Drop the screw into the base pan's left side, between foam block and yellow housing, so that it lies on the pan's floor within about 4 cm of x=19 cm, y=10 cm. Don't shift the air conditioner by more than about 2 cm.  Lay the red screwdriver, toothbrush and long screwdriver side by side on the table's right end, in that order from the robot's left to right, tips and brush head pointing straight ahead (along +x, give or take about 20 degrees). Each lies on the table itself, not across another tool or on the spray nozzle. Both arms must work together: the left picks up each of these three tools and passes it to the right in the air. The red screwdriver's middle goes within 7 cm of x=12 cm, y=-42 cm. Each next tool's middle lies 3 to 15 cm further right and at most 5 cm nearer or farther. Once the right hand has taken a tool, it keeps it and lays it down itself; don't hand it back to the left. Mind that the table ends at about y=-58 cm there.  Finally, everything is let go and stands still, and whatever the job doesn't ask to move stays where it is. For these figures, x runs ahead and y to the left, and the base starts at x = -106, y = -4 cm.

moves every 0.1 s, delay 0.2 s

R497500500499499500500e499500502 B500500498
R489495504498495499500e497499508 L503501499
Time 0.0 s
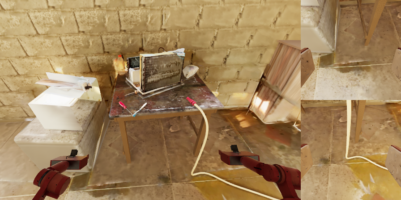C536 R607679366499568573600501500074e611642243 L402683364499569572600501501074e397642240 E500536

R475493505496491498500e493497515 L503501499
R461490506495486498500e490496521 L502501499
R450486504494481498500e487494527 L502501499
R441481501493477498500e484492531 L502500499
R434475497493473498500e481489535
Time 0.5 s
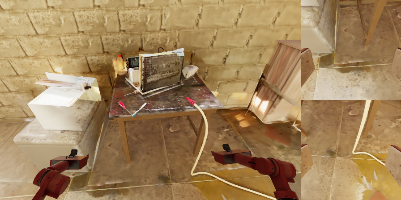C536 R594678366488574566599501517074e608641248 L402683364499569572600501501074e397642240 E500536

R430468492494469498500e479486537
R430463485495466497500e479483538
R434459479496464496500e479480537
R440456473498463496500e479478535
R448455469500463497500e479478531
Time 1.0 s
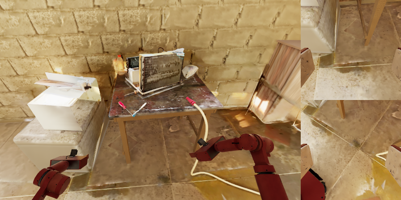C536 R557664358460583540574504567074e597634265 L402683364499569572600501501074e397642240 E500536

R457457467501464497500e481477528
R467460468501467497500e483477526
R477465471502471496500e485479522
R484471476502477497500e488482517
R490478483502483498500e491487512
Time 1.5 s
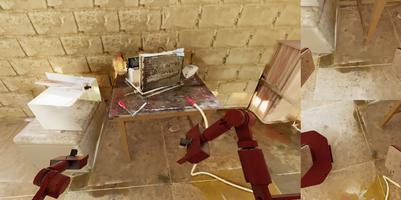C536 R533644340448585506517503599074e587624280 L402683364499569572600501501074e397642240 E500536

R496487491502490498500e495492507
R500494499502497499500e499496504
R502498503
R503499504
R503498504
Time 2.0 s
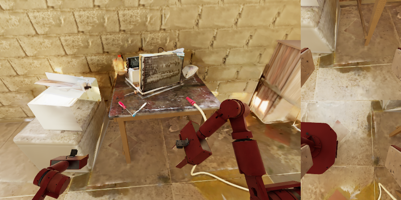C536 R528636332449586495495502600074e583619284 L402683364499569572600501501074e397642240 E500536

R502498504
R502499504
R502499502
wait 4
L506498502500500499500e501500502
L522492508500501495500e502498510
L544483516500502489500e505495520
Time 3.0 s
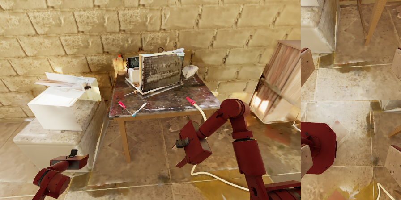C536 R528636332449586496494501600074e583619284 L402683364499569572600501501074e397641242 E500536

L565473521499503485500e508492531
L583464522498504483500e510487540
L596457518496506481500e512482546
L604451510493508481500e515477551
L607448499490508483500e517470554
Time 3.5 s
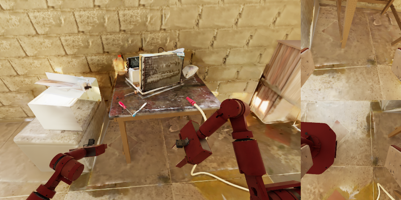C536 R528636332449586496494501600074e583619284 L440668374523569569596473495074e401635258 E500536

L604449487488508488500e518463555
L595454475486509493500e519457553
L582460465485507497500e520452549
L565469458484504503500e521448544
L546478456485502508500e522444539
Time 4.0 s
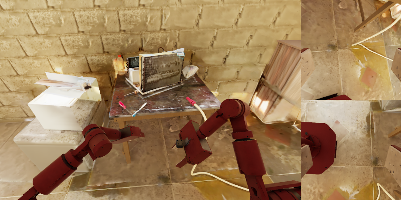C536 R528636332449586496494501600074e583619284 L488646367545575549587452493074e410618282 E500536

L527485459487499512500e521443533
L510491464489495516500e521443526
L495494471491492518500e521445520
L484494478494490518500e518449514
L478494484497488518500e516454510
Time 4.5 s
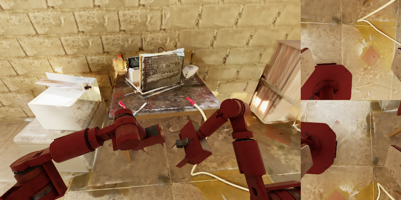C536 R528636332449586496494501600074e583619284 L505638345528592528595469508074e420590300 E500536

L476494489499488516500e514461506
L477493494500490513500e511469503
L482494497500492509500e507477501
L489496499501495505500e504487501
L496498500e502495500
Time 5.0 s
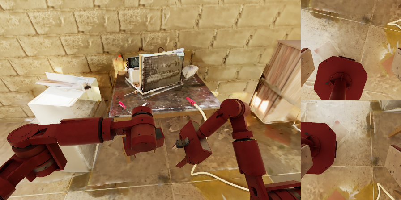C536 R528636332449586496494501600074e583619284 L494635338496597525596496529074e427570304 E500536

hold
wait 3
B505500500
B510500499
B515501499
B518501499
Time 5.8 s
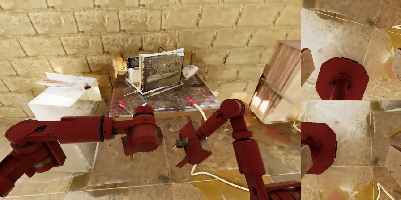C536 R528636333449586496494501600074e583619285 L492635338492596526595499532074e428567305 E500536

B519501499
B519501499
B519502499
B518502499
B518502498
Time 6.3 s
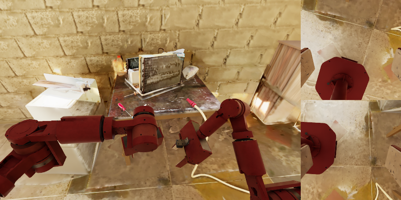C537 R522640333449586497495501600074e577624285 L486639339492596526595499531074e422572306 E500536

B518502498
B519502498
B519502499
B519502499
B519502499
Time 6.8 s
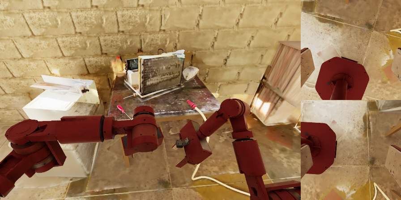C537 R522639332449586496494501600074e577622284 L486638337492596525595499533074e422570304 E500536

B519501498
B519501498
B519501498
B519502498
B519502499
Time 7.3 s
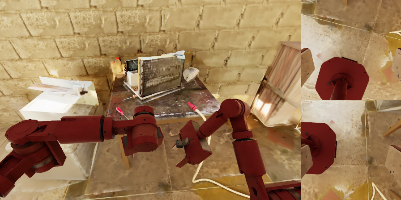C536 R525638336449586496494501600074e580621288 L489637341492596526595499532074e425569308 E500536

B518502499
B518502499
B518502499
B519502499
B519502498
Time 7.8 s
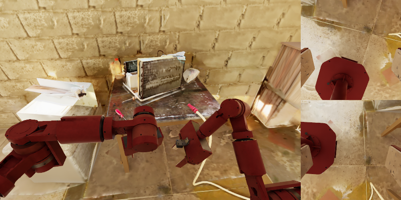C536 R521636338449586496494501600074e576619289 L486635343492596526595499532074e421568310 E500536

B519502498
B519502498
B519502498
B519501499
B519501499
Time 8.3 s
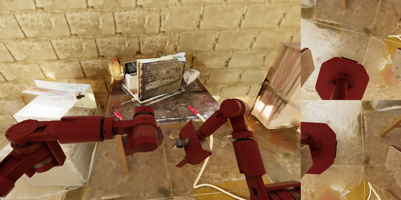C536 R527634339449586496494501600074e581617291 L491633345492596526595499532074e427565312 E500536

B519501498
B519502498
B518502499
B518502499
B518502499
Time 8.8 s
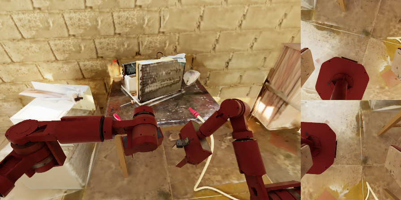C537 R525639334449586496495501600074e579623285 L489638340492596526595499532074e425571307 E500536

B519502498
B519502498
B519502498
B519502499
B519502499
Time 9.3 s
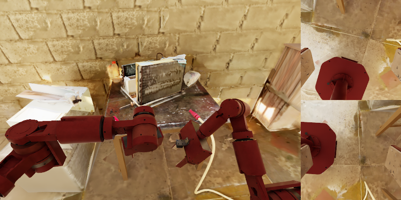C536 R525639336449586496495501600074e580622287 L490638341492596526595499532074e425570308 E500536

B519501498
B519501498
B519501498
B518502499
B518502499
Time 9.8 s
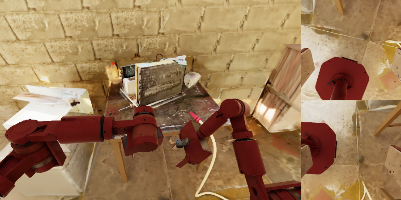C537 R527640336449586496494501600074e582623288 L491639341492596525594499533074e427571307 E500536

B518502499
B519502498
B519502498
B519502498
B519502498
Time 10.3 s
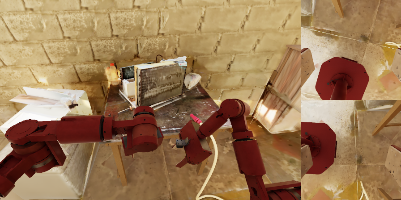C536 R526637331449586496495501600074e580620283 L490636337492596526595499532074e425568304 E500536

B519501499
B519501499
B519501498
B519502498
B518502499
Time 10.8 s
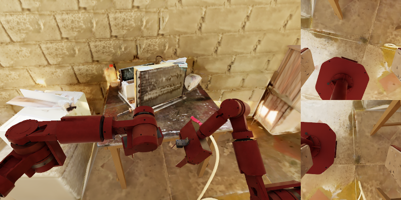C536 R523638339449586496495501600074e578621291 L487637345492596526595499532074e423569312 E500536

B518502499
B518502499
B519502498
B519502498
B519501498
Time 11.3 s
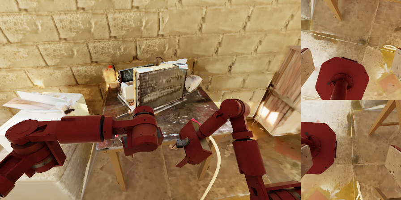C536 R526637333449586496494501600074e581621285 L490636338492596525595499533074e426569305 E500536

B519501499
B519501499
B519502498
B519502498
B519502499
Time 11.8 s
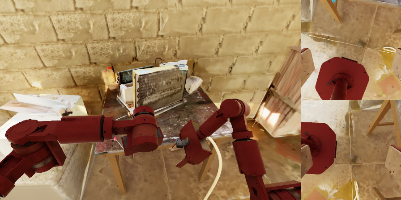C536 R521638335449586496495501600074e576621286 L485637340492596526595499532074e421570307 E500536

B519502499
B518501498
B518501498
B518502498
B519502498
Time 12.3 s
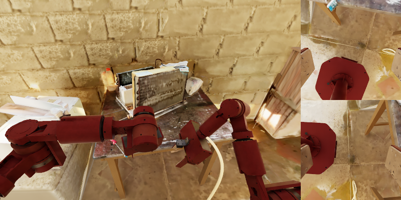C536 R523637332449586497496501600074e578620284 L487636338492596526595499531074e423568306 E500536

B519502499
B519502499
B519501499
B519501499
B519501498
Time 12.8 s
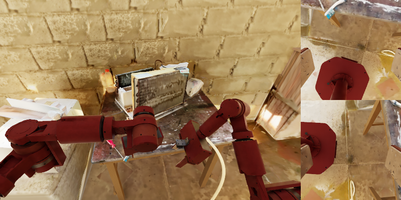C536 R524635336449586496494501600074e579619288 L488634341492596526595499532074e424567308 E500536

B519502498
B519502498
B518502498
B518502498
B518501499
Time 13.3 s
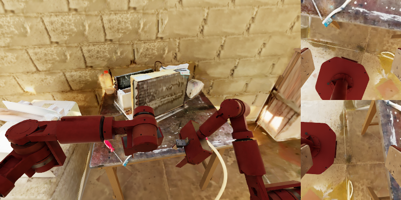C536 R525637335449586497495501600074e580620286 L490636340492596526595499531074e425568308 E500536

B519501499
B519501499
B519501498
B519501498
B519501498
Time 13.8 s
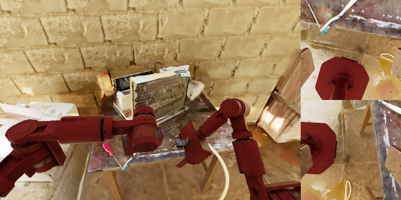C536 R525637336449586496494501600074e580620288 L489636342492596525595499533074e425568308 E500536

B519502499
B519502499
B519502498
B519501498
B518501498
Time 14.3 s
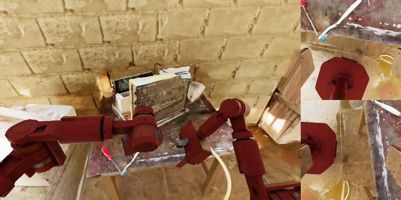C536 R527631335449586496494501600074e582614287 L491630341492596526595499532074e427563307 E500536

B518501499
B518501499
B519501499
B519501498
B519501498
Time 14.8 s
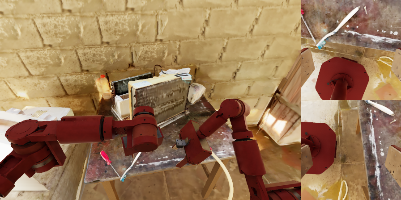C536 R525637336449586496494501600074e580621288 L489636341492596525595499533074e425569308 E500536

B519501498
B519501499
B519501499
B519501499
B519501498
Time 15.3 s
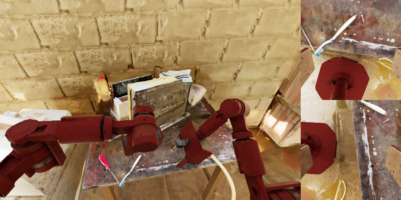C537 R529636340449586496494501600074e584619292 L493635346492596526595499532074e429568313 E500536

B519501498
B518501498
B518501499
B518501499
B519501499
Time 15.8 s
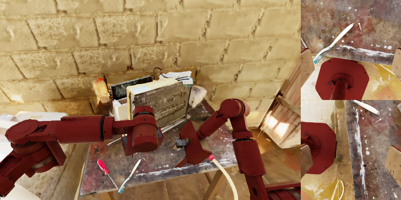C536 R526638340449586496495501600074e581621292 L490637346492596526595499532074e426569313 E500536

B519501498
B519501498
B519501498
B519501498
B514501499
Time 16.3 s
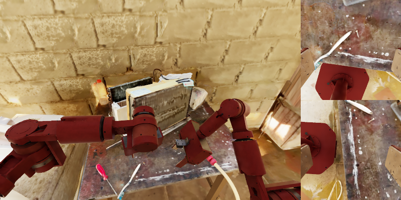C537 R526637335449586496495501600074e580621286 L490636341492596526595499532074e425569307 E500536

B509500499
hold
hold
hold
hold
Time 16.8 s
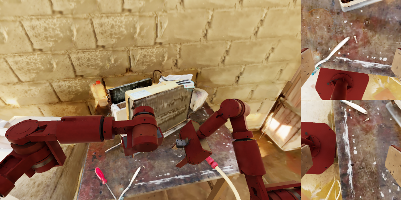C536 R525637334449586496494501600074e580620286 L489636339492596525594499533074e425569305 E500536

L501510502499500500500e503503499
L503536507498498500500e509512496
L503562512498496501500e515522492
L501572515499496501500e518527490
L499564515e516525490
L498541511501499500500e510517493
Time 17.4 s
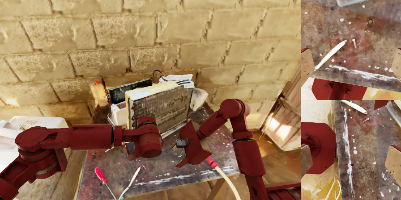C536 R525637334449586496494501600074e580620286 L490654344490597524593500537074e429574304 E500536

L499516504e503507497
L500503500
hold
hold
hold
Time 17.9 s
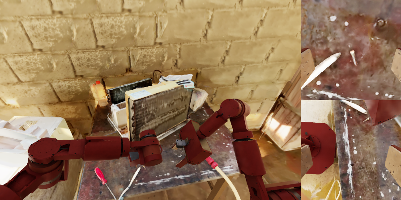C536 R525637334449586496494501600074e580620286 L489668347490597524592501538074e433580301 E500536

L500500500500500500460
L500500499500500500460
L500504500500500500464
L500508501500501500476
L500509500500501500492
L500509500
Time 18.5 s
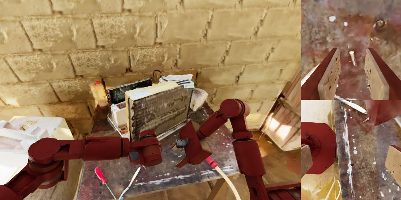C536 R525637334449586496494501600074e580620286 L489669347490597524592500538019e433581301 E500536

L500509501
L500510500
L501511499
L500512499
L500509499
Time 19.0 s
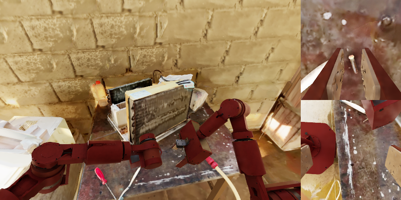C536 R525637334449586496494501600074e580620286 L489674347490597524593500538015e434583300 E500536

L500506500
L501503500
hold
L500501500500501499485
L500500500500501500485
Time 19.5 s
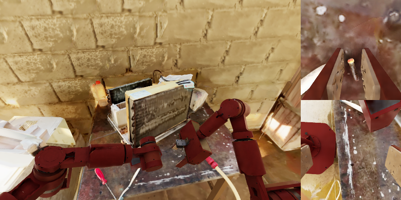C536 R525637334449586496494501600074e580620286 L489677347490597524593500538015e436586298 E500536

hold
hold
hold
L500495500
L500489500
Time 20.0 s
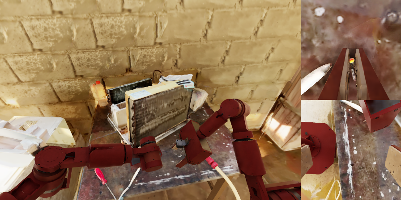C536 R525637334449586496494501600074e580620286 L489677348490596525593500537005e435585299 E500536

L500486501
L499486501
L495488501504507498497
L491491501508514497497
L487492503510516498497
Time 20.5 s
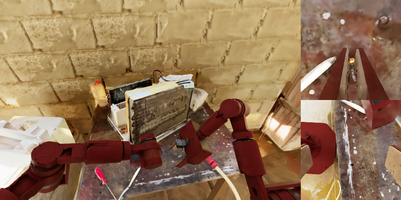C536 R525637334449586496494501600074e580620286 L489672347491596525594499534005e432582300 E500536

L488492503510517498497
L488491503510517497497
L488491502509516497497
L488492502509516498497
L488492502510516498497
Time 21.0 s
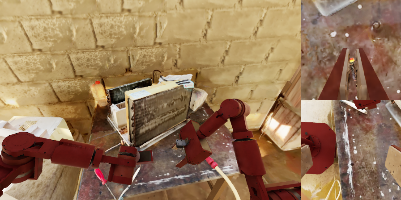C536 R525637334449586496494501600074e580620286 L484668347506590542600491504004e412580305 E500536

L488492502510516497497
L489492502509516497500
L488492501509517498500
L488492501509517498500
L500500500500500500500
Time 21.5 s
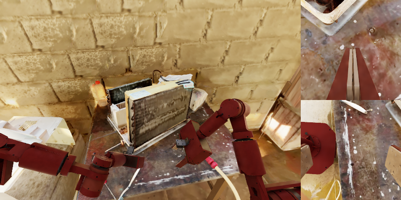C536 R525637334449586496494501600074e580620286 L478663348525581553595489471000e393580305 E500536

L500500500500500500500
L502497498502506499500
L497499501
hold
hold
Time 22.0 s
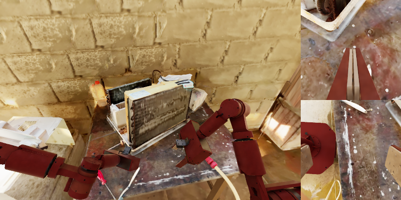C536 R525637334449586496493501600074e580620286 L476661348531578554592490462000e386580303 E500536

L500501495499506506524
L501501490498511512524
L502499491498513513508
L502499491497513513500
L502499491496513513500
L503499492496514512500
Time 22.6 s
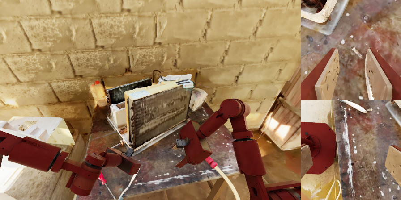C536 R525637334449586496493501600074e580620286 L477662343525586545583504445024e394569306 E500536

L502500493496514511500
L502500493495514511500
L502500494495514510500
L502500494495514510500
L501500495494515510500
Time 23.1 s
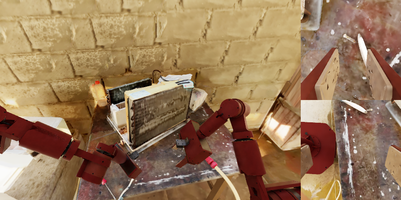C536 R525637334449586496494501600074e580620286 L478663339516594531563515423024e406557308 E500536

L502500495494515509500
L502501496494514508500
L502501495493514508500
L502501496493515508500
L502502496492515507500
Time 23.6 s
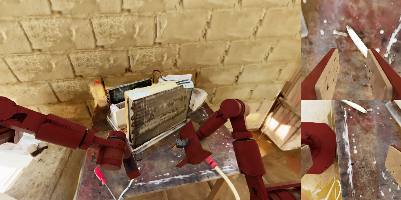C536 R525637334449586496494501600074e580620286 L478663337508598519538514408024e415553308 E500536

L502502497493515506500
L502502497495516505500
L502502498497517503500
L502502499499518501500
L502502501500518500500
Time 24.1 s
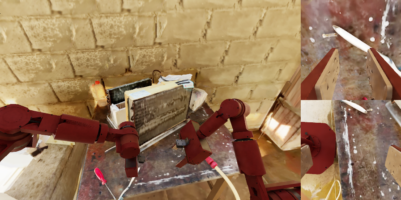C536 R525637334449586496494501600074e580620286 L479664336499600507506507400024e421558307 E500536

L502501502500519501500
L501502502500519501500
L501502503500518501500e497510500
L501502503499518501500
L501502504499518501500
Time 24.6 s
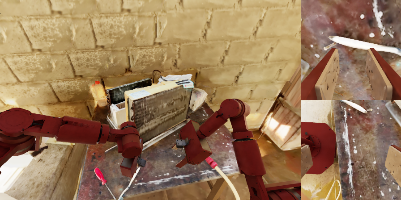C536 R525637334449586496494501600074e580620286 L480665337500600506467506406024e421561307 E500536

L502502505500518501500
L502502505500518501500
L501502505500518500500
L501502506500518500500
L501502507499519501500
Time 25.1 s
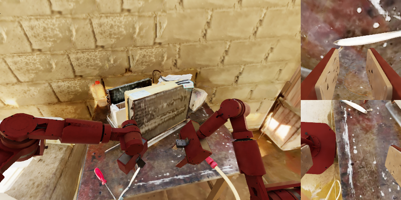C536 R525637334449586496494501600074e580620286 L480666339500600506439504421024e422565307 E500536

L501502507499517501500
L501502504500510501500
L501502504500508500500
L501501505500511500500e500509499
L501501505500511501500
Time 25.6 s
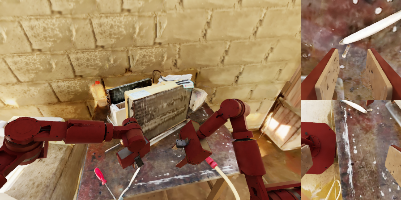C536 R525637334449586496494501600074e580620286 L480667343500600505419503442024e423567306 E500536

L501502503500507501500
L501501503500506500500
L500501504500507500500
L500501504500507500500
L501501503500506500500
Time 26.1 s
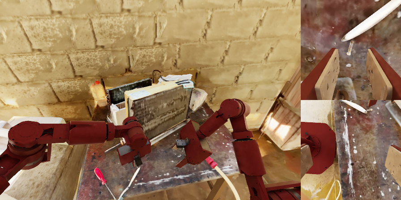C536 R525637334449586496494501600074e580620286 L480667346500600506410502457024e424570306 E500536

L501501503500505500500
L501501503500505500500
L500500503500505500500
L500500503499505501500
L500501503499505501500
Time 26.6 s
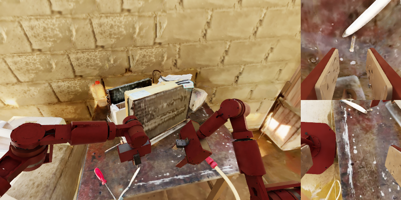C536 R525637334449586496494501600074e580620286 L480668347500600506406502467024e425571305 E500536

L501501502500505500500
L501501502500505500500
L501501503500504500500
L501501503500504500500
L500500502500504500500
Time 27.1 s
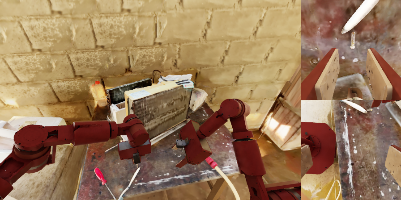C536 R525637334449586496494501600074e580620286 L480668349499600505403501476024e426572305 E500536

hold
hold
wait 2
L500504501
L500508500
L500506499
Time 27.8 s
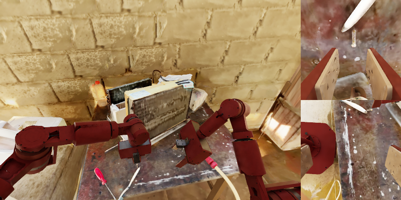C536 R525637334449586496494501600074e580620286 L480669349500600505402501479024e427573304 E500536

L499505500
L499506500
L500507499
L500506500
L500505500
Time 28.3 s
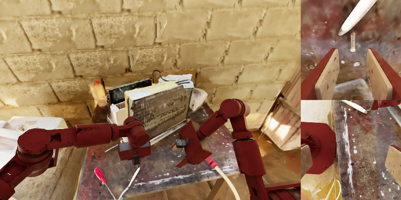C536 R525637334449586496494501600074e580620286 L480672349500600505402501479024e427575304 E500536

L500505500
L500505500
L500503500
L500502500
L500503500
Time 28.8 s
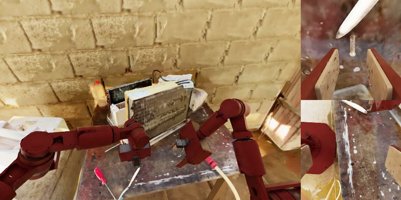C536 R525637334449586496494501600074e580620286 L480675349500600505402501479024e428577303 E500536

L500504500
L500504500
L500503500
L501503500
L500503500
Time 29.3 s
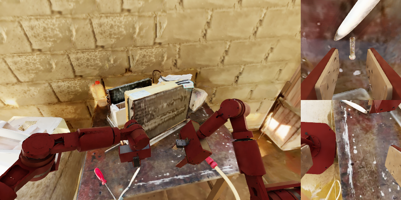C536 R525637334449586496494501600074e580620286 L480676349500600505402501479024e429578303 E500536

L500502499
L500503500
L500503500
L500503500
L500502500
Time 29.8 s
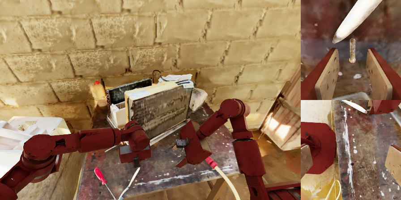C536 R525637334449586496494501600074e580620286 L480678349500600505402501479024e429579303 E500536

hold
L500501500
Le501506498
Le501505498
hold
hold
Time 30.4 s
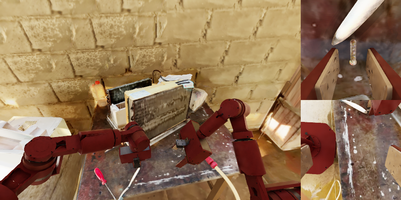C536 R525637334449586496494501600074e580620286 L480679349500600505402501479024e429580302 E500536

hold
hold
L500500500500500500476
L500500500500501499476
L500495500
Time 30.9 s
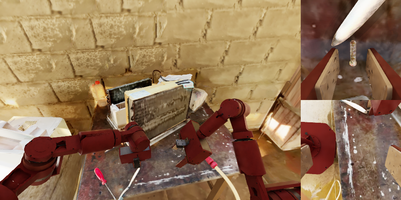C536 R525637334449586496494501600074e580620286 L480678349500600505402501479015e429580302 E500536

L500489501
L500486501
L500486500
L500488496498492496496
L501491491497485492496
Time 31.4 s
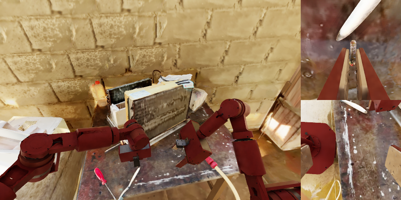C536 R525637334449586496494501600074e580620286 L480674349500600505402501480005e426578304 E500536

L501492490497484491496
L500492490497485491496
L500492490497484490496
L501492490497484490496
L501492490497484491496
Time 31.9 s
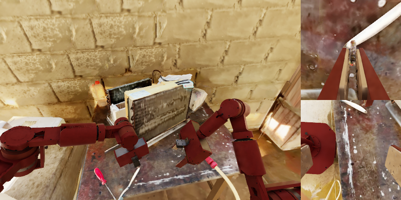C536 R525637334449586496494501600074e580620286 L481670344514599501412513454005e414575306 E500536

L500491489497484491496
L500491490497484490496
L501492490497484490496
L501492490497484491496
L500492490497485491496
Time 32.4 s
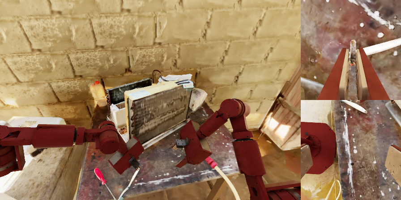C536 R525637334449586496493501600074e580620286 L482665338531595503434524429005e398575306 E500536

L500491490497485490496e471511493
L501492489497484490496e472513491
L501493489497484491496
L500492490497485491496
L500491489497485490496
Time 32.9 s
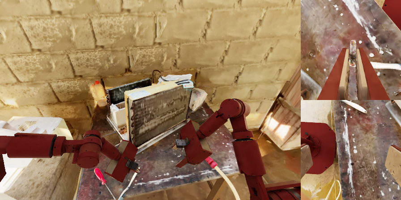C536 R525637334449586496493501600074e580620286 L482661332545589509464528411005e384579303 E500536

L501492489497484490496
L501492489497484491496
L500492489497484491496
L500492489498484491496
L500493489498485491496
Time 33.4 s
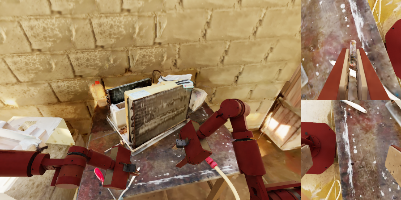C536 R525637334449586496493501600074e580620286 L483657327556580520498525403005e373589296 E500536

L501493488497485490496
L501492488497484490496
L500496493498491495496
L500499497
hold
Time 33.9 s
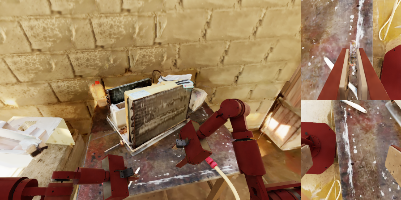C536 R525637334449586496493501600074e580620286 L483653321561572533529518406005e368604285 E500536

Le500504497
Le500504497
hold
hold
hold
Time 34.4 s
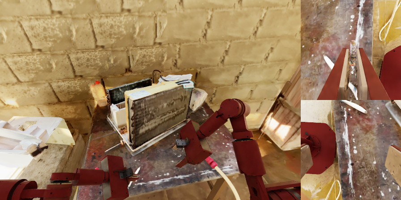C536 R525637334449586496493501600074e580620286 L483653321561572534530518406005e368606283 E500536

hold
L498502504e500501499
L494507516499498501496e499500500
L488511531497496501496e500498502
L482513543496495500496e498496502
L477512554495493499496e498495503
L473508562495491496496e499495503
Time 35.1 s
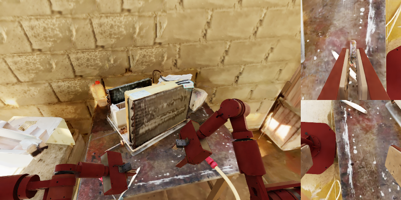C536 R525637334449586496493501600074e580620286 L479657330559573533533516407005e368605284 E500536

L468502567496489493496e498494503
L464497568497487492496e498494503
L461492567499486491496e499494503
L461489562500486490496e498495503
L463489553501487491496e499496502
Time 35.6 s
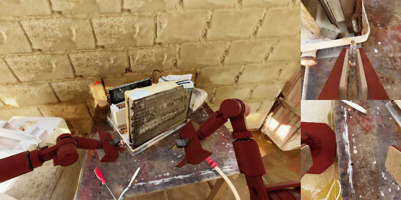C536 R525637334449586496493501600074e580620286 L461659364559570540551506414005e367603285 E500536

L470490539501490493496e499497502
L482493522501494496496e500498501
L494497508e500500500
hold
hold
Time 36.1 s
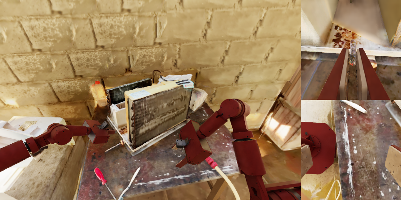C536 R525637334449586496493501600074e580620286 L446654384559562552566500425005e366601286 E500536

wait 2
L504503503
L508504506
L510505507
L510505508
L510506507
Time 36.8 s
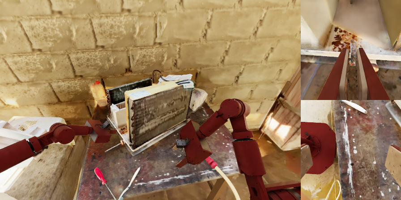C536 R525637334449586496493501600074e580620286 L448655386559561552566500425005e369601287 E500536

L509506507
L509506507
L510505507
L510505507
L509505507
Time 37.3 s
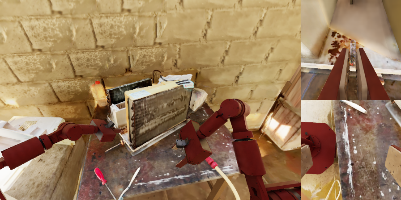C536 R525637334449586496493501600074e580620286 L453659390559561552566500425005e376602290 E500536

L509506507
L509507507
L508506505
L505504503
L502501501500500500514
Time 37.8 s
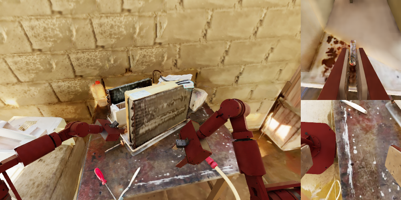C536 R525637334449586496493501600074e580620286 L457662394559562552566500425005e383602293 E500536

L501499500500500500512
L500498500
L500498500
L497495498
L493493495
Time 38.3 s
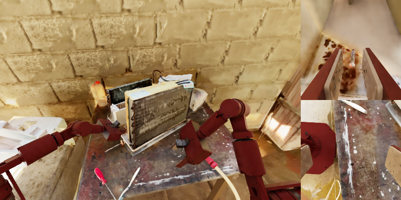C536 R525637334449586496493501600074e580620286 L458662395560561552566500425017e385602293 E500536

L491492494
L491493494
L491493494
L491492494
L493493492498492500509
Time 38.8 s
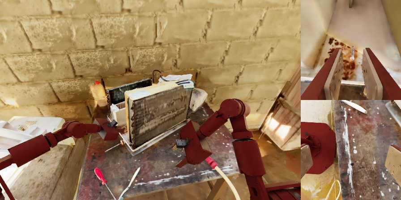C536 R525637334449586496493501600074e580620286 L455658392560561552566500425017e379602292 E500536

L496493490496484500509
L497493489496483502500
L497493489496483502500
L498493490496483502500
L499494489496483502500
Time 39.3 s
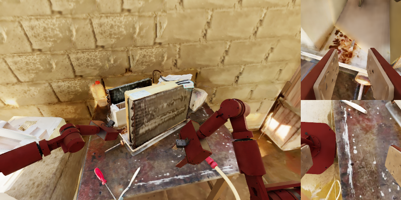C536 R525637334449586496493501600074e580620286 L452653387545566561583495445025e374603288 E500536

L499492489496482501500
L499493489496482501500
L500493489495482501500
L500493488495482501500
L500495493498490500500
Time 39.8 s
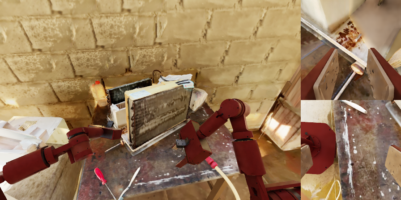C536 R525637334449586496493501600074e580620286 L451650381524571566596492474026e379608287 E500536

L501499498
hold
hold
hold
hold
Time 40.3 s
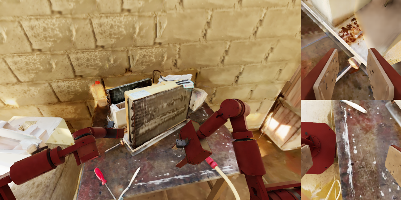C536 R525637334449586496493501600074e580620286 L452649379516573566599492486026e385610288 E500536

L501502498499499501500e503502500
L502509490498496501500e510509496
L505517479496491501500e518519490
L505523468495486501500e528527484
L505524460494482501500e534531477
L502524452493478500500e539533471
L498521445493475500500e541532465
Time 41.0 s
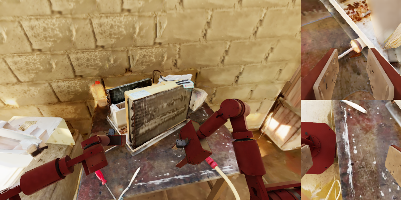C536 R525637334449586496493501600074e580620286 L452656369503577563600493504026e393618283 E500536

L494519439493473500500e541529461
L492515437493472500500e540524460
L491510438494474500500e537519462
L491507444494477501500e531513466
L493505456495482501500e524508474
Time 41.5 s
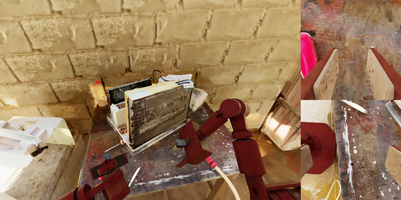C536 R525637334449586496494501600074e580620286 L450666339475584548586496551026e414632266 E500536

L496502473497489500500e514504484
L499501489499496500500e505502494
L500500498
hold
hold
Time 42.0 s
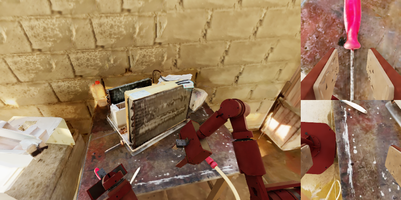C536 R525637334449586496493501600074e580620286 L447668323465586536572500570026e423636256 E500536

hold
L500505500
L500510499
L499512499
L499513499e487500505
L499513500e486500507
L498511501
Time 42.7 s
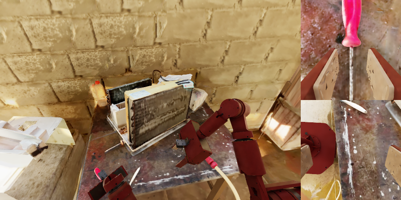C536 R525637334449586496493501600074e580620286 L448672322465586536572500570026e422637255 E500536

L499508500
L500506500
L500504500e493498506
Le492498508
L499500501500501500475
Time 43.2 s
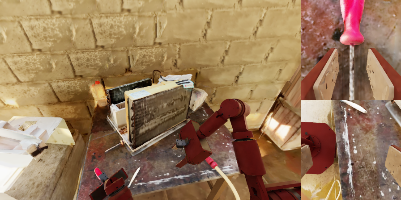C536 R525637334449586496493501600074e580620286 L447676323465586536572500569026e418637256 E500536

L500500500500501500475
hold
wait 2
L500494500
L500489500
R495503500500500500474e492499498 L500486501
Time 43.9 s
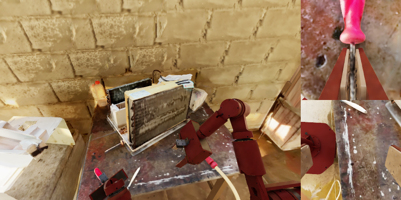C536 R525637334449586496493501600074e580620286 L447676322465586537572500569004e416636259 E500536

R490505500500499500474e489500497 L500486500
R487506500500499500492 L503491502500508500497e489497510
R488507500 L505495503500516500497e479498510
R488506500 L503496504500518500497
R488506500 L504496504500518500497
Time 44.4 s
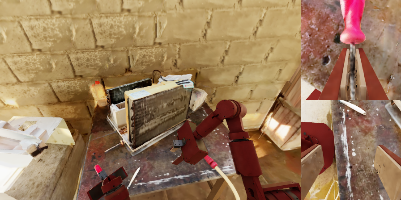C536 R522638335450586496493501600050e577620285 L448670323469586539578500563004e414635261 E500536

R488506500 L504497504500518500497
R489506500 L504497503500519500497
R489506500 L504496503500519500497
R488507499 L504496503500518500497
R488507499 L504496504500518500497
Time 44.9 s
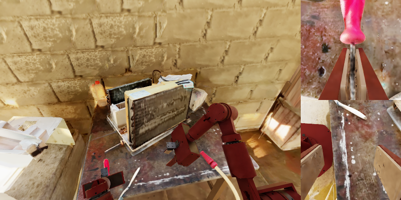C536 R515642335450586496493500600050e574620284 L451668325486587548596500529004e402634263 E500536

R488506500 L504497504500518500497
R489506500 L504497503501518500497
R488506500 L504496503501518500497
R488507500 L504496503500518500497
R488506500e500499501 L504496504500519500497
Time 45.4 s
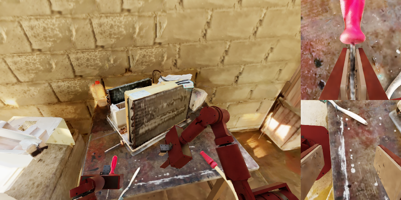C536 R509645335450586496493500600050e571620283 L453666327501586550600500498004e393632265 E500536

R488506500e500499502 L504496503500519500497
R489506500 L504496503500518500497e484494502
R489506500 L504496503500518499497e485495501
R488506500 L504497503500518499497
R488506500 L504496503500518500497
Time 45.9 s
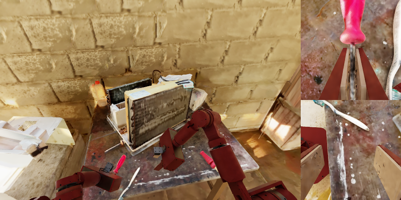C536 R503649334450586496493501600050e569620282 L457664328521586546591500459004e382628267 E500536

R488506500 L504496503500518500497
R488507500 L504496504500518500497
R488507500 L504496504500518500497
R489506500e499498503 L504495503500518500497
R489505499500500499500e500498503 L504496503500517500497e494491507
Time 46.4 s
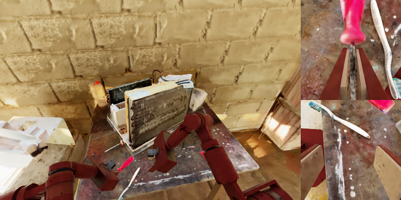C536 R496653334450586496493501600050e566619282 L459662330535586536571500430004e375622271 E500536

R494503500 L502497502500509499497e498497503
R493498500 L503496501500510499497
R490494500 L504494501500517500497
R489492500 L503492503500518500497
R489492500 L504491503500518500497
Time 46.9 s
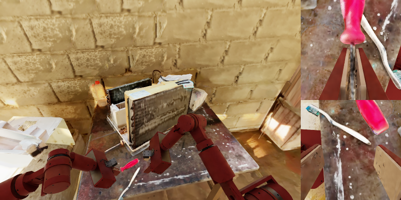C536 R492653334451587496493501600050e565618283 L461660330543586526552500415004e372618275 E500536

R489492500 L504491503500518500497
R489492500 L504491503500518499497
R489492500 L504492502500518499497
R489493500 L504491502500517500497
R493496500e500495505 L503494502500510500497
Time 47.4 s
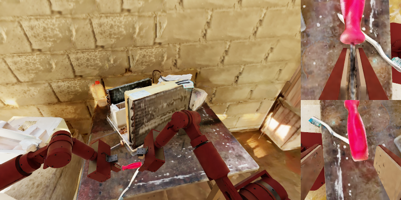C536 R487649334451587496493501600050e561614284 L463656332550586510519501402004e371610282 E500536

R498498500e503498504 L501498501
hold
hold
hold
R497504501
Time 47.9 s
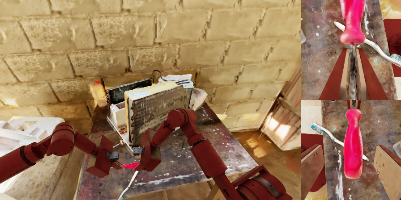C536 R484648333451587495492501600050e560612285 L464654333551586504507501400004e373607285 E500536

R494508502 L500500500
R493509502
R493509502
R494510501
R494510500
R495508500
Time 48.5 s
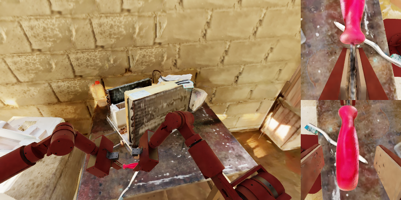C536 R481652335451587496493501600050e559612285 L464654333551586504507501400004e373607285 E500536

R497505500
R498503499
hold
R500500500500500499460
R500500500500500499460
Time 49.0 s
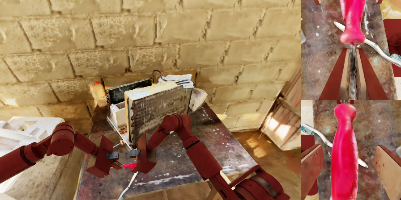C536 R480655335451587496493501600050e559612285 L464654333551586504507501400004e373607285 E500536

R500501500500499500475
R500500501501499500476
R500500500501500500476
R500500500500500500476
L500500500500500500528
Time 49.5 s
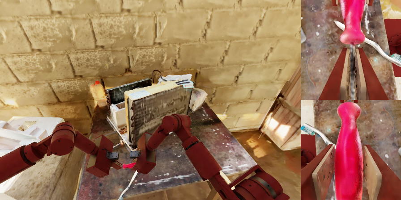C536 R479655334451587496493501600025e558612284 L463654333551586505508501400004e373607285 E500536

L500500500500500500528
L498496500500499500510
L496492500
L494490500
L493489500
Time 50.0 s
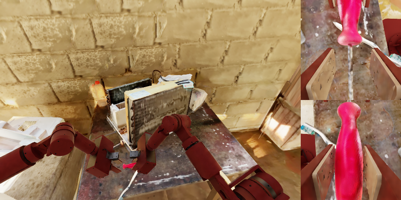C536 R479655334451587496493501600025e558612284 L463654332551586504507501400031e373607285 E500536

L493488500
L493488500
R504497498500508500490 L499490498500492500500
R509494497500517500490 L504492497500484500500
R510494495500519500490e511521487 L506493497500482500500
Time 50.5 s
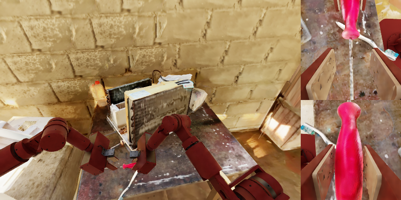C536 R480654335451587497495501600025e559613284 L460647332551586506510501401031e370605286 E500536

R511494495501518500490e511518489 L507493497500481500500
R511494495501518500490 L507493496500481500500
R511494495500519500490 L507493496500482501500
R510493495500518500490 L507493496500482501500
R510493495500518500490 L507492496501482500500e520513500
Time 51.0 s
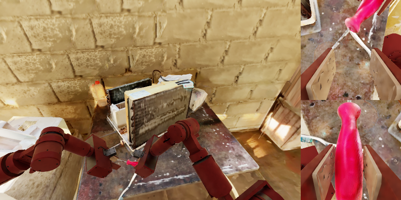C536 R485650333453587515530500595025e562621277 L463643331546586522544500410031e372608284 E500536

R510493495500519500490e506508494 L507492496500482500500e524513500
R510493495501519500490e507506497 L508493496500481500500
R511493496501518500490 L508493496500481500500
R511492496500518501490 L508493496500482500500
R510493495500518500490 L507492496500482501500
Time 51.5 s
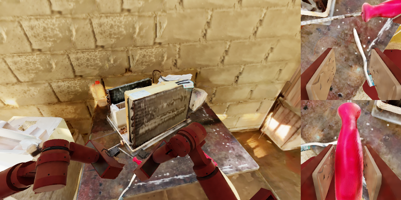C537 R490646330461587531562500578025e563625272 L467639329534586537573500432031e383613285 E500536

R510493495500519500490e500500501 L507492496500481501500
R505496497501511500490e504499505 L505495498500490500500e523507499
R502498500 L503498499e509506496
hold
hold
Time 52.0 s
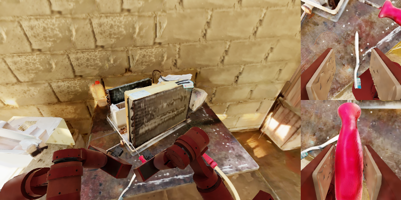C537 R495644328471587540581501558025e562626271 L470636327523587544588500453031e396614287 E500536

hold
R507505506499501500490e505501502
R529516524498506500490e519505506
R559529545498512500490e537509509
R588537559498517500490e553511510
R611539564498520499490e563510509
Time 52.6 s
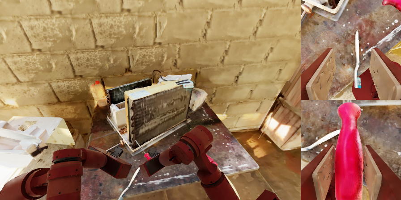C537 R503648336473587541585501553025e569628272 L470636327523587544588500453031e396615287 E500536

R627535561499522499490e568506506
R632526552501522500490e568503501
R624517540503519499490e561500497
R601509527503515499490e548498495
R562503514502510499490e529497497
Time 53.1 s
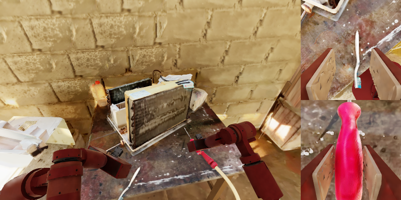C536 R563665367490588547598501519025e599631276 L470636327523587544588500453031e396615287 E500536

R524501504501504500490e511499499
R504500500
hold
hold
hold
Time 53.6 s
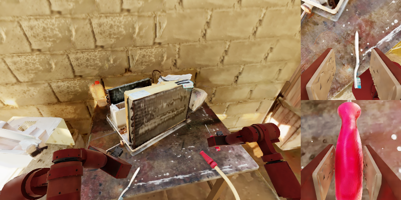C536 R586667373497587550600500507025e612631275 L470636327523587544588500453031e396617285 E500536

L502509501500499500500e501507494
L507531502500497498500e503522479
L511556499499497498500e504536462
L509569494499497500500e506540452
L507565488500499501500e506534452
L504545488e503522466
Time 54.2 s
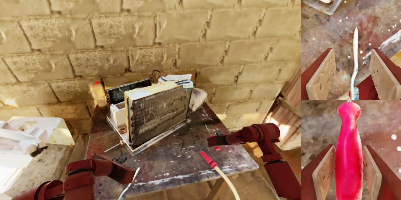C536 R586667373497587550600500507025e612631275 L473656327522586545591498458031e397625276 E500536

L501519493e502508486
L500503499
hold
hold
hold
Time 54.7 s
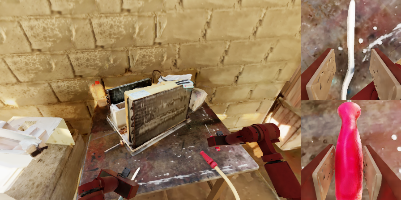C536 R586667373497587550600500507025e612631274 L474668324522587545590499457031e398633264 E500536

R498505500 L500505500
R497511500 L500510501
R496513501 L499512501
R495513501 L499512500501500501500
R497513500 L499512500
R500513500 L500512500
R500510500 L500509500
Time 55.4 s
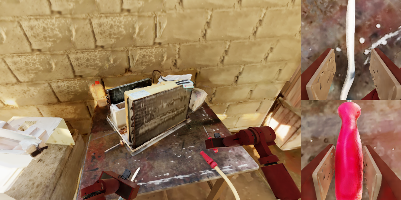C536 R584673373496586550600500507025e611632273 L474673325522586546590500457031e398634263 E500536

R500507500 L500506500
R500503500 L500504500
hold
L499501500500500500469
L499500500500500500469
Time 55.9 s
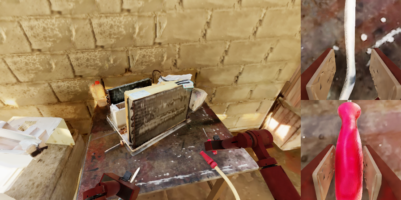C536 R584676373496587550600500507025e610633272 L474676325522586546590500457031e397635262 E500536

L500500500500500500492
L500500500500500500492
L500500500500500500492
R500500500500499500515 L500495500
R500500500500499500515 L500489500
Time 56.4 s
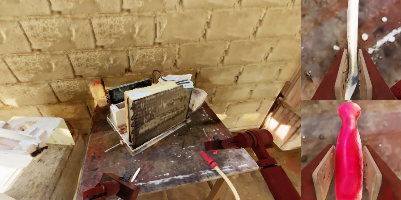C536 R584676373496587550600500507025e610633272 L474676325522586546590500457009e397634262 E500536

R500499500500500500508 L500486500
L500486500
R500496500 L499487501500508500492
R500494500 L497487503500515500492
R500493500 L495487505500516500492
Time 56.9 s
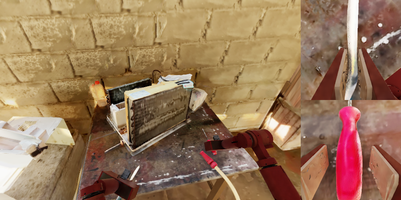C536 R584676373496587550600500507040e610633272 L474671325522586545589500455009e397633264 E500536

R500493500 L496487504500517500492
R500493500 L496487504500517499492
R500492500 L495487504500517499492
R500492500 L495487504500517500492
R500493500 L495488504500516500492
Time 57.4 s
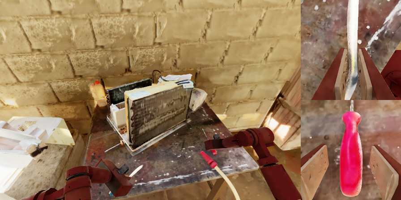C536 R584673373496587550600500508040e610632273 L472664326536586535570500429009e387628270 E500536

R500496500 L497492503500509500492
R500493500 L495494505500509500492
R500488500 L494493506500515500492
R495488499500492500500 L492492507500517500492
R490491497500484500500 L492492507500517499492
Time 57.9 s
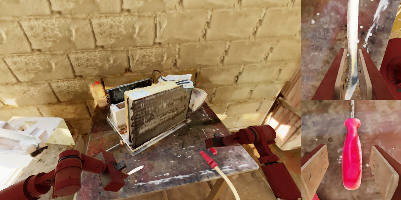C536 R583669373496587550600500508040e611631274 L470659327544587525549500413009e381621276 E500536

R490492496500481500500 L491491507500516499493
R490492496500481500500 L491491507500516500493
R489492497500482500500 L492492507500517500493
R489492496500481500500 L492492507500517500493
R494495498500489500500 L496495504500509500493
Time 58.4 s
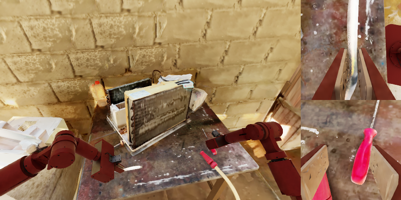C536 R578664371481586547593500537040e615629276 L466655331550586510518500402009e376613282 E500536

L499497502
hold
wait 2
R487500499499497501500e494499504
R454499497498487502500e479497512
R412495491498475502500e460492521
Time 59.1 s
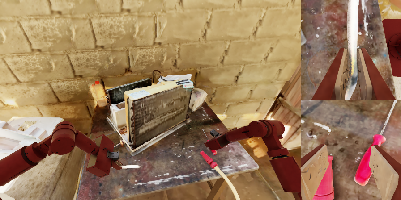C536 R576662370475587543587500550040e614628278 L464653333550586504507501400009e375610285 E500536

R379488480498466502500e444486526
R363481467499459502500e433480527
R364475454500456502500e429474522
R376473444502457500500e432471516
R398475442503461499500e440472509
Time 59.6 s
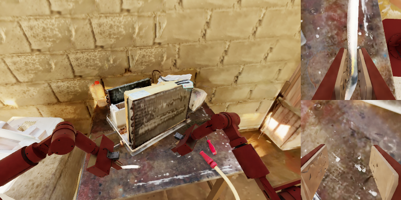C536 R515656356452586516538504592040e588620288 L464653333550586504507501400009e375610285 E500536

R426480450503469499500e453476504
R458488468502482499500e473486501
R485496488501494499500e490494500
R497499498
hold
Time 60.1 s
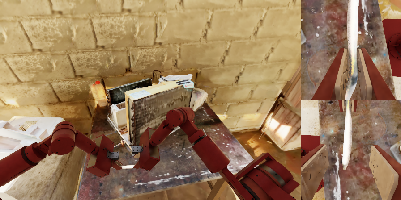C536 R482647334450587496493500600040e566610291 L464653333550586504507501400009e375610285 E500536

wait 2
R500504500
R499508499
R498510499
R498510499
R496510499
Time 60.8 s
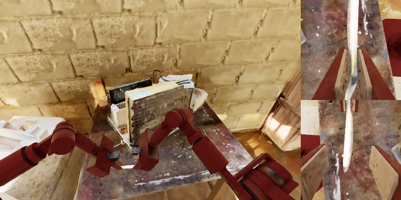C536 R482649334450587497493500600040e566611290 L464653333550586504507501400009e375610285 E500536

R494511499
R495508499e491502494
R497505500e492501494
R498503499
hold
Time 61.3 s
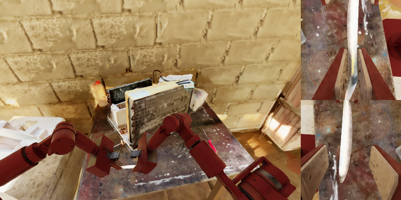C536 R480654334451587497493500600040e564612288 L464653333550586504507501400009e375610285 E500536

R500500500500500500460
R500500501500500500460
R500500500500500500486
R500500500500500500492
R500500500500500500492
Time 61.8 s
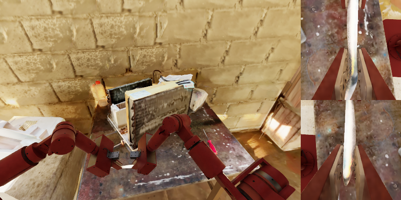C536 R480655334451587496494500600010e564612288 L464653333550586504508500400009e375610285 E500536

R500500500500500500492
L500500500500500500519
L500499500500500500519
L498496500500499500507
L496493500
L494490500
L493489500
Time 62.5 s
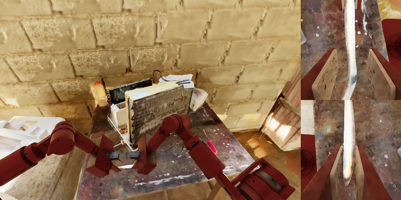C536 R480655334451587497493500600009e564612288 L464652332550586504507501400027e375609285 E500536

L493488500
L493488500
R504497498500508500492 L495490506499492500500
R508494496500517500492e503519484 L497492511499483500500
R511494495500519500492e503520482 L498492512500481500500
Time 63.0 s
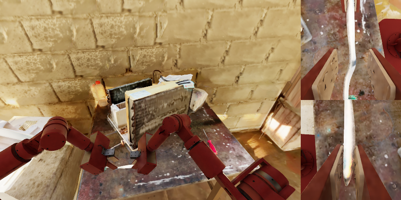C536 R480654334451587498496500600009e564613287 L460647332550586505509500400027e373607285 E500536

R511494495500519500492 L498492511500481501500
R511494496500518500492 L498493512500481501500
R510493495501518500492 L498493512500481500500
R510493495501519500492 L498493511500483500500
R511493495500519500492 L498492511500484500500
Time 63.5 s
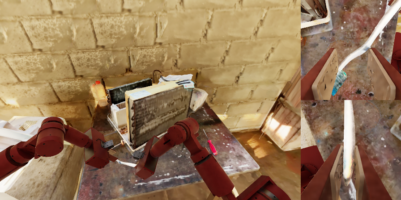C536 R484650331453587515530500595009e565622279 L459642339545586522544500410027e373608285 E500536

R511493495500519500492 L498492511500491500500
R510493495500519500492e503505495 L498492511
R510494495500518500492e503503498 L498492512
R511493496501518500492 L498492512
R511492495501519500492 L498492511
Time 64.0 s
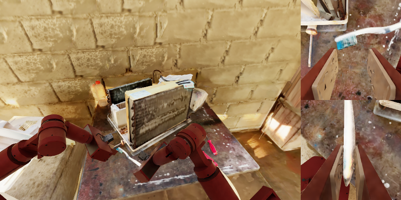C536 R490647329461587531563501578009e565626273 L457638345541587529559500419027e375607287 E500536

R510492494501518500492 L499492511
R510493495500518500492e496498501 L499492511
R510493495500519500492e497496504 L498492511
R506495498501510500492 L499495507
L500498502
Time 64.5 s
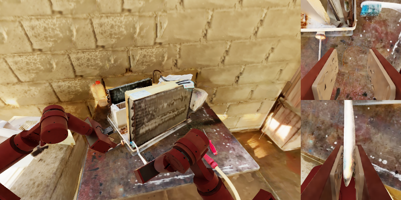C536 R497644326475587542586500550009e563627271 L456634350541587529559500419027e376603290 E500536

hold
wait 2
R508504507499502500492e504501501
R530516526497504500492e518506504
R561530549496508500492e536511505
R592540564496512501492e552514505
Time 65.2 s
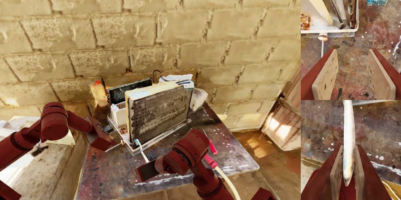C536 R500644329478587544589501545009e566627272 L456634352541587529559500419027e377602291 E500536

R619542568498515501492e564514502
R640539563500517500492e569511498
R649531551501517499492e568507493
R642520537503516499492e561503491
R616510522504513498492e549500490
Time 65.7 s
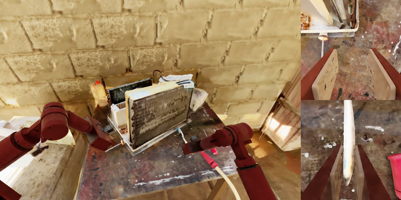C536 R557663362488588545598502522009e593632273 L456634352541587529559500419027e377602291 E500536

R572504510503508498492e530499493
R530501503501503499492e512499497
R505500501
R500500500
hold
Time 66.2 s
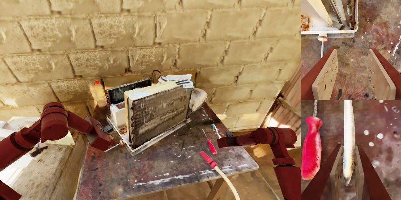C536 R598667372497586550600499507009e612633271 L456634352541587529559500419027e377602291 E500536

hold
L502504502e501500500
L505516508498502500500e503499502
L508529516497503499500e507497504
L508539524496503499500e510497505
L504546530497502499500e512496507
L497547535499499499500e512495506
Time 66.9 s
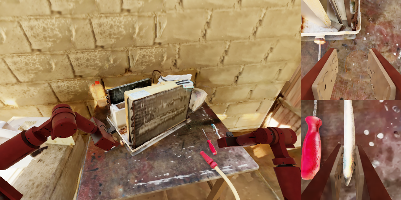C536 R598667372497587550600499507009e612633271 L458645358542587524556496417027e379601292 E500536

L489544537502498500500e511496506
L484537536503497501500e511496505
L483528530503497501500e509497504
L488515518503498501500e505498502
L496505506e501500501
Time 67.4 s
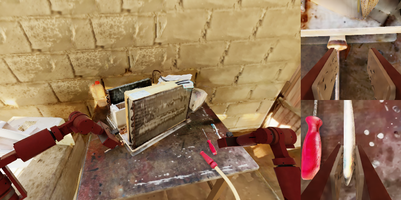C536 R598667372497587550600499506009e612633271 L453665375541587527558498418027e384600295 E500536

L499501501
hold
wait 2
R499506500 L500506500
R498511500 L499511500
R497513500 L498513499
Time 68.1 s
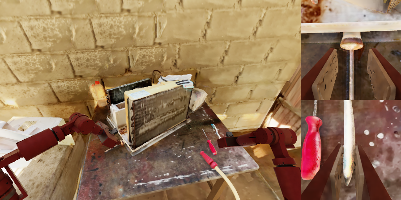C536 R598668372497586550600499506009e612633270 L451668378541586529559500419027e385599295 E500536

R496513501 L498513499
R498513500 L499512499
R499513500 L500512499
R500510500 L501509499
R500507500 L500506500
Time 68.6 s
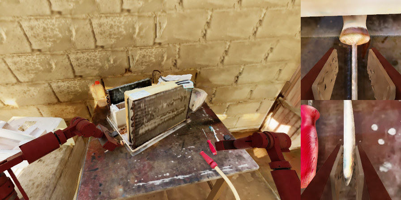C536 R597674372497586550600500506009e611634269 L450674378540587530559500419027e387602295 E500536

R500503500 L500504500
L500502500
L501501500500501500473
L500500500500500500473
hold
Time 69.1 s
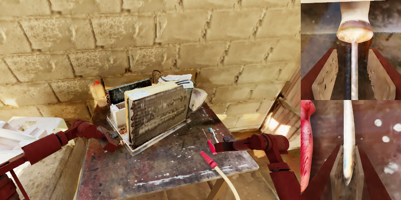C536 R597676372497586550600500506009e610635268 L450676378540587530559500419016e388602294 E500536

hold
hold
R500500500500500500515 L496498496
R500500500500500500515 L491496494
R500499500500500500505 L488498493
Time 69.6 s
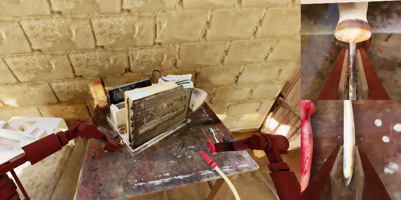C536 R597676372497586550600500506013e610635268 L451676378541586529559500419005e387603294 E500536

R500498500 L488500492
R500497500 L488500492
R500496500 L488500493
R500496500 L488500493
R500496500 L488500492
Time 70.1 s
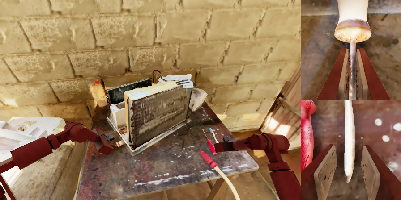C536 R596676371497587550600500507024e610635268 L445675374541587529558500419005e380604291 E500536

R500496500 L488500492
R500496500 L488500492
R500496500 L488500492
R500496500 L488500492
R500496500 L488500492
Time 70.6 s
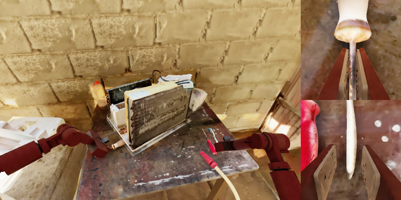C536 R596674371497587550600500507024e610634268 L439675369541587529558500419005e373605287 E500536

R500496500 L488500492
R500496500 L488500492
R500495500 L488500492
R500495501 L489496494
R500496501 L491493495
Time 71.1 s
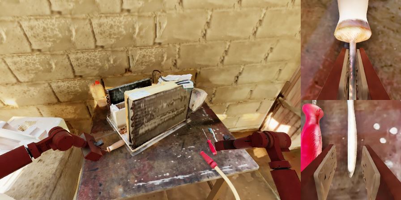C536 R596672371497587550600500507024e610634269 L433675365540587529558500419005e366605283 E500536

R500498500 L495495497
R500493500 L498495494500509500496
R500488500 L500493490500517500496
R496488499500491500532 L501491489500518500496
R491491497500483500532 L501491489500518499496
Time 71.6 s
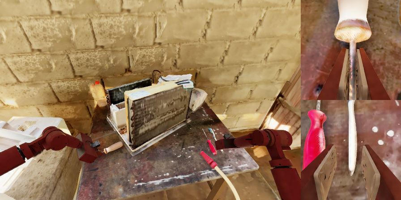C536 R596670371497587550600500508024e611633270 L431673361543587525550500413005e363604282 E500536

R490492496500482500508 L501492489499518499496
R489492496499482500500 L501492489499518500496
R489492497499481500500 L502491489500517500496
R489492497500481501500 L502491489500515500496
R494495498500490501500 L500495494500508500496
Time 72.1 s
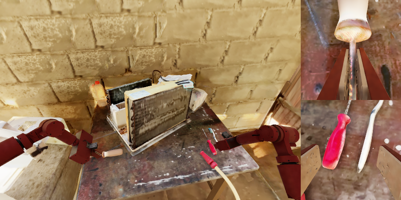C536 R590664370480587545591500541056e615631272 L431668355549587507514500401005e364600285 E500536

L500498499
hold
hold
L505499496e500502499
L516498485498501500496e502506497
L529495473498502501496e504510496
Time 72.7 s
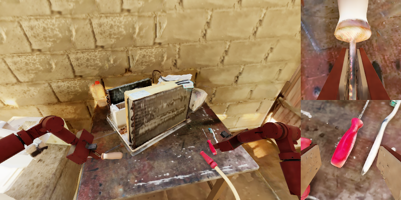C536 R588663369475587543587500549056e616630273 L431667353549587504507500400005e365599286 E500536

L537490465498502501496e505514494
L539486461e506517492
L538483462501500500496e506517491
L532481466502499499496e505515491
L524483474503499499496e504512493
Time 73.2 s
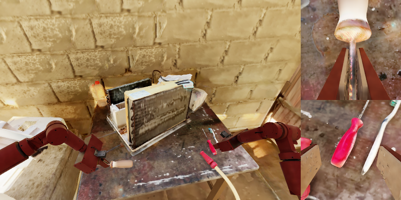C536 R588663369475587543587500549056e616630273 L449661337549587501506497400005e367605283 E500536

L514489485e503507496
L505496494e501503498
hold
hold
hold
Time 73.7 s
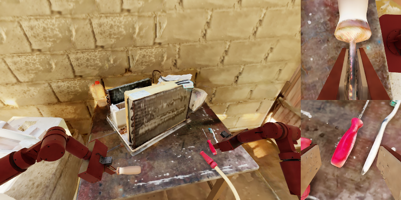C536 R588663369475587543587500549056e616630274 L457656328549587504507500400005e369610281 E500536

hold
R485501500500497500500e494500503
R445500499499487502500e478498512
R395497493497475504500e457494522
R357489482498465505500e439488528
R339479466500458504500e428481527
R341473449501456502500e424475523
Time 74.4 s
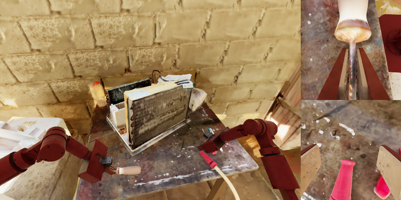C536 R558662366462587533571504570056e604628279 L457656328549587504507500400005e369610281 E500536

R357470437502457500500e427471516
R384473434504462498500e436471509
R417479444504470497500e451476502
R454488464503482498500e470484500
R483495486501493500500e490495499
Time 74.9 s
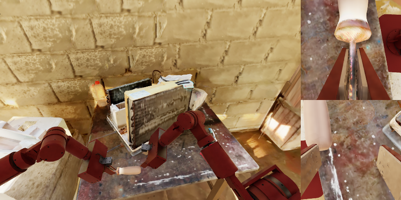C536 R487649336449586500504502600056e570616287 L457656328549587504507500400005e369610281 E500536

R497500498
hold
hold
hold
R498504500
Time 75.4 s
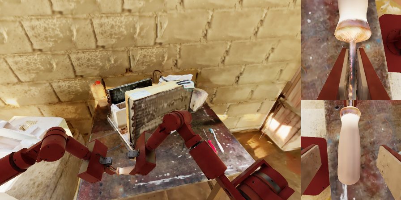C536 R479647330450586496493501600056e563612287 L457656328549587504507500400005e369610281 E500536

R496508500
R495509499
R495510499
R494509499
R494509500
R494510500
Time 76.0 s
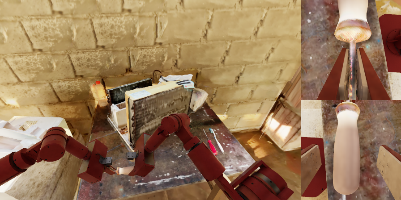C536 R477651330449586496494501600056e562613286 L457656328549587504507500400005e369610281 E500536

R494511499
R495508499
R497505500
R499502500
R499501500
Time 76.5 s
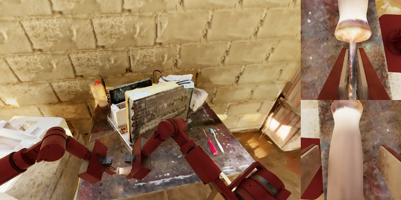C536 R474656330449586496494501600056e561613285 L457656328549587504507500400005e369610281 E500536

R499501500500500501460
R500500500500500501460
R501500500500500500470
R500500500500500500474
R500500500500500500474
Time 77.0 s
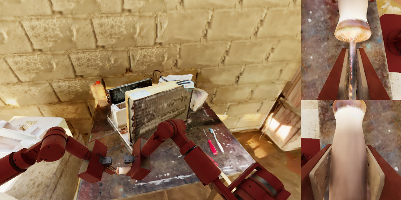C536 R474657330449586496494501600028e560613285 L457656328549587504507500400005e369610281 E500536

R500500500500500500474
L500500500500500500526
L500499500500500500526
L498496500500500500509
L496493500
L495490500
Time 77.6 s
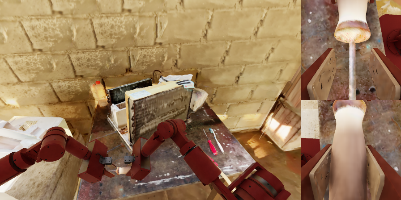C536 R474657330449586496494501600028e560613285 L457655328549587504507500400030e368609281 E500536

L493489500
L493488500
L493488500
R504497498500508500490 L491489498
R509493496500516500490 L490491496
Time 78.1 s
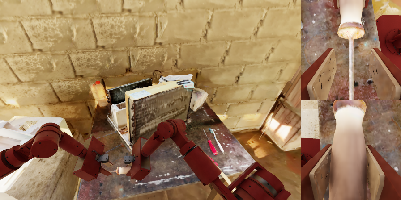C536 R474657330449586496494501600028e561614284 L454650328550587504507500400030e366607281 E500536

R510493495500518500490 L490493496
R511494496500519500490 L490493496
R511494495500519500490 L489492495
R511494495500519500490 L489492495
R510493495501518500490 L489493495
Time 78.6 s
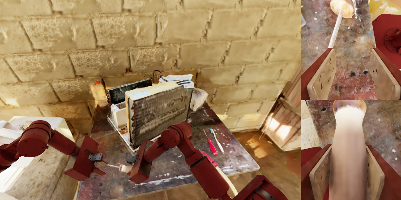C536 R478652328450586513527501596028e563622277 L449645325550587504507500400030e362606279 E500536

R510493495501518500490 L490493495
R510493495500519500490 L490492496
R510493495500519500490e502504496 L489492496
R510493495500518500490e503502499 L489493495
R510492495500518500490 L489493495
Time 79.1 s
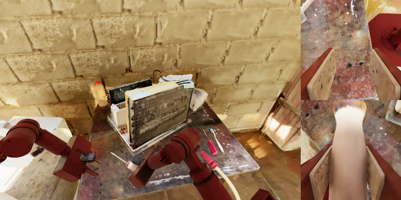C536 R484649326458586528557501582028e563626271 L444642323550587504507500400030e358604277 E500536

R510492495500519500490 L490492496
R509492495500518500490 L489492496
R510493495500518500490e497497502 L489492495
R510493494500519500490e497496505 L489493495
R511491496501519499490 L490493495
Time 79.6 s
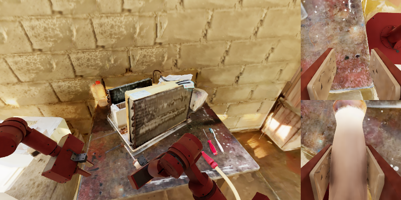C536 R490646323471587541583501556028e561627269 L439637320550587504507500400030e353602275 E500536

R510491496500518500490 L490492496
R505495497500510500490 L494495498
Re501498503 L498499499
Re503499505
hold
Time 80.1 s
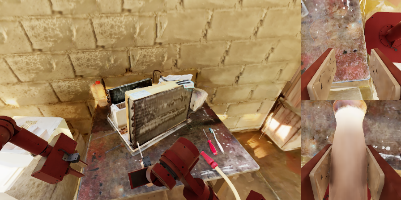C536 R494643321483587547595501532027e557625268 L435634318550587504507500400030e350601273 E500536

hold
hold
R506504506e505502501
R523514523497501500490e515505505
R547525545495503499490e529508509
R574535561494505499490e543511511
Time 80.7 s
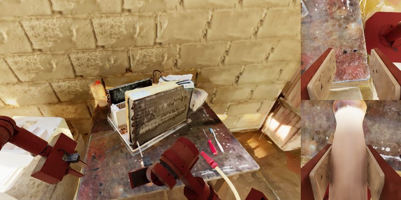C536 R496644323483587546595501532028e561626270 L435634318550587504507500400030e350601273 E500536

R598539569495506500490e554512510
R621538570496508501490e562511507
R638532565499510501490e566508504
R647523555502511501490e567504500
R646513541505510500490e564500496
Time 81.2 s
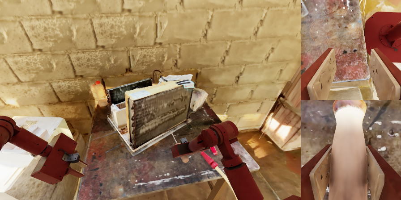C536 R544662358487590541597503523027e585630275 L435634318550587504507500400030e350601273 E500536

R631504528506509499490e555498494
R604498516505508499490e542496494
R563497507504505499490e525497496
R523498502e509499498
R503500500
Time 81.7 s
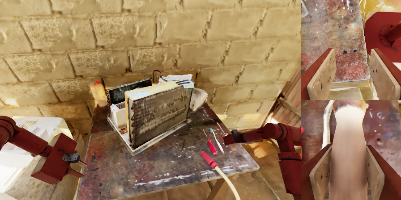C536 R612666376496586550600500507028e613631273 L435634318550587504507500400030e350601273 E500536

hold
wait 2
R499505501
R499510501
R498511501
R497512501
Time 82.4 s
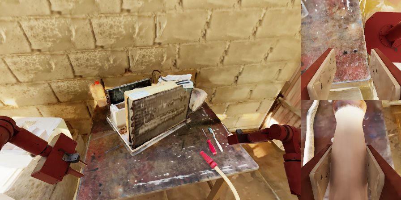C536 R612667376496586551600500507028e614631273 L435634318550587504507500400030e350601273 E500536

R498512501
R499513500
R499510500
R499507500
R500503500500500500515
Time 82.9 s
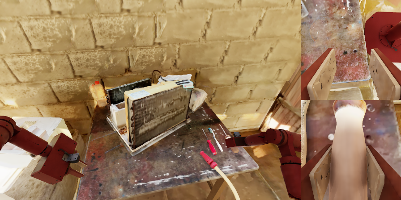C536 R611674376496586550600500507028e613632271 L435634318550587504507500400030e350601273 E500536

R500500500500500500515
R500499500500500500508
R500498500
R500493500
R499488500
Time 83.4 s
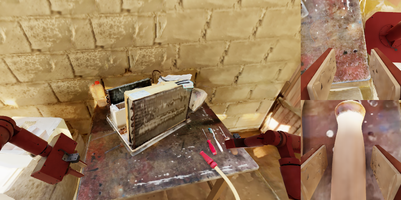C536 R611675376496586550600500507043e613632271 L435634318550587504507500400030e350601273 E500536

R499486501
R500486501
R500487500
R500487500
R500487497
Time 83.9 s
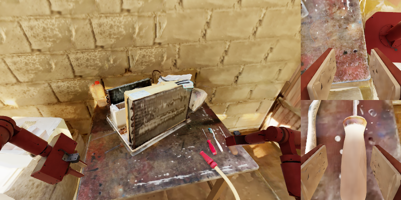C536 R610669376495586550600501508042e613631272 L435634318550587504507500400030e350601273 E500536

R501488494
R501489493
R500489493
R500489493
R500489493
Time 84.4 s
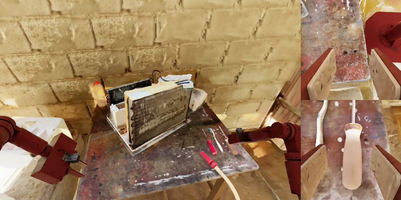C536 R610662374496586551600500508042e614631273 L435634318550587504507500400030e350601273 E500536

R501489492
R501489492
R500494496
hold
hold
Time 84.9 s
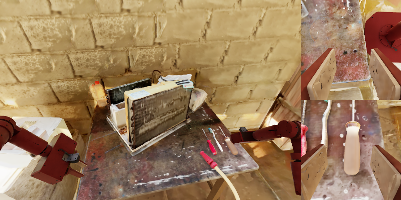C536 R611657371496586551600500508042e615631272 L435634318550587504507500400030e350601273 E500536

hold
hold
hold
hold
hold
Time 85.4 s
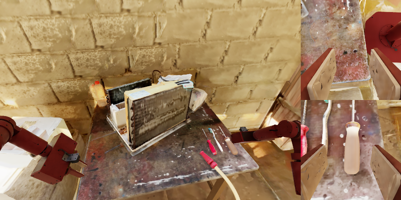C536 R611656370496586551600500508042e615631272 L435634318550587504507500400030e350601273 E500536

hold
hold
hold
hold
hold
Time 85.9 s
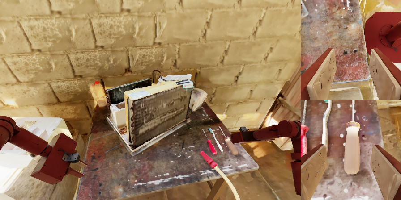C536 R611656370496586551600500508042e615631272 L435634318550587504507500400030e350601273 E500536

hold
hold
hold
hold
hold
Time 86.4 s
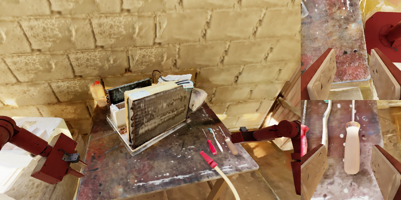C536 R611656370496586551600500508042e615631272 L435634318550587504507500400030e350601273 E500536

done
